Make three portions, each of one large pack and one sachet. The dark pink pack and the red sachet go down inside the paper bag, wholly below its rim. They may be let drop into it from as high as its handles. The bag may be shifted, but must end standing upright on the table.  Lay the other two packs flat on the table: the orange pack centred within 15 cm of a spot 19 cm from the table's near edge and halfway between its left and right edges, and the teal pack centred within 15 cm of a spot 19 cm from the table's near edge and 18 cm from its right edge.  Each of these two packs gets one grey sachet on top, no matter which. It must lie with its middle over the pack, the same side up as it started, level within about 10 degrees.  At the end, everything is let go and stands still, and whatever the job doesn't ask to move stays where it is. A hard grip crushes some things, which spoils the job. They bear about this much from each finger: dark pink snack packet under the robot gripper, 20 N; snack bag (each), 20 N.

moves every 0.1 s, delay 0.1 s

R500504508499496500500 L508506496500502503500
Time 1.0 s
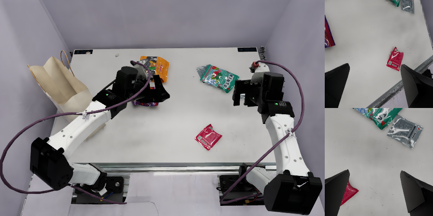C560 R578694380492561579600501509088 L491686378563551558577448463087

R499509516499493499500 L516513493500505506500
R498515528498487498500 L526520489500507510500
R497513538500482498500 L532525487500509512500
R497507545503479498500 L533523488502509513500
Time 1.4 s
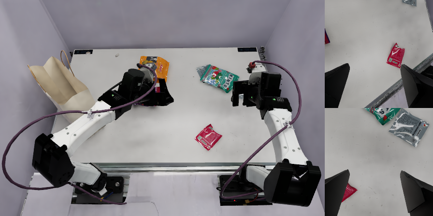C560 R578701382489568573599503513088 L496691375563556554578451460087

R496499551506477498500 L533518491503509513500
R495494554509475497500 L533513493505509513500
R495495554509474497500 L534512493505509512500
R495498552508474498500 L533515492505509513500
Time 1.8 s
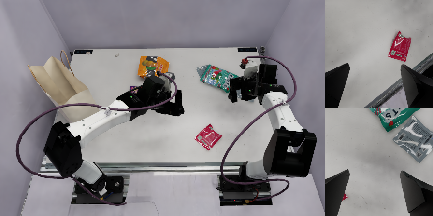C560 R578710396475572565594503533088 L508702369559567545579463451087

R495500551507475498500 L532517491504510513500
R495502550506475498500 L532517492504510513500
R494504547505475498500 L532517491504510513500
R494506543503475499500 L533517491503510513500
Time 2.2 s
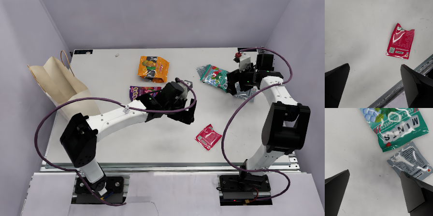C560 R578715411464572559586501552088 L519710364555574539577474442087

R494509540502475499500 L533517490503510513500
R494508536501476500500 L533518490503510514500
R493508531500477500500 L531519489503510514500
R493506524499480501500 L529519489503509514500
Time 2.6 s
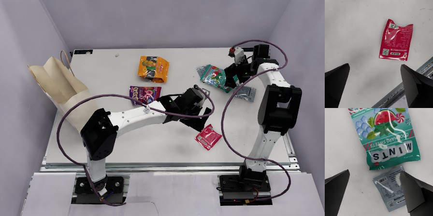C560 R578720424455574550574499568088 L530717360549580534573484434087

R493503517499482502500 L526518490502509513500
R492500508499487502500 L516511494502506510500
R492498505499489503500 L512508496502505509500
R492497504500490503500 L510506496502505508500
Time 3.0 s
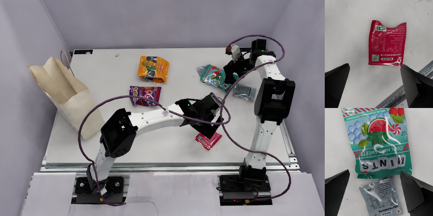C560 R578723429451575544566499575088 L537723357543585531569490429087

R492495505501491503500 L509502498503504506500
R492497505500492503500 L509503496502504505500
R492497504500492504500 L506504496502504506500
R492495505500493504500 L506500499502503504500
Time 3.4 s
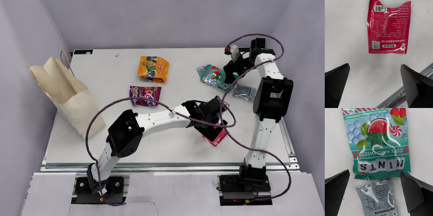C560 R578724431449576541562499578088 L540726355540587530567494426087

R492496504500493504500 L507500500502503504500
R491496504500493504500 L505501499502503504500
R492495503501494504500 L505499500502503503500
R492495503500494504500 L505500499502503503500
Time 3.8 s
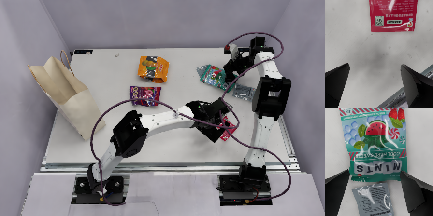C560 R578726433448576539559500580088 L543727355538588529566497425087

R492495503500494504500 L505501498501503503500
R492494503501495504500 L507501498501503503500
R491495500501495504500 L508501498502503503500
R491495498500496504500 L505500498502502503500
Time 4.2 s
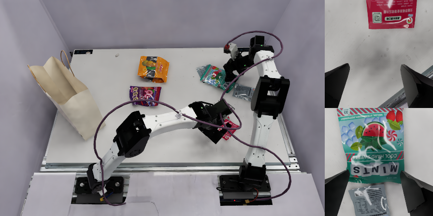C560 R578726434448577538558499581088 L544729354537589528565498424087

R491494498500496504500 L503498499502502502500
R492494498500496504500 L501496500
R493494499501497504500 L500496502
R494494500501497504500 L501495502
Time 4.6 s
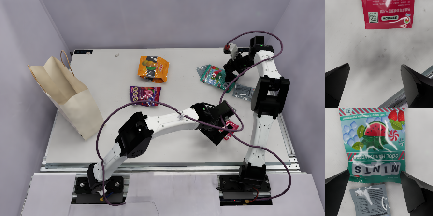C560 R578726434447576537557500582088 L545730353536589528564499423087

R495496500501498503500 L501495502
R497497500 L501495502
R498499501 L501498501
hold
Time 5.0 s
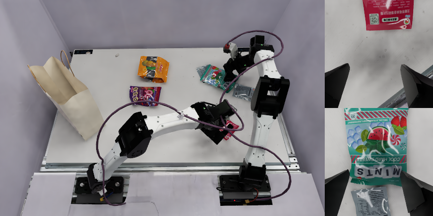C560 R576724434443574536555501583088 L545728354536589529563500423087

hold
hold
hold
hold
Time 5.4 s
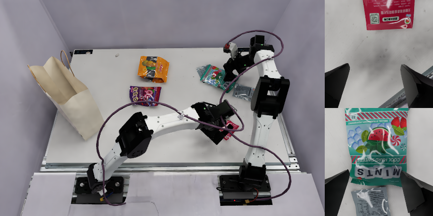C560 R576724434443574536555501583088 L545729354535589529563500422087

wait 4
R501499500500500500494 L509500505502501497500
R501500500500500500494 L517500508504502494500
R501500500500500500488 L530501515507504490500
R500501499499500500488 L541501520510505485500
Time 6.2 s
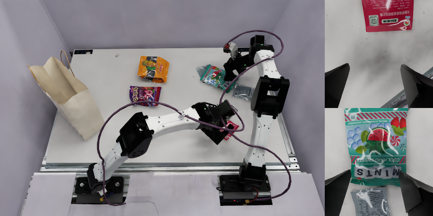C560 R576724434443574536555501583082 L546729354536588530562501422087

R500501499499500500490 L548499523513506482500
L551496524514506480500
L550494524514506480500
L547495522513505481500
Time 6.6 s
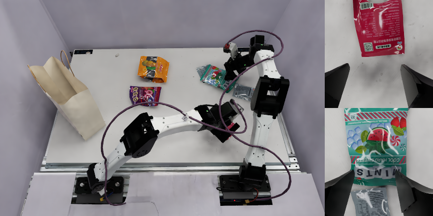C560 R576724434443574536555502583071 L558732360550579536558500418087

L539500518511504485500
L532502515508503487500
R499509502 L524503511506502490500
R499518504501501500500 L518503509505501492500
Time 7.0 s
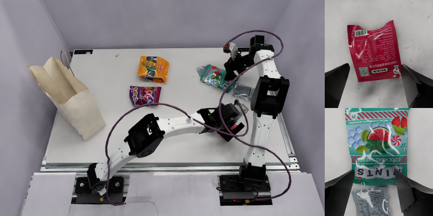C560 R576725434443574536555502583071 L566736363557572539555501417087

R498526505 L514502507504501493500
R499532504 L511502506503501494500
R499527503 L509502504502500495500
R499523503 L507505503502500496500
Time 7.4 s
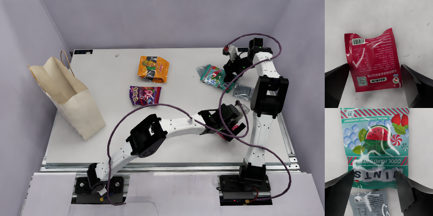C560 R576730434443574536555502583071 L568737364560570540555501416087

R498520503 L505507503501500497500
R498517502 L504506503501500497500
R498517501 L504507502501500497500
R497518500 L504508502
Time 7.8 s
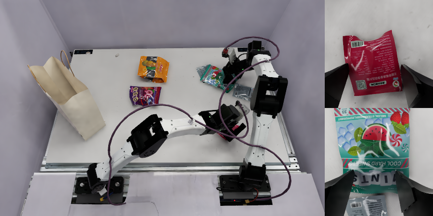C560 R576733436443574537555500583071 L569739365561569540555501416087

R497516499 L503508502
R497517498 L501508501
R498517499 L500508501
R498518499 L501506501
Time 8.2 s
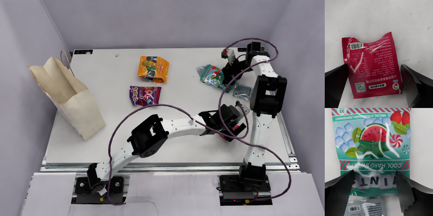C560 R576735436443574537555500583071 L569739365561568540555501416087

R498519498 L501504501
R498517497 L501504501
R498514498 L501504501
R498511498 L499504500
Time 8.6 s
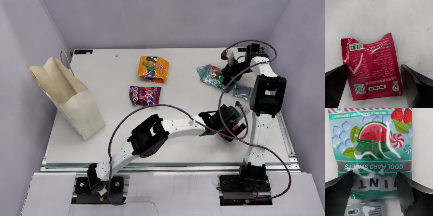C560 R576737436443574537555500583071 L570740365562567541555500416087

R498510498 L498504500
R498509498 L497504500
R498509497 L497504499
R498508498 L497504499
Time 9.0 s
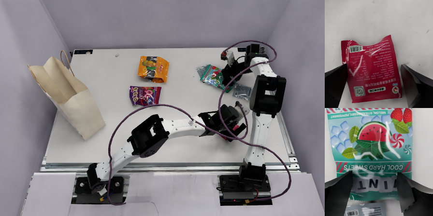C560 R576739436443574537555501583071 L571740366563566541555500416087

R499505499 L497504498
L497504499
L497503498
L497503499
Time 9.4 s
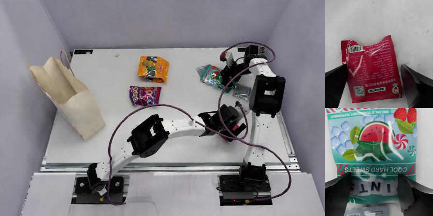C560 R575740435443574537556501583071 L571740366563566541555500416087

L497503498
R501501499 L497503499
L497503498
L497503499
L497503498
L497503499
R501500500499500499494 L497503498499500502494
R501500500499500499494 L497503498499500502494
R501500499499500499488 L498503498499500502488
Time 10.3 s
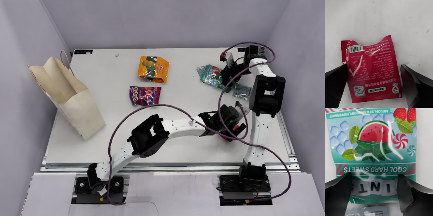C560 R575740436444574537556501583065 L571740365563566541555500416083

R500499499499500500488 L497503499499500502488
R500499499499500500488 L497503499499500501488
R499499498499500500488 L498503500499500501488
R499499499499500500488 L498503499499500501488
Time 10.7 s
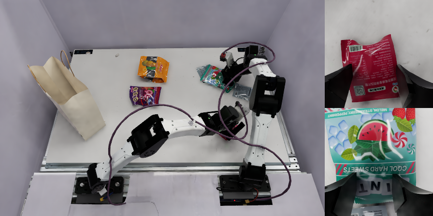C560 R576740436444574537556500583053 L570740365563566541555500416070

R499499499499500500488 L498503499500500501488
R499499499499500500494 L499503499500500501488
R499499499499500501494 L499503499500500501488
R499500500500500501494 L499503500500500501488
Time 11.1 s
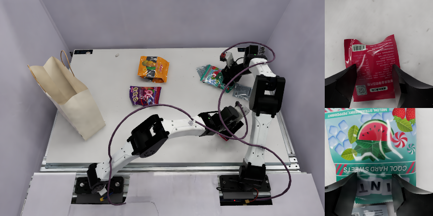C560 R575740435444575537556501583052 L570740365563566541555500416057

R499500500500500501504 L499503500500500501494
L499502500500500501494
R500489499 L499503500500500501494
R500479499 L499502500500500501504
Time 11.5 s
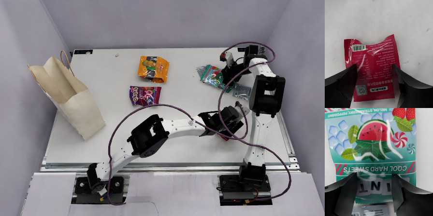C560 R575740435444575536556501583052 L570740365563566541555500416056

R502470490 L499502500
R505462484 L499502500
R509461476504500500500 L498492500
R510459466505499500500 L497481501
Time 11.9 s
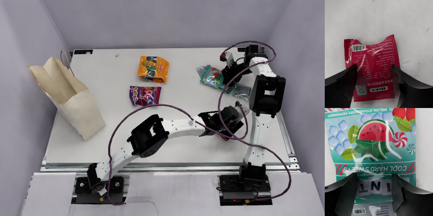C560 R575739432444576532556506583052 L570740365563566541555500416056

R515462462507499499500 L491468501
R519466465510499499500 L486456502
R518473466510499499500 L479446503503496499500
R517477469511498500500 L477437507506492496500
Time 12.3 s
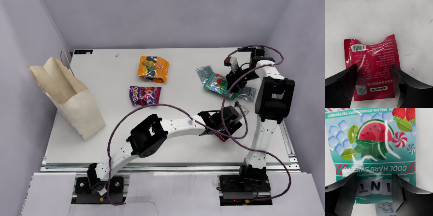C560 R578734417444578529557510581052 L566740364558572539554502416056

R515479471512497500500 L476429513509488493500
R511478485513497500500 L491430517510490488500
R510478484514497500500 L493426519511488485500
R509478482514497500500 L490426520512487484500
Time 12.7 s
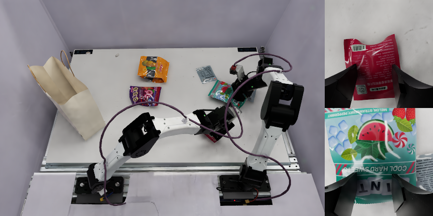C560 R583733405445578529558510581052 L554734362548577543558509419056

R510481472513497501500 L482426521512485485500
R508480482512497501500 L491430521512488484500
R509480483513497501500 L492427523512487483500
R507482480512497502500 L489429523513487484500
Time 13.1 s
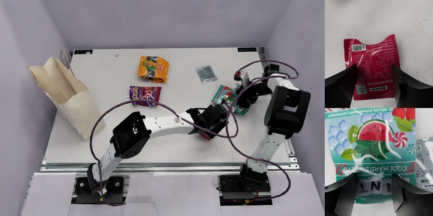C560 R585733396446578530558509581052 L546728363543576549564513424056

R508486468510497502500 L480430521513485485500
R510486465510497502500 L476427522513484485500
R505485477510497502500 L487432521512487484500
R502489478509496503500 L487433521512487484500
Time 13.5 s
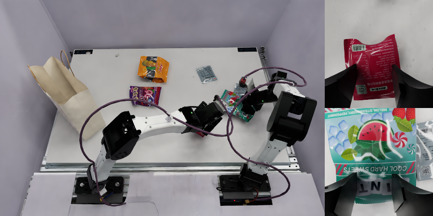C560 R590732386447578532558506581052 L536721365537574557570518431056

R501494477509496503500 L483436520512486485500
R501499475508497503500 L475437519512485487500
R503501477508498502500 L471432520513484486500
R500501487509497502500 L470429521514484486500
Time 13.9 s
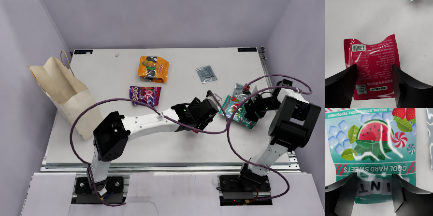C560 R591734378446578532558506581052 L528714367531571563575522438056

R499502493509497502500 L469431520515484486500
R498501499509497502500 L468434520515483487500
R498501502509498502500 L467437519514483488500
R498501505510498502500 L466438519514483488500
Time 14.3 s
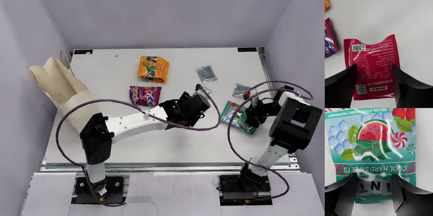C560 R592737374445578531556507582052 L515703369523567571582527449056

R497502505509499502500 L465439518514483488500
R497503504508499502500 L464439517514483488500
R497503505508499503500 L463439516515484488500
R497501505507499503500 L462441516515484489500
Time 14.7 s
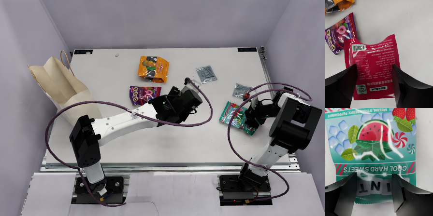C560 R592739374446577532556505583052 L504694371513563577586531460056

R497500504507499503500 L461441516515484489500
R497499503506499503500 L461442516515483489500
R496498503506499503500 L461443515515483489500
R496498503506499503500 L461442515515483489500
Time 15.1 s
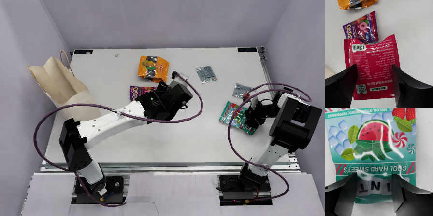C560 R592740374446577533556504583052 L492687373503559581589535471056

R496498503506499503500 L461440514516484489500
R497498503505500503500 L461438515517484489500
R498497502504500502500 L461435515518484488500
R499497502503500501500 L461434514518484488500
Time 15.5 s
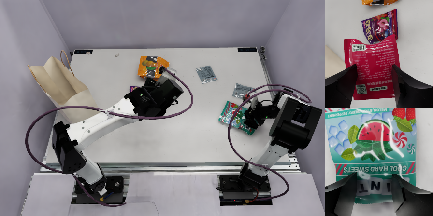C560 R591740374444575535556503583052 L481682375493556583590539481056

R500497502 L460435514519484488500
R501497502 L459436513519484489500
R501497501 L459437512519484489500
R501497500 L458437511519484490500
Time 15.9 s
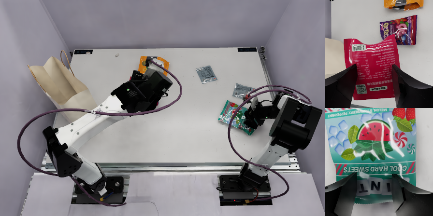C560 R591740375443574536556502583052 L469673377483551584591540494056

R501497500 L457437511519484491500
R501498500 L456439510519485491500
L455439509519485492500
L454439508519485493500
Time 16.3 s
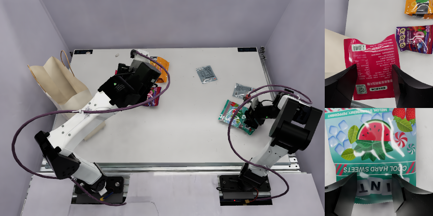C560 R591739375443574537556501583052 L456664380471545584591541509056

L456438507519485493500
L455439507519485494500
L454440506519486494500
L454442505519486495500
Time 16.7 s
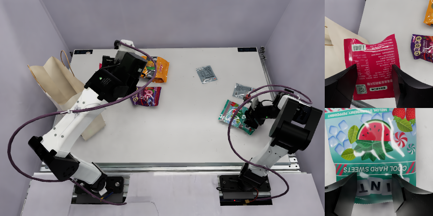C560 R591739375443574537556501583052 L444655383460541582588541522056

L454441503520486495500
L455438503521486495500
L455438503521486496500
L455438503522486496500
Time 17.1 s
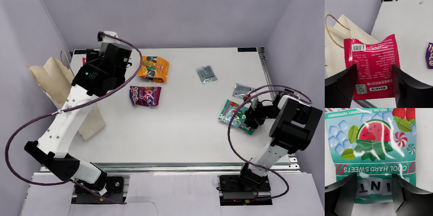C560 R591739375443574537556501583052 L433649384451537579585542532056

L455439503522486496500
L457440504522487496500
L457439505522487497500
L459440507522487497500
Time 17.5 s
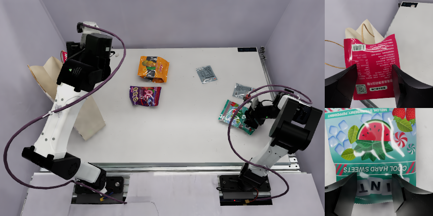C560 R591739375443574537556501583052 L419640385441532574579542545056

L461444509521488498500
L460457507521489498500
L460468504522490498500
L463475502522491498500
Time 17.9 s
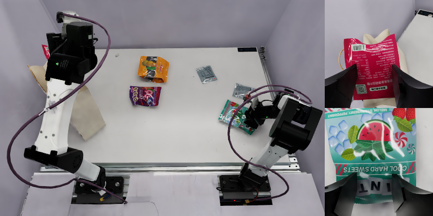C560 R591739375443574537556501583052 L406634386431528567571542556056

L470474500523494499500
L479466500524496498500
L487467499524498498500
L493469499523499498500
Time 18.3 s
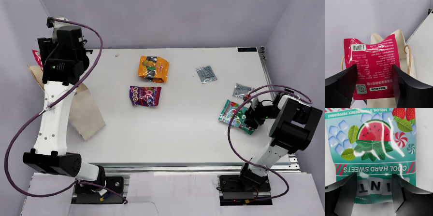C560 R591739375443574537556501583052 L397639387426527561566543561056

L495474498522500498500
L496474498521500498500
L495471498522499498500
L496470498522499498500
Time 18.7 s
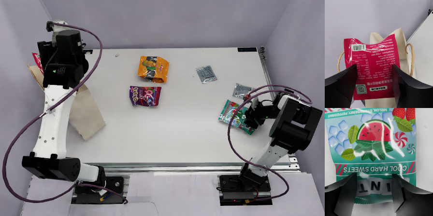C560 R591739375443574537556501583052 L396642386426526562567542562056

L496471498521499498500
L496471498521499498500
L496468498521499498500
L496466499521499498500
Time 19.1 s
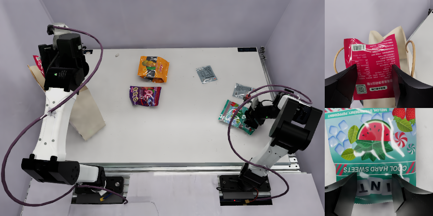C560 R591739375443574537556501583052 L396644386426526562567542562056

L497464499521499498500
L497464499520499498500
L497464498520499498500
L497464498520499498500
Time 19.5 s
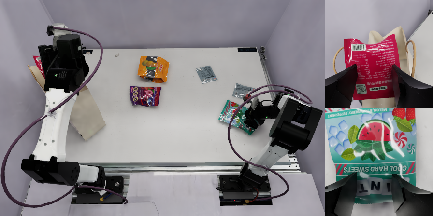C560 R591739375443574537556501583052 L395644386426525562567541563056

L498466499519499499500
L499471501516500499500
L500479505512500499500
L500487507508500499500
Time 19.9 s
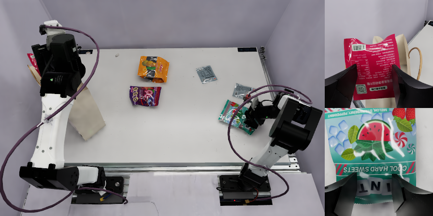C560 R591739375443574537556501583052 L395637384426518565567532567056

L500492507505500500500
L500494506503500500500
L501498505
L501500503
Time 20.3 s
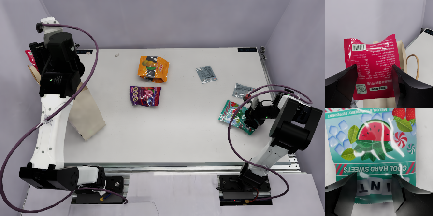C560 R591739375443574537556501583052 L395635385426515565567528569056

L500502501
L500502500
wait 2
L500502499
L500502499
L500502499
L500502499
L500502499
R500500500500500500537 L500502499499500500532
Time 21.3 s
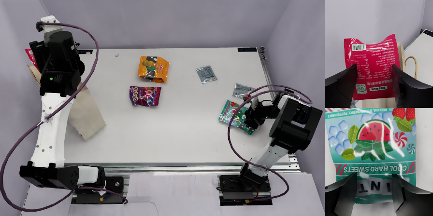C560 R591739375443574537556501583052 L395635386426515565567528569056

R500500500500500500537 L500502499499500500532
R500500500500500500528 L500502499499500500525
hold
hold
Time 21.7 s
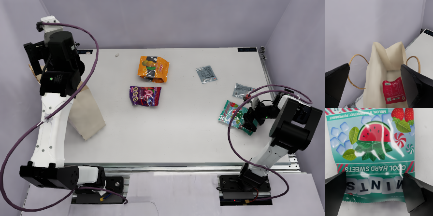C560 R591739375443574537556501583088 L395635386426516565567529569087

hold
hold
R500489500 L506500498498503500500
R500478501 L513499496495506501500
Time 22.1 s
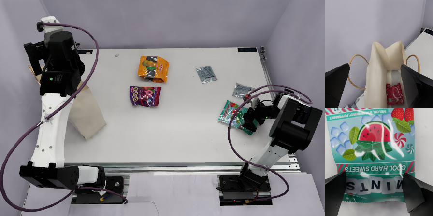C560 R591739375443574537556501583088 L395635385426516565567529569087

R502466509 L524497492491512502500
R503456516 L533494490488516502500
R505461527500497498500 L539497488485520502500
R503471531497495498500 L541502487482521503500
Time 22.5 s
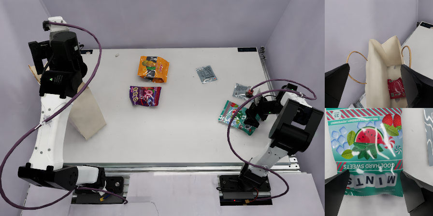C560 R593731379444574539556498583088 L401634384432520571573535559087

R502486535495494498500 L541512491479521504500
R502501536492494499500 L542520494478522505500
R503509534491494498500 L540527498477521505500
R505508536492494497500 L539529500478521505500
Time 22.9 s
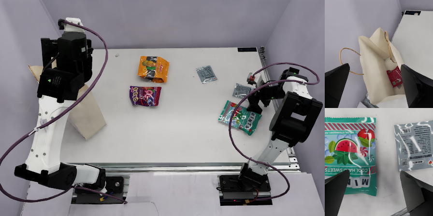C560 R596725394444575535550497586088 L415635381450532580582546533087

R505506536494494497500 L533526501481519504500
R504505534495494497500 L529523502484518504500
R503506527495495497500 L527523503486520504500
R502506522494495497500 L528523505486522505500
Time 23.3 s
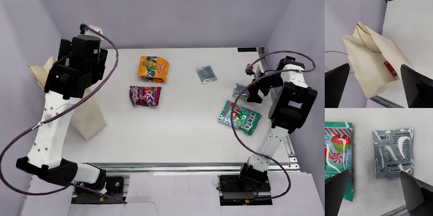C560 R599726405444577531546497589088 L423641381461543581584553513087

R500506516494496498500 L531527508485524506500
R499505513495496498500 L532532509484526507500
R498506508495497498500 L533537511484527507500
R498505506495497498500 L534540513483527507500
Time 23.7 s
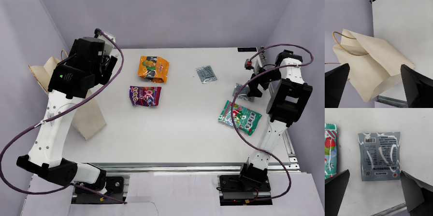C560 R600727413445578528543498590088 L430649383477554581580557485087

R498505506496497498500 L535540516484527506500
R498505506496497499500 L536539519486527505500
R498506505496497499500 L535541520487527505500
R498505505496498499500 L534541521488527504500
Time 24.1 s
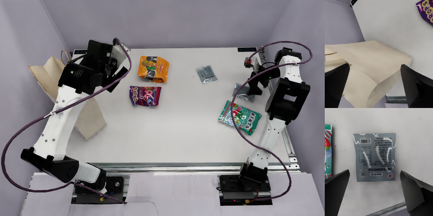C560 R601727415445579527542498591088 L437659385490565575571558460087

R497505503496498499500 L534540522488526504500
R496505500497498499500 L534540523489526503500
R495505499497498499500 L532541523489526503500
R496505498497499499500 L531542521489526503500
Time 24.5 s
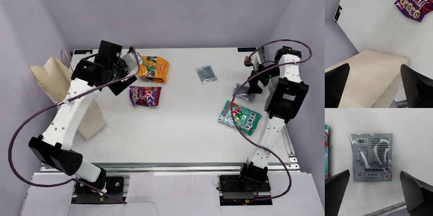C560 R601727417445579526542499591088 L445671390503575566556553437087

R496505498497499499500 L530541521489525503500
R496505498497499499500 L530541521489525503500
R496505498497499499500 L529542520488525503500
R497504499 L529541520489525503500
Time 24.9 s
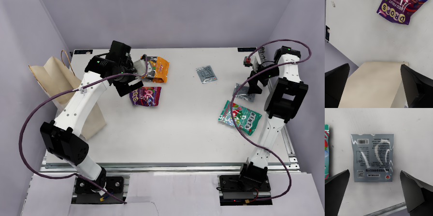C560 R600728416445580524541500591088 L453686396513585551534544417087

L529537520490525502500
L529533520490524502500
R502498501 L529532519490525502500
R501498501 L528534516488525502500
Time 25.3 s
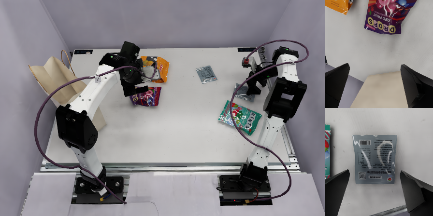C560 R600729416445581523540501592088 L459697402517591539516536408087

L527538511486525503500
L527538508485525503500
L526536505486524503500
L522532501487521503500
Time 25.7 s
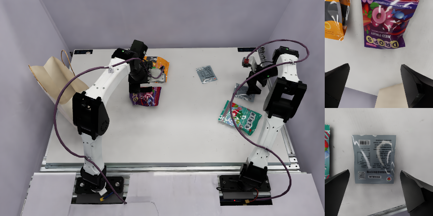C560 R600728416446581523540501592088 L466710410520595523493524403087

L517521495490516502500
L516516493491514501500
L514514493491512500500
L513511494492510500500
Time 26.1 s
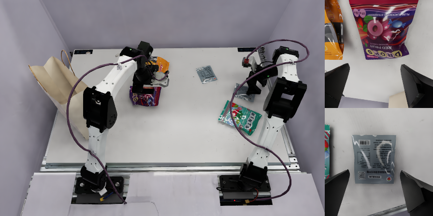C560 R600728416446581523540501592088 L469715411519597515481519404087

L511514493492509500500
L510514490491508501500
L510510490493507500500
L511510491493506500500
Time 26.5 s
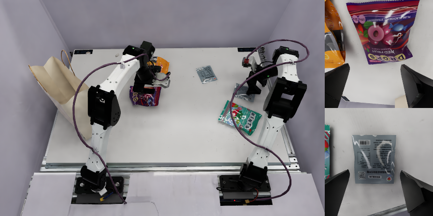C560 R600728416446581523540501592088 L471718413519598510474515405087

L510511490493506500500
L509509491493505499500
L509510491493505499500
L509510490493505499500
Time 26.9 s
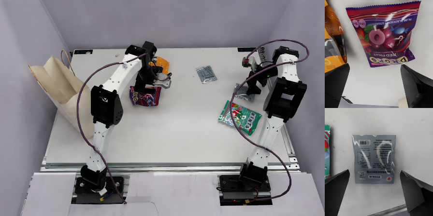C560 R600728416446581523540501592088 L472719413518598508471513405087

L509510491493506500500
L510511491493506500500
L509509490493505500500
L507507488493504499500
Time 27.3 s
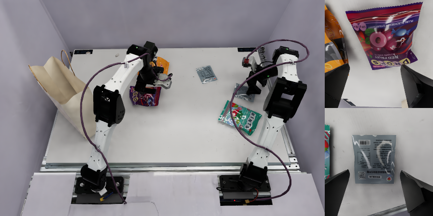C560 R600728416446581523540501592088 L473721415517598506467511406087

L506505487494503499500
L506504488494502499500
L506504489495502499500
L506504489495502499500
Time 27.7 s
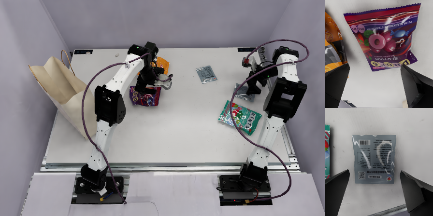C560 R600728416446581523540501592088 L473721414517598504467510406087

L505504490495502499500
L504504492496501499500
L502504495
L501502499
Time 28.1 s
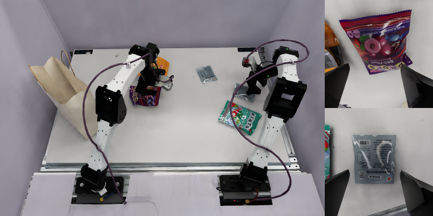C560 R600728416446581523540501592088 L475722411518598500465506406087

hold
hold
hold
R498507499 L500506502502500500500
R497514498 L501511503
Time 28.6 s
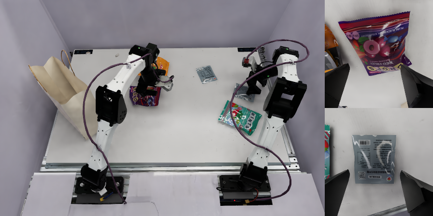C560 R600728416446581523540501592088 L475722411519598499465506406087

R496520498 L502519503
R496520498 L504515505505499499500
R497512502 L505508507506499498500
R498509504 L505503508507499498500
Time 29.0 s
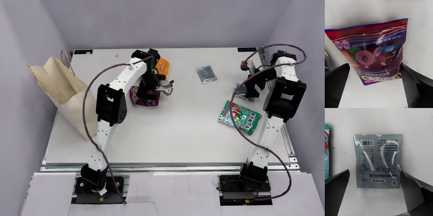C560 R599734414445581521541504591088 L475732409516599495465501406087

R498508503 L506495511509499497500
R498508502 L504493510508499497500
R497509500 L503492508507499498500
R497509500 L503491509507499497500
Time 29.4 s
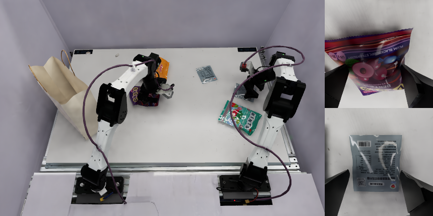C560 R599736415445581522541502591088 L475736409517598496464502407087

R496508500 L502493507506499498500
R496509499 L503495507506499498500
R497509500 L503497507506499498500
R496511499 L503500507506499498500
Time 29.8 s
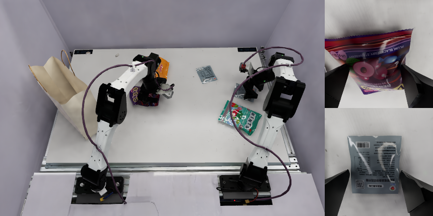C560 R599738416446581523541502591088 L475736409517598496464503407087

R497512499 L503502507506499498500
R497511498 L503502507505499498500
R497509498 L503501507505499499500
R497508498 L503501508504499499500
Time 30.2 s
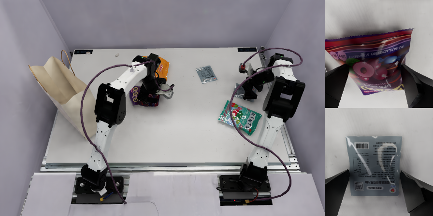C560 R599739416446581523541501591088 L475736409518598498464504407087

R497507498 L503501508504498499500
R497507498 L503501508504499499500
R497507497 L503501508504499499500
R497506497 L503501507504499499500
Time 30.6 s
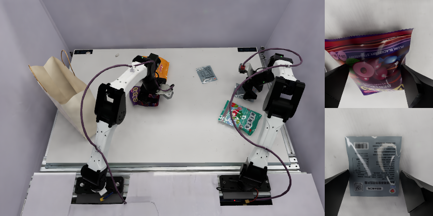C560 R599739416446581523541501591088 L475736409518598498464504407087

R498504498 L503501507504499499500
L503501507504499499500
L503501507504500499500
L502500507504500499500
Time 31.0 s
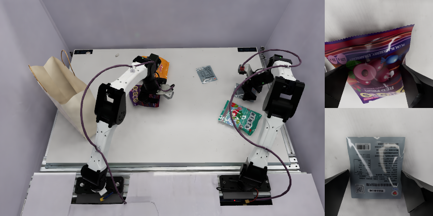C560 R598740415445581523540502591088 L476737410518598500465506406087

L499498502
L498497500
L498496499
L498496498
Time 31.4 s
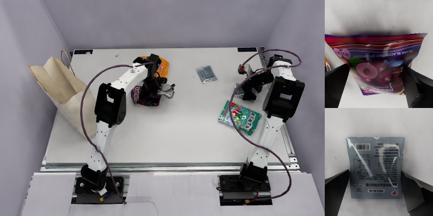C560 R598740415445581523540502591088 L477738412520598502465509407087

L497496498
L498496498
L498496498
L498496498
L498496498
L498496498
R499501500500500500494 L498496498499500501494
R499501500500500500494 L498496498499500500494
R499501499500500500488 L499497498499500500488
R499500497499500501488 L500496500500500500488
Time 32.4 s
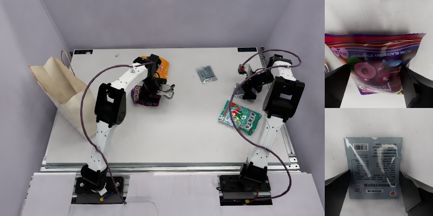C560 R599740416446581524541500591080 L476738411518598501465507406080

R498500497498500501488 L502496501501500499488
R498500496498500501488 L502496503501500499488
R499500496498500501488 L502496504502500499488
R499500496498500501488 L502496504502500499488
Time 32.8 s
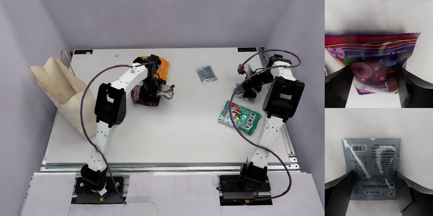C560 R598741417446580525540499591062 L476738410518598500465506406067

R500500496498500501488 L502497503502500499488
R500500496498500501488 L502497503501500499494
R501500497498500500488 L502497503501500499494
R501500497498500500494 L502497503501500499494
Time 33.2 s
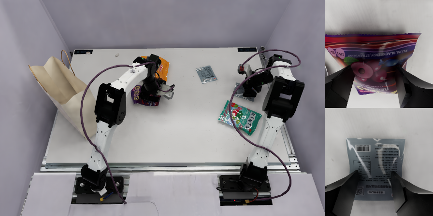C560 R598740416446580524540499592054 L476737411518598500465507406066

R501500498499500500494 L501500501501500499504
R501490498499500500494 L500490499
R502480499500500500504 L500479499
R501468496 L498466498
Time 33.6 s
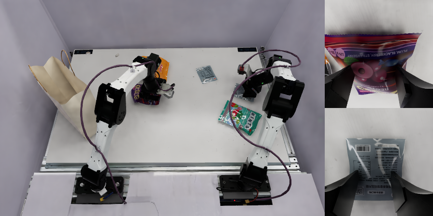C560 R597740414444580520540505592054 L477735411519598502465508407066

R501457498504500498500 L496456496
R499454493506500497500 L493459493500499498500
R497449487509500496500 L490466488500498496500
R495451480511500496500 L487468487501496492500
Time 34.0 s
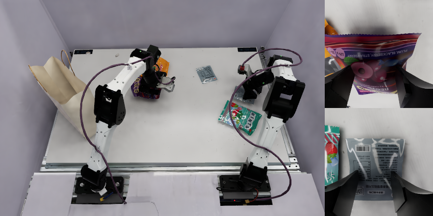C560 R595734408442580516540510591054 L477722413522597507466514407066

R493460473510500496500 L485467488503495488500
R493472472509500496500 L485465492506494485500
R493482474510500496500 L488464496508493483500
R495486477511500495500 L491463499509493482500
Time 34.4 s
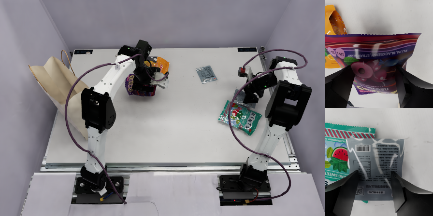C560 R589727394442580514540513591054 L471708408531594513472522407066

R495487480513500495500 L494463501509493481500
R497489484514500494500 L494464502509493481500
R498492486514500494500 L493465501509494481500
R501498492513500495500 L493465501509494481500
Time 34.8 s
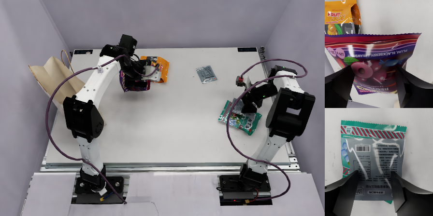C560 R585726381442580514540513591054 L467694406544586526483536408066

R503502498513500495500 L494463502509494481500
R506505505513500495500 L494462503509494481500
R507505509513500495500 L495462504509495480500
R509503514513500495500 L494463503509495480500
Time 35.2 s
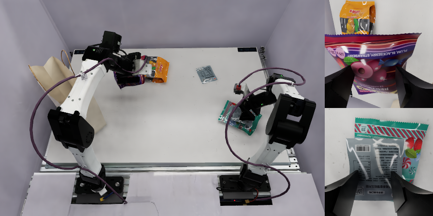C560 R582730375441580514540513591054 L462680404554575538496547412066

R510501517513500495500 L494462503510495480500
R510500518513500495500 L495461504510495480500
R510501518513500495500 L495459505511496480500
R510502517512500495500 L495458507511496480500
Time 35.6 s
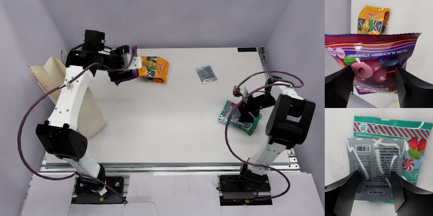C560 R582732375442580515540512591054 L458669402561564547509554416066

R510502517511500495500 L494459507511496480500
R510499517511500495500 L494458507511496480500
R510498516511500496500 L493458507511497480500
R509498515510500496500 L492456507512497480500
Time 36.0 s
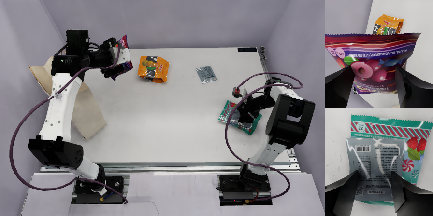C560 R583734376442580516540510591054 L454655401566548557524559423066

R509497515510500496500 L491456507512496479500
R509496515510500496500 L489456507513496479500
R509496515510500496500 L488455507514496479500
R508496514509500496500 L485453507515496479500
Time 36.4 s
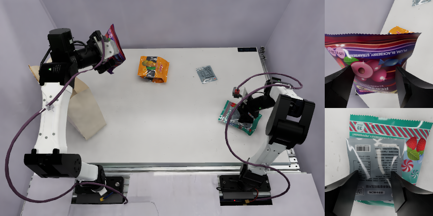C560 R583734376443580517540509591054 L449642398569530566540561432066

R507496512508500497500 L483453507516496478500
R505496509506499497500 L482455507516496479500
R503497506504499498500 L482457507516496479500
R501499502 L482460507514496482500
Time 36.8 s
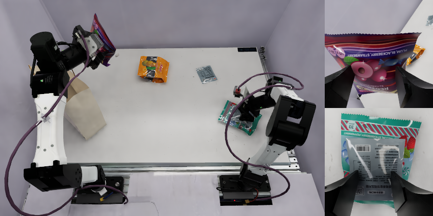C560 R584733379445580522540502591054 L443630397567508574556559443066

L482464507511496485500
L476464505507496487500
L471466504503496488500
L465465501501495488500
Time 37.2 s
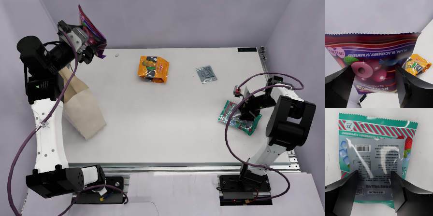C560 R585733379445580523540501592054 L438621395563493577567554450066

L463463500501495488500
L461472501499495487500
L458481504496495486500
L454488505495495486500
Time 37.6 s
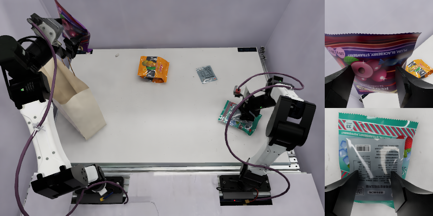C560 R585733379445580523540501592054 L425608390555485582577546456066

L452490505495495486500
L451490503496495486500
L452489502496496486500
L452492501497495486500
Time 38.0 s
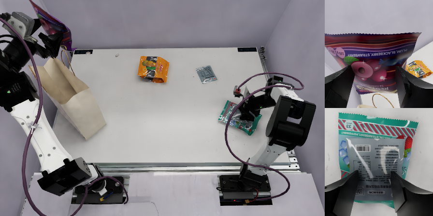C560 R585733379445580523540501592054 L413605387548484586585534460066

L451496501496495485500
L457506502497496488500
L462515504498497490500
L470525507499499493500
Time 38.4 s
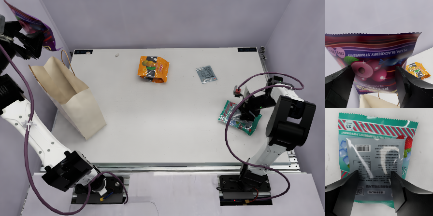C560 R585733379445580523540501592054 L401603383540481590591523465066

L473533508499500495500
L479532506
L484529503
L487532502
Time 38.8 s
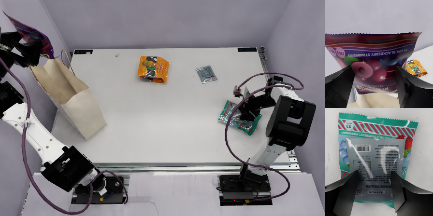C560 R585733379445580523540501592054 L397612384540482590591517463066

L487533502503498501500
L486533503502498500500
L485527505502498500500
L485523505502498500500
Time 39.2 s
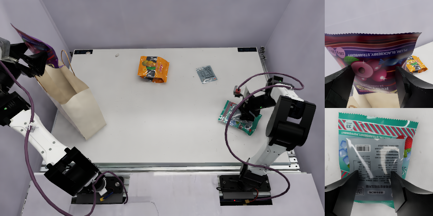C560 R585733379445580523540501592054 L397622383541482590591518462066

L485520505502497500500
L486519504502497499500
L486517505502497499500
L486516505502497499500
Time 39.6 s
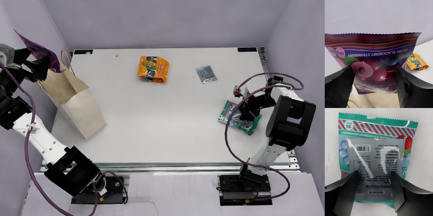C560 R585733379445580523540501592054 L396627382541482589591519462066

L486515506501497498500
L486516505501497498500
L486516505501497498500
L486514505501497498500
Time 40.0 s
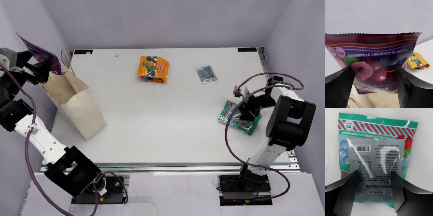C560 R585733379445580523540501592054 L396629382541481589590520462066

L486511506500497498500
L486508506500497497500
L486508506500497497500
L486508506500497497500
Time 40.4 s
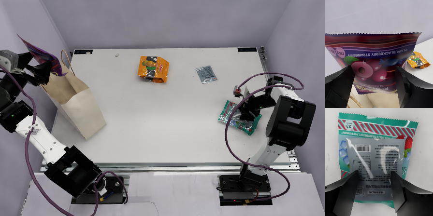C560 R585733379445580523540501592054 L396630382542481589590520462066

L486508506500497497500
L487508507500497497500
L488508507500498497500
L491506506500498497500
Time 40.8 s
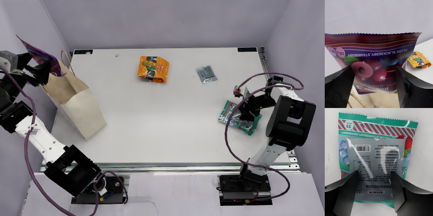C560 R585733379445580523540501592054 L395632382541481589591520463066

L494502503500498498500
L497498501
L499496500
L500497500
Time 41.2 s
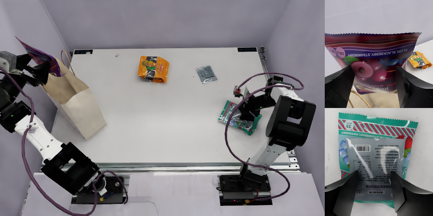C560 R585733379445580523540501592054 L393633383539481590591518464066

L501497499
L501498499
L501498499
L501498499
L501498499
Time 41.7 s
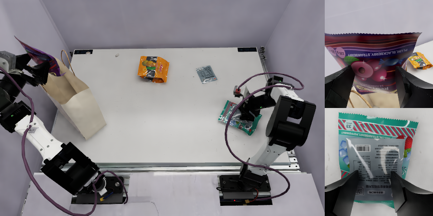C560 R585733379445580523540501592054 L393633384539481590592517464066

L501497499
L502497499
L502497499
L502497499
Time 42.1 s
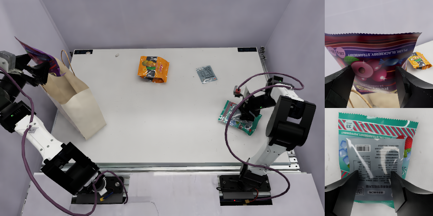C560 R585733379445580523540501592054 L392633384538481590592516464066

L502497499
L502498499
L502498499
hold
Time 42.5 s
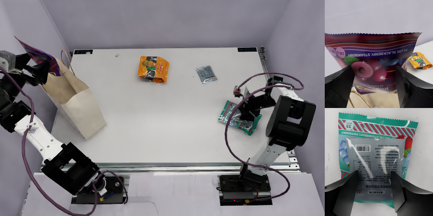C560 R585733379445580523540501592054 L393632383539481590592518465066

hold
hold
hold
R500500500500500500535 L500501500500500500523
R500500500500500500535 L500501500500500500523
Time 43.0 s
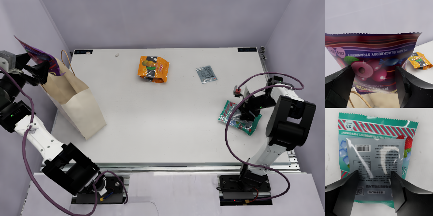C560 R585733379445580523540501592057 L393632383539481590592518465067

R500500500500500500527 L500501500500500500518
hold
L499502501
L499503501
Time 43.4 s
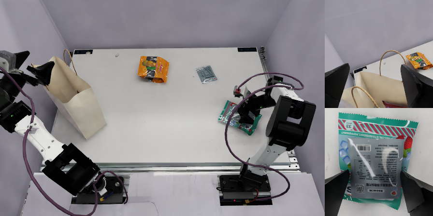C560 R585733379445580523540501592088 L393632383539480590592519465088

L499502501
R499489501 L501502500498501499500
R498478501 L503501499496501499500
R489469507500501501500 L507499497493501500500
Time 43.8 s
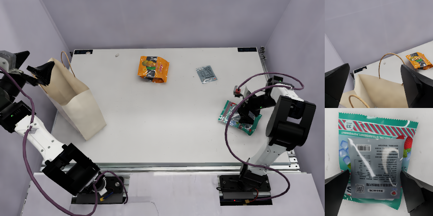C560 R585733379445580523540501592088 L393631383539481590592519465088

R482463514501501502500 L511499495490502500500
R470468518502502504500 L515500493488502500500
R463476521502503506500 L517504493486503499500
R460484522502504508500 L516510494484504497500
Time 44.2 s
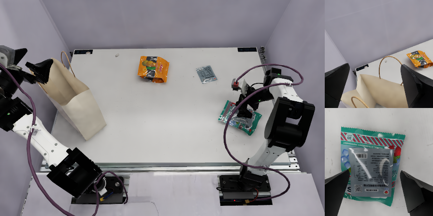C560 R580725384445580524539500592088 L395627381537485592592521466088

R459486528503505508500 L516513494483505496500
R459486535506505508500 L516516494482505495500
R459486538507505509500 L517517494482506495500
R459488539507505509500 L516519496482506495500
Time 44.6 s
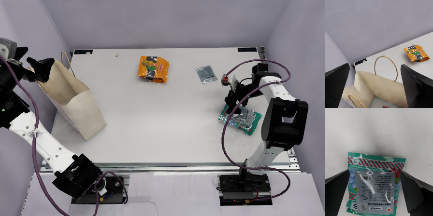C560 R567723389442578525541501591088 L399623379537496593591520464088

R460490539506505510500 L515520496482505494500
R459492540506505509500 L514520496484505494500
R458492540506505510500 L513519495485504494500
R457491541506504509500 L512517495487504494500
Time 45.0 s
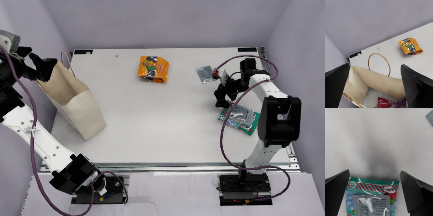C560 R557722396440574529544501590088 L402623378538506592591516461088

R458490541506504509500 L512514495488504494500
R458489542507504509500 L512512496489504495500
R459490541507504509500 L511511497490505495500
R459490540507505508500 L510511498493505495500
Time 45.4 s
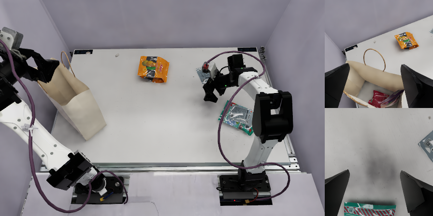C560 R543721406435569533546502589088 L404624376538514591591512460088

R459490541507505508500 L508511499494504495500
R459490542507505507500 L507511500496504495500
R460490543507505507500 L506508500497504495500
R461491543508505507500 L506506501498504496500
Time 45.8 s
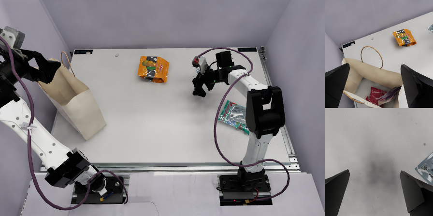C560 R531720414432564535548503588088 L404625376538516591591510460088

R462491542508505507500 L506506501498504496500
R461491541508506506500 L506506501498504496500
R460490542508506506500 L504505501498504496500
R460489542508506507500 L503504501499503497500
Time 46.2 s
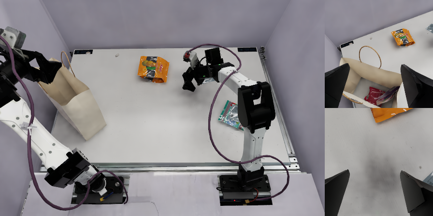C560 R519720423430560539550503586088 L405626376540517590591508458088

R460489542508505507500 L502503501499503498500
R461490541508506507500
R461490541508506507500 L501499499
R460489539508505507500 L501497499
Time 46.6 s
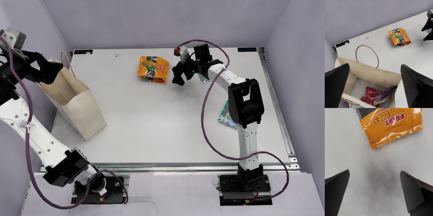C560 R509719431428555542552503585088 L405627376542517589590505456088

R459489540508505507500 L501496499
R463489537508505507500 L500496499
R467490534507505506500 L500496499
R478492525506505505500 L500497500
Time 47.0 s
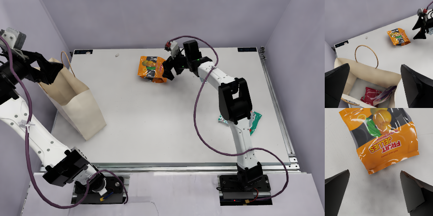C560 R496718440426550546554502584088 L406627376543517589589506456088

R482491523506504504500
R484493520505504504500
R486492520505504503500
R487496516504503503500
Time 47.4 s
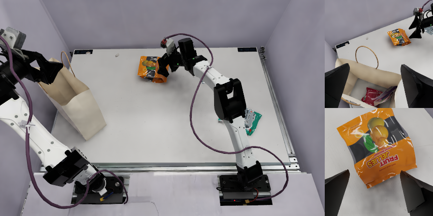C560 R492716445426547548556502583088 L406626376543517589589506456088

R488498514503503502500
R491499512503502502500
R491499512503503502500
R491499510503502501500
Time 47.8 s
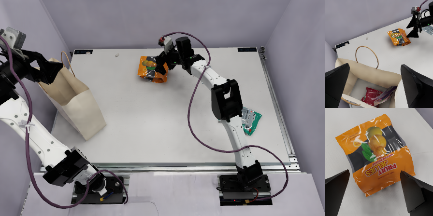C560 R489716447426545550556502583088 L406627376543517589589506456088

R492498510503502501500
R491498510503502501500
R492499510503502501500
R491500511503503502500
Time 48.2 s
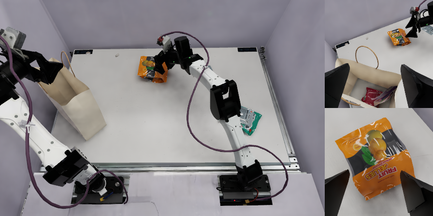C560 R487715448426544550557501582088 L406627376543517589589506456088

R491500511503503502500
R493500509502502501500
R494498509503502501500
R496498507503502501500
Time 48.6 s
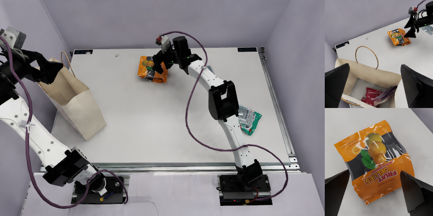C560 R486716449426543551557502582088 L406627376543517589589506456088

R497499506502502501500
R497499506502502501500
R497499506502502501500
R497499506502501501500
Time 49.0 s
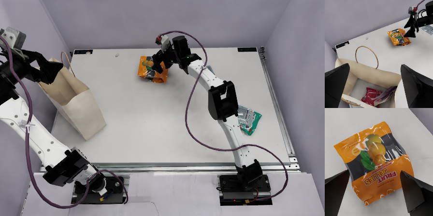C560 R486716450426543551558502582088 L406627376543517589589506456088

R498499505
R499498504
R500497502
R500496502
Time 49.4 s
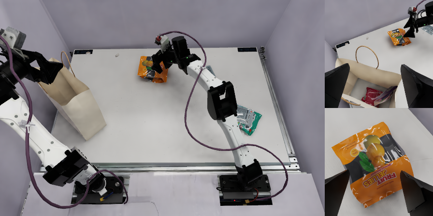C560 R485716451426543552558502581088 L406627376543517589590506456088

R500496502
R500497501
R500497501
R500498500
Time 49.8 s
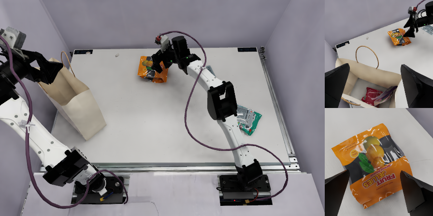C560 R485716451426542552558501581088 L406627376543517589590506456088

hold
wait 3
R496508500
R491516501
R490525502
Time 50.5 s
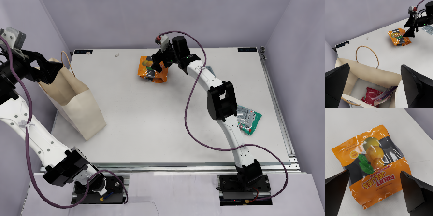C560 R485715451426541553558501581088 L406627376543517589590506456088

R490534502
R493528501
R496524502
R498522501
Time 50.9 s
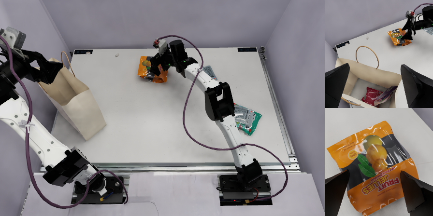C560 R482722452425541552558501582088 L406627376543517589590506456088

R498521501
R499528499
R499530498497501498500
R499527497497501498500
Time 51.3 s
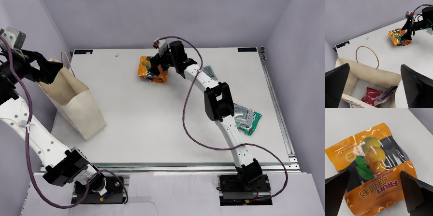C560 R482723453425539553558499582088 L406627376543517589590506456088

R500526497497501498500
R499525497497501498500
R499527498497500499500
R499528497497500499500
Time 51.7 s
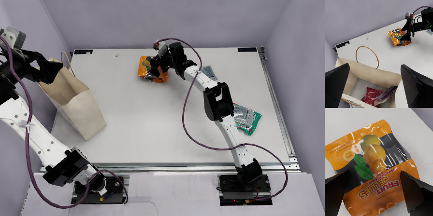C560 R482725453426539554558499581088 L406627376543517589590506456088

R500529497497500498500
R500528496497500498500
R500523497497500498500
R500521496497500498500
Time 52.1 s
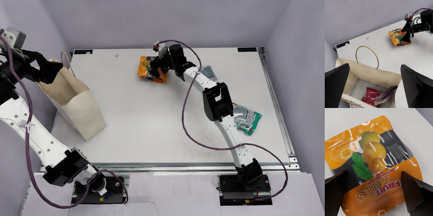C560 R482728453426539554558499581088 L406627376543517589590506456088

R500520496497500498500
R500519496497500498500
R500519496497500498500
R500519496497500498500
R500518496497500498500
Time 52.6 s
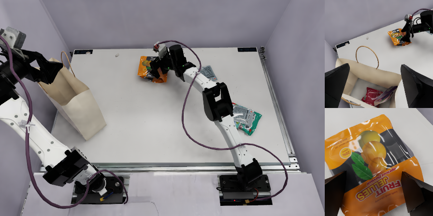C560 R481729453426540554558499581088 L406627376543517589590506456088

R500514497
R500507499
R500502499
R500501499
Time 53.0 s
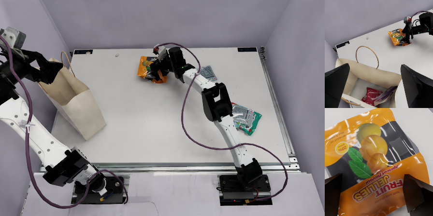C560 R482732452426541553559500581088 L406627376543517589590506456088

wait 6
R500501499499500500494
R500501499499500500494
R500501499499500500488
R500499499500500500488
R500499500500500500488
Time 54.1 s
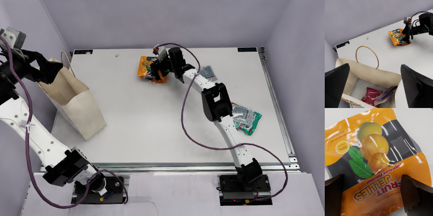C560 R481733452426542553558500581078 L406627376543517589590506456088

R502499501500500500488
R502499501500500500488
R502499501500500500494
R501499500500500500494
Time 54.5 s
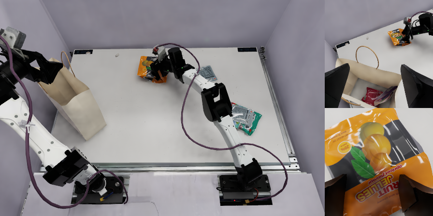C560 R481733452426542553558501581073 L406627376543517589590506456088

R501489499500500500494
R501478498500500500504
R502470491
R504462484
R507459473
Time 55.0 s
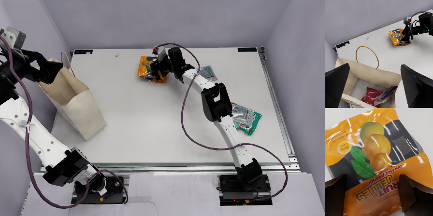C560 R482733451426543552558501581073 L406627376543517589590506456088

R509456466
R507456463505500502500
R503456464508500504500
R501456466510500506500
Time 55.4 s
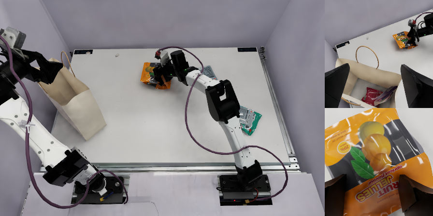C560 R486732439428550548558505581073 L406627376543517589590506456088

R501456467511501507500
R502456468511501507500
R502456469511501507500
R501455470512501507500
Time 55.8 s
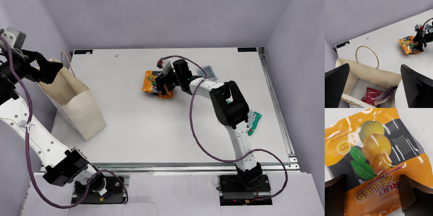C560 R490733422429552547558505581073 L406627376543517589590506456088

R501455470512501508500
R501456470512501508500
R501455471512501509500
R501455472513501509500
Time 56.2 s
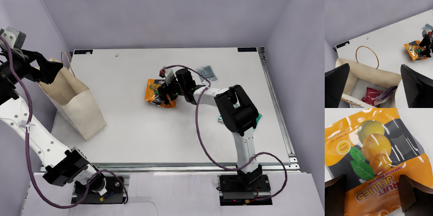C560 R493733408429553547557505582073 L406627376543517589590506456088

R501455472513502509500
R500456472513502509500
R500455472513502509500
R500456473513502510500
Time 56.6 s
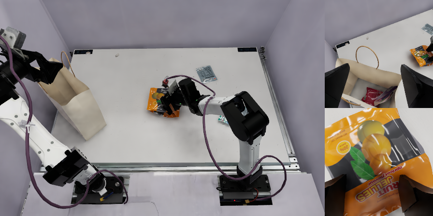C560 R496733394430554546557505582073 L406627376543517589590506456088

R500457474513502510500
R500461477513502510500
R499466479513502510500
R496467490512502510500
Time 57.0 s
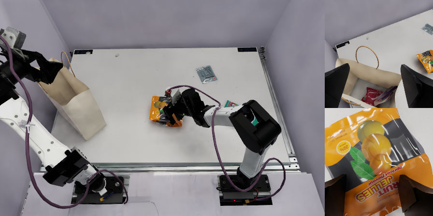C560 R499732381430553547557504582073 L406627376543517589590506456088

R495471495512502510500
R493471500512502510500
R494472502512502510500
R493475502511502510500
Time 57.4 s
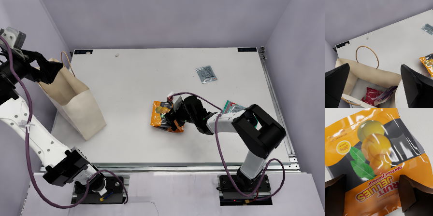C560 R500733377429552548557502582073 L406627376543517589590506456088

R493478503510502509500
R494478504509501509500
R493481505508501508500
R494483505507501507500
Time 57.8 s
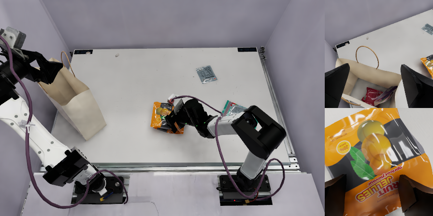C560 R500733376429549550558501582073 L406627376543517589590506456088

R493483505507501507500
R493486506507501507500
R493488506506501507500
R493491506506501506500
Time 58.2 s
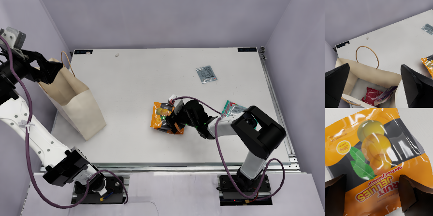C560 R499733376428548551558501582073 L406627376543517589590506456088

R494493505505501506500
R495494504505501505500
R497494504504501504500
R497494503503501503500
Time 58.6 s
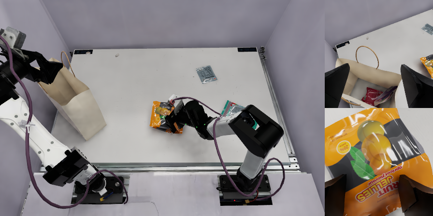C560 R498733377427545552558500581073 L406627376543517589590506456088

R498494502503501503500
R498494502503501503500
R498494502503501503500
R498494502503500503500
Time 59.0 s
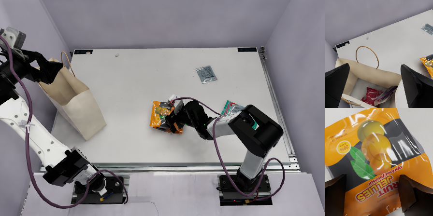C560 R498733377427544552558500581073 L406627376543517589590506456088

R498494502502500503500
R498495502
R498495502
R498495502
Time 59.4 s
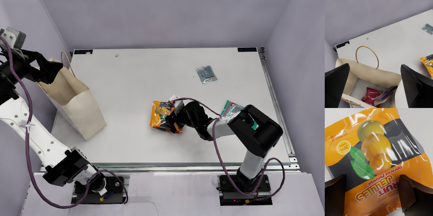C560 R498733377427543553558500581073 L406627376543517589590506456088

R498495502
R499496502
R499496502
R499496502
R499496502
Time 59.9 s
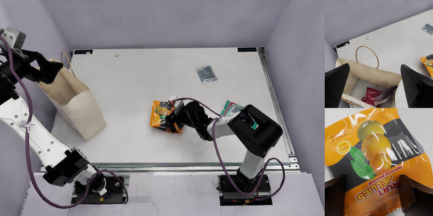C560 R498733377426542553558500581073 L406627376543517589590506456088

R499497501
R499498501
R499498500
R499498501
R499498500
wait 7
R500499501500500500515
R500499501500500500515
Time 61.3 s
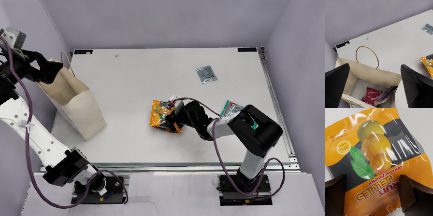C560 R498732377426542553558500581074 L406627376543517589590506456088

R499499500500500500513
R500501499
R501502499
R501502499
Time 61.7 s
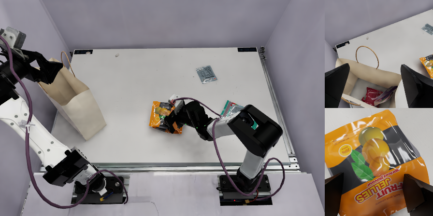C560 R498731377426540554558500581088 L406627376543517589590506456088

R501502499
R501491499
R501480499
R502466501
R502457503
R508465507498501498500
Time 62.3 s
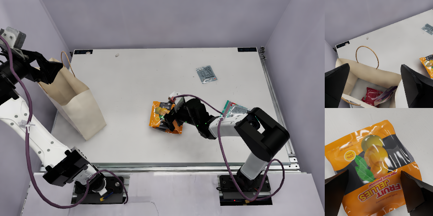C560 R497723378425539554558499581088 L406627376543517589590506456088

R514477509495502495500
R524495517491505492500
R529504522489508490500
R532511526488509490500
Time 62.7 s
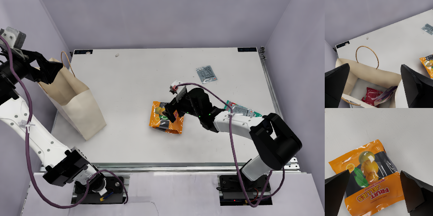C560 R501711384428539557562500578088 L406627376543517589590506456088

R533516528488509491500
R534521529488509491500
R534528530488509490500
R533530528487508490500
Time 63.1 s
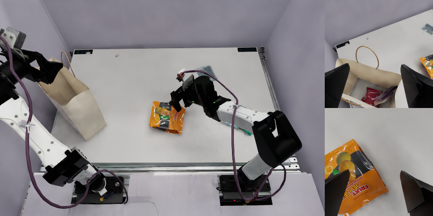C560 R509710393435545561570502572088 L406627376543517589590506456088

R532527529488508491500
R532525530489508492500
R532524530489508492500
R532525529489508492500
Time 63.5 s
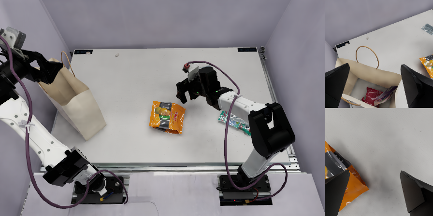C560 R520714406446554564578504563088 L406627376543517589590506456088

R532525528488508492500
R533525528488508492500
R534525529488508492500
R535526528488509492500
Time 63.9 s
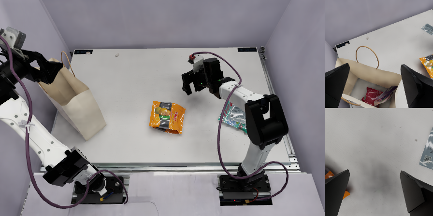C560 R527716415453560565583505556088 L406627376543517589590506456088

R536527528487509491500
R536527527487510491500
R537527527487510491500
R538528526487510491500
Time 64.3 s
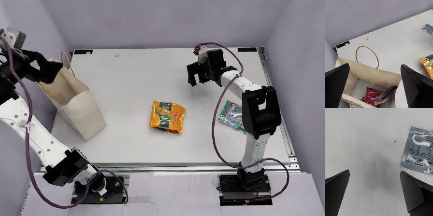C560 R536718427461566564587505548088 L406627376543517589590506456088

R539529525487511491500
R537529523487510491500
R535529519487510491500
R526527509488507493500
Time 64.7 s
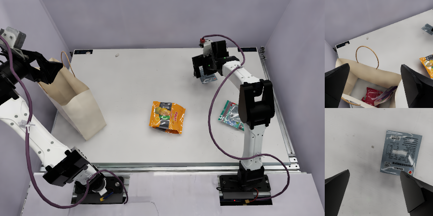C560 R546721439471571564592503538088 L406627376543517589590506456088

R523526504489506493500
R521524502489505494500
R518522502491505495500
R519522503491505495500
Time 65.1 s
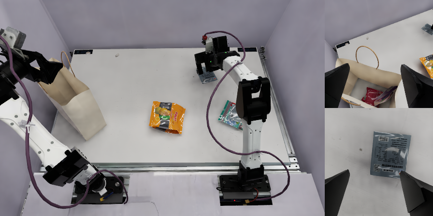C560 R549722443475575562594503535088 L406627376543517589590506456088

R519523500491505495500
R516521500492504495500
R515521499492504496500
R515521498492504496500
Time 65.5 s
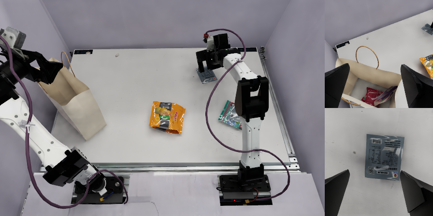C560 R551723445478576561595502533088 L406627376543517589590506456088

R514520498493503496500
R515521499493504496500
R515521499493504496500
R515521501493504496500
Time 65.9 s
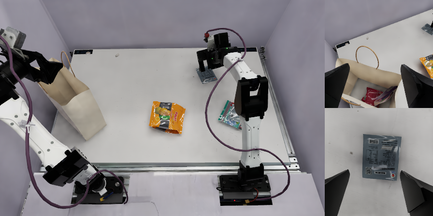C560 R553723446479577560595501531088 L406627376543517589590506456088

R515521500492504496500
R514521498492503497500
R512521495493503497500
R511521493493503497500
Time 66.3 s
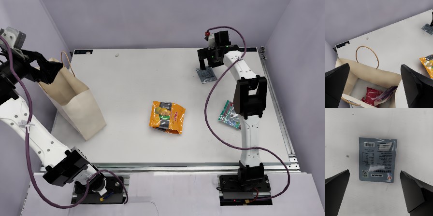C560 R554723448481578560595501530088 L406627376543517589590506456088

R509520493494502497500
R509520493494502497500
R509520493494502497500
R508520493494502498500
R507518494494502498500
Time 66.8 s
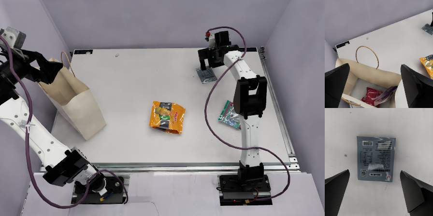C560 R555725447482579558596500529088 L406627376543517589590506456088

R505512495496501499500
R502505497
hold
R498497501
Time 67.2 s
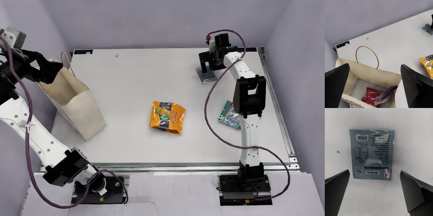C560 R557729446484582555596500528088 L406627376543517589590506456088

R498497500
R498497500
R499497501
R499497500
R499497500
R499497501
R499496501
R499495502
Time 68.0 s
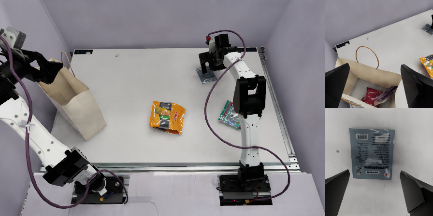C560 R557730446484582555596500528088 L406627376543517589590506456088

R499495502
R495501505501501500500
R490507509501502500500
R489514510
R491519511
R492519510
R494519509
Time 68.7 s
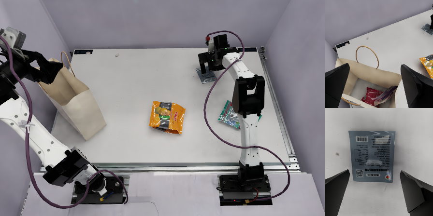C560 R556732446485582555596500526088 L406627376543517589590506456088

R495518508
R496516507
R496518505
R496521504
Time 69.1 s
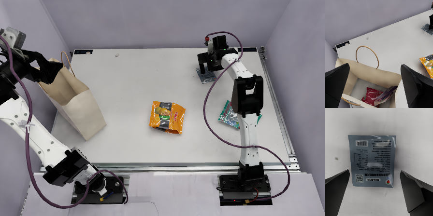C560 R556733448485581557597500526088 L406627376543517589590506456088

R496524503
R496527501
R496527501
R496526500
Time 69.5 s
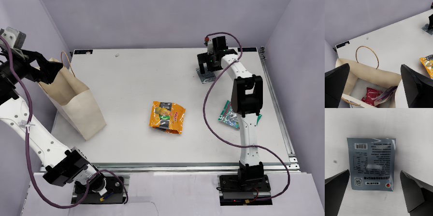C560 R556735449485581557597500526088 L406627376543517589590506456088

R496523501
R496520500
R496518500
R496518500
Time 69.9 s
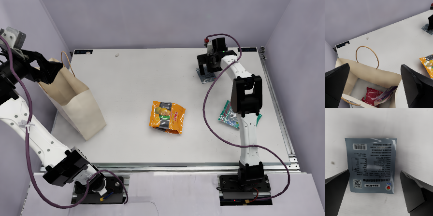C560 R556736449485581557597500526088 L406627376543517589590506456088

R496518499
R496518499
R497516498
R498511498
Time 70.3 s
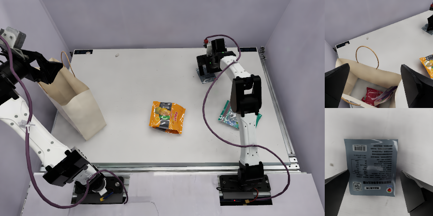C560 R555739449485581556597500526088 L406627376543517589590506456088

R499504500
hold
hold
hold
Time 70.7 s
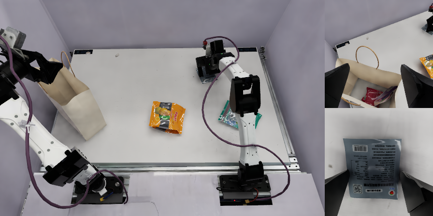C560 R555740449485582556597500526088 L406627376543517589590506456088

R500501500500500500494
R500501500500500500494
R500501500500500500488
R500501499500500500488
R500500499500500500488
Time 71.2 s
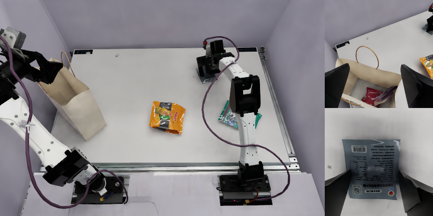C560 R555741449486581556597499525077 L406627376543517589590506456088

R500500498499500500488
R499500498499500500488
R499500498499500500488
R499500497499500501488
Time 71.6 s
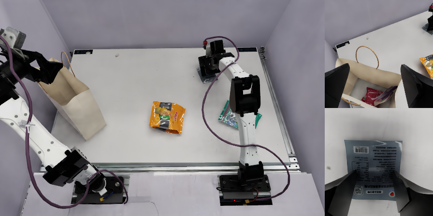C560 R555741450487581557597499525058 L406627376543517589590506456088

R499500497499499501488
R499501497499499501488
R499500497499499501494
R499500497499499500494
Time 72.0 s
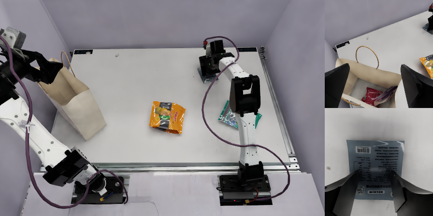C560 R555741450487581557597499524054 L406627376543517589590506456088

R499490497499499500494
R499479497499499500504
R495466492
R492453488
R487448485501497500500
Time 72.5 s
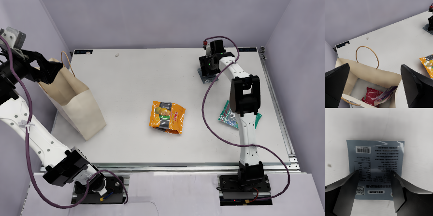C560 R555740448486583554597500525054 L406627376543517589590506456088

R482442483503494501500
R476439482507490501500
R474442478508487501500
R473451473508485500500
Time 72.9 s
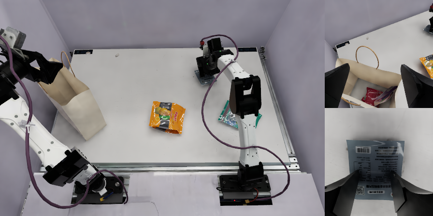C560 R549734441483585549595502530054 L406627376543517589590506456088

R471459473508484500500
R470464473508484501500
R470464477510484501500
R469462480511485502500
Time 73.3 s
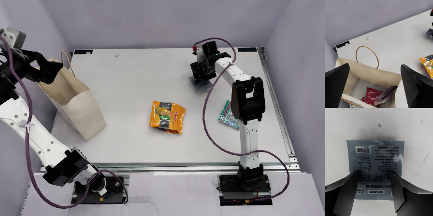C560 R541731428476587543590504543054 L406627376543517589590506456088

R469460482512485502500
R468459482513485503500
R468461481512485503500
R468463480512485503500
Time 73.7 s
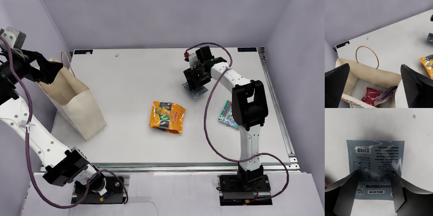C560 R531728415468586539582504557054 L406627376543517589590506456088

R468464480511485503500
R468465479511485503500
R468466478510485503500
R468466477510485503500
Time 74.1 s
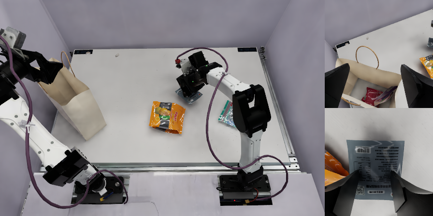C560 R522725406463586535575505566054 L406627376543517589590506456088

R468467477510485503500
R468468476509485504500
R469469475509486504500
R469471474508485504500
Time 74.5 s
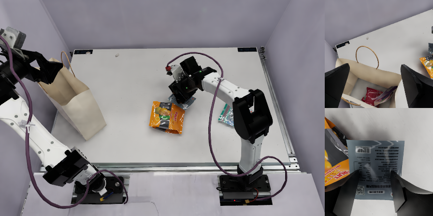C560 R513722396458585531564504576054 L406627376543517589590506456088

R469472473508485503500
R470475475508484504500
R474478476507484504500
R483480485507489503500
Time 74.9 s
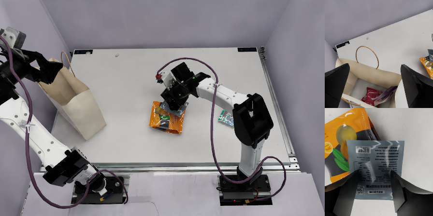C560 R503720385452585524551504586054 L406627376543517589590506456088

R486483491507492504500
R487485493507494504500
R489484497507495504500
R487484501508496505500
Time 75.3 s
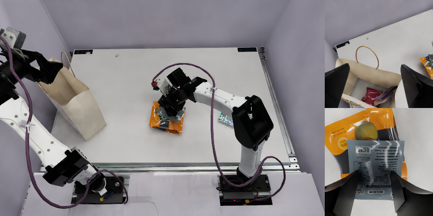C560 R500723379452586519545505589054 L406627376543517589590506456088

R487484504509498506500
R489485506509498506500
R489485507508499505500
R489483510509499506500
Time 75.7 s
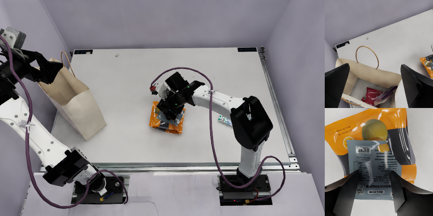C560 R499725377452586519544505590054 L406627376543517589590506456088

R491483510508500505500
R492486509508500505500
R493488509507500504500
R493490509507500504500
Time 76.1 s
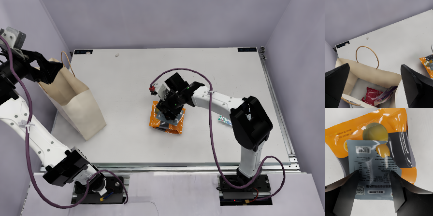C560 R498725378450584520543504590054 L406627376543517589590506456088

R494492508506500504500
R495492507506500503500
R496491507505500503500
R496491506505500502500
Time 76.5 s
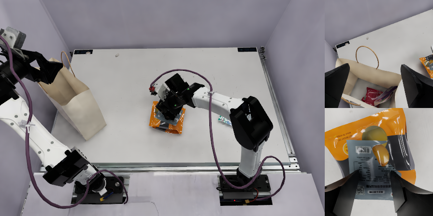C560 R497726378449583521543503590054 L406627376543517589590506456088

R497491505505500502500
R497491505504500502500
R497491505504500502500
R497491505504500501500
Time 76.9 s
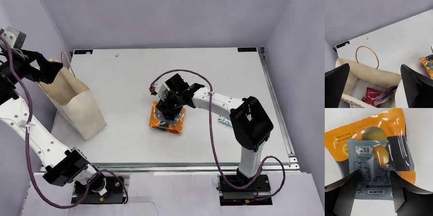C560 R497726378448583522543503590054 L406627376543517589590506456088

R497491505504500501500
R498492505503500501500
R498492504503500501500
R499492504503500501500
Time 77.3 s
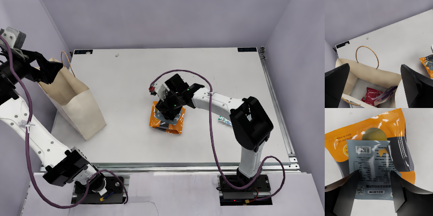C560 R497725379449583523543502590054 L406627376543517589590506456088

R499493504503500501500
R499493504
R498495503
R498497503
R499498502
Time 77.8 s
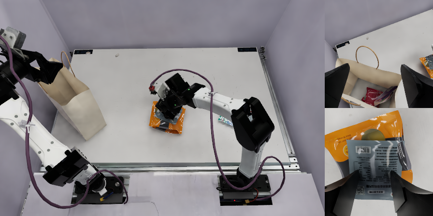C560 R497724379448582524543500590054 L406627376543517589590506456088

R499498502
R499498502
R499498501
R499498501
R499498501
R499499501
R499499501
R499499501
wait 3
R499499501500501501535
R500500500500501500535
R500500500499501500527
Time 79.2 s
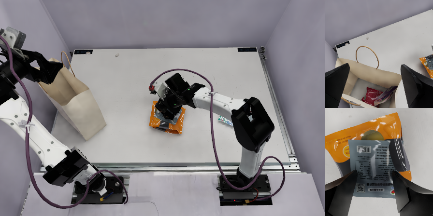C560 R497724380448581525543500590086 L406627376543517589590506456088

hold
hold
R501502498
R502503498
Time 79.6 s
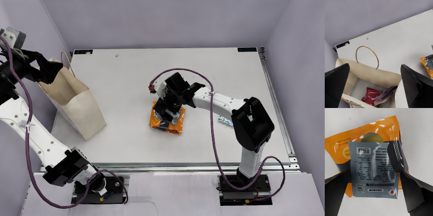C560 R496723380447581526543499590088 L406627376543517589590506456088

R503492498
R504481498
R509473498
R515469496
R518477494499503499500
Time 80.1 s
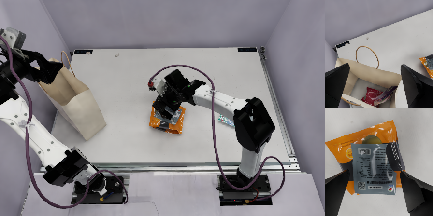C560 R496717381447580526543499590088 L406627376543517589590506456088

R519485495498507499500
R521490496498513499500
R525493496498519499500
R533493497499524499500
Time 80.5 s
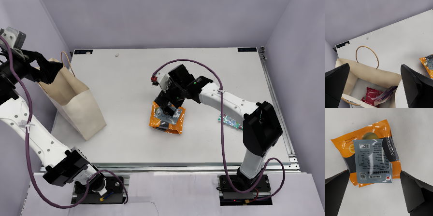C560 R499708381447578533550498586088 L406627376543517589590506456088

R541494496499528498500
R545495498499530499500
R547497500498531499500
R548500500498531498500
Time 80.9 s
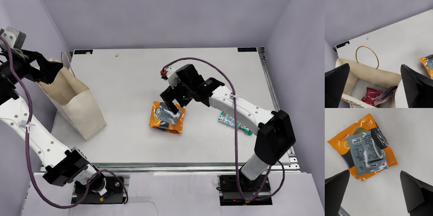C560 R509700380454575548570498571088 L406627376543517589590506456088

R549501499497531498500
R549502498497531498500
R550502497497532498500
R549502497497531497500
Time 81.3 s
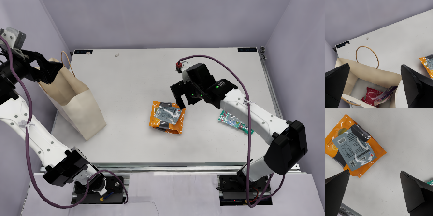C560 R519695381465573559585499552088 L406627376543517589590506456088

R548503497497530497500
R537509496496523496500
R534510497496521496500
R530510497496518496500
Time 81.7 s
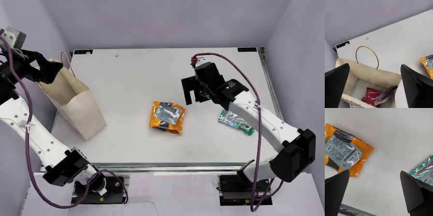C560 R529690381479571567595500530088 L406627376543517589590506456088

R526510497497515496500
R525507498498514497500
R523506498498513497500
R520508498497510497500
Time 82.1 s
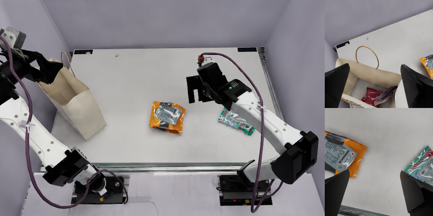C560 R534690381487571569598501518088 L406627376543517589590506456088

R520508498497510496500
R518507498497509496500
R516507499498508496500
R516505499499508497500
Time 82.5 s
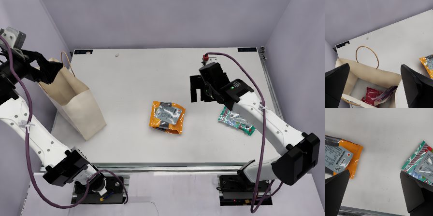C560 R537690380492572569599501511088 L406627376543517589590506456088

R516503500499508497500
R517502500499509497500
R517503500499509497500
R515503500499507497500
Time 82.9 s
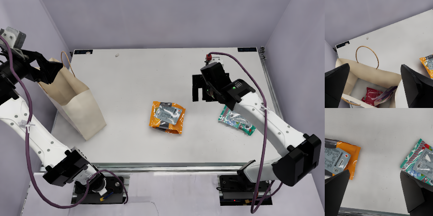C560 R539689380495572570600501506088 L406627376543517589590506456088

R512503500499505497500
R510503500499504496500
R509504500499504496500
R509504500499503496500
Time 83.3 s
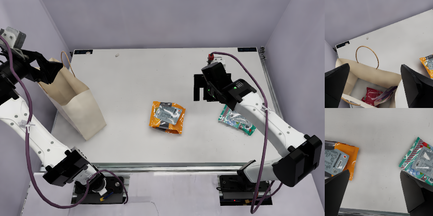C560 R540689380497572570600501503088 L406627376543517589590506456088

R508504501499503497500
R506504501498502497500
R505504501499502498500
R503503501
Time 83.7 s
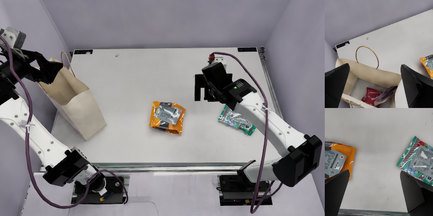C560 R542689380499572570600499501088 L406627376543517589590506456088

R501504501
R500504500
R500504500
R499504500
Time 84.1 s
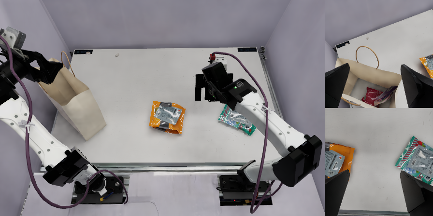C560 R542689380500572570600499501088 L406627376543517589590506456088

R499504500
R499503500
R499502500
hold
hold
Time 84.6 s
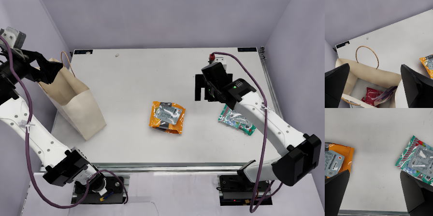C560 R542689380501572569600499500088 L406627376543517589590506456088

hold
hold
hold
hold
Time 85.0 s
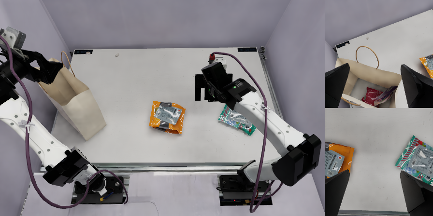C560 R542689380501572569600499500088 L406627376543517589590506456088

hold
hold
hold
hold
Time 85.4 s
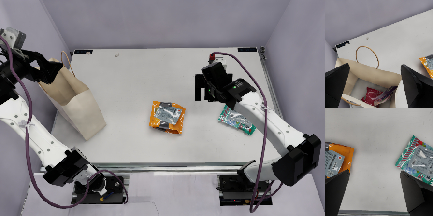C560 R542689380501572569600499500088 L406627376543517589590506456088

hold
hold
hold
hold
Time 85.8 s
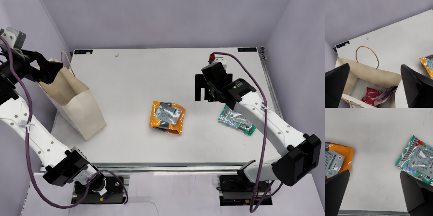C560 R542689380501572569600499500088 L406627376543517589590506456088

done
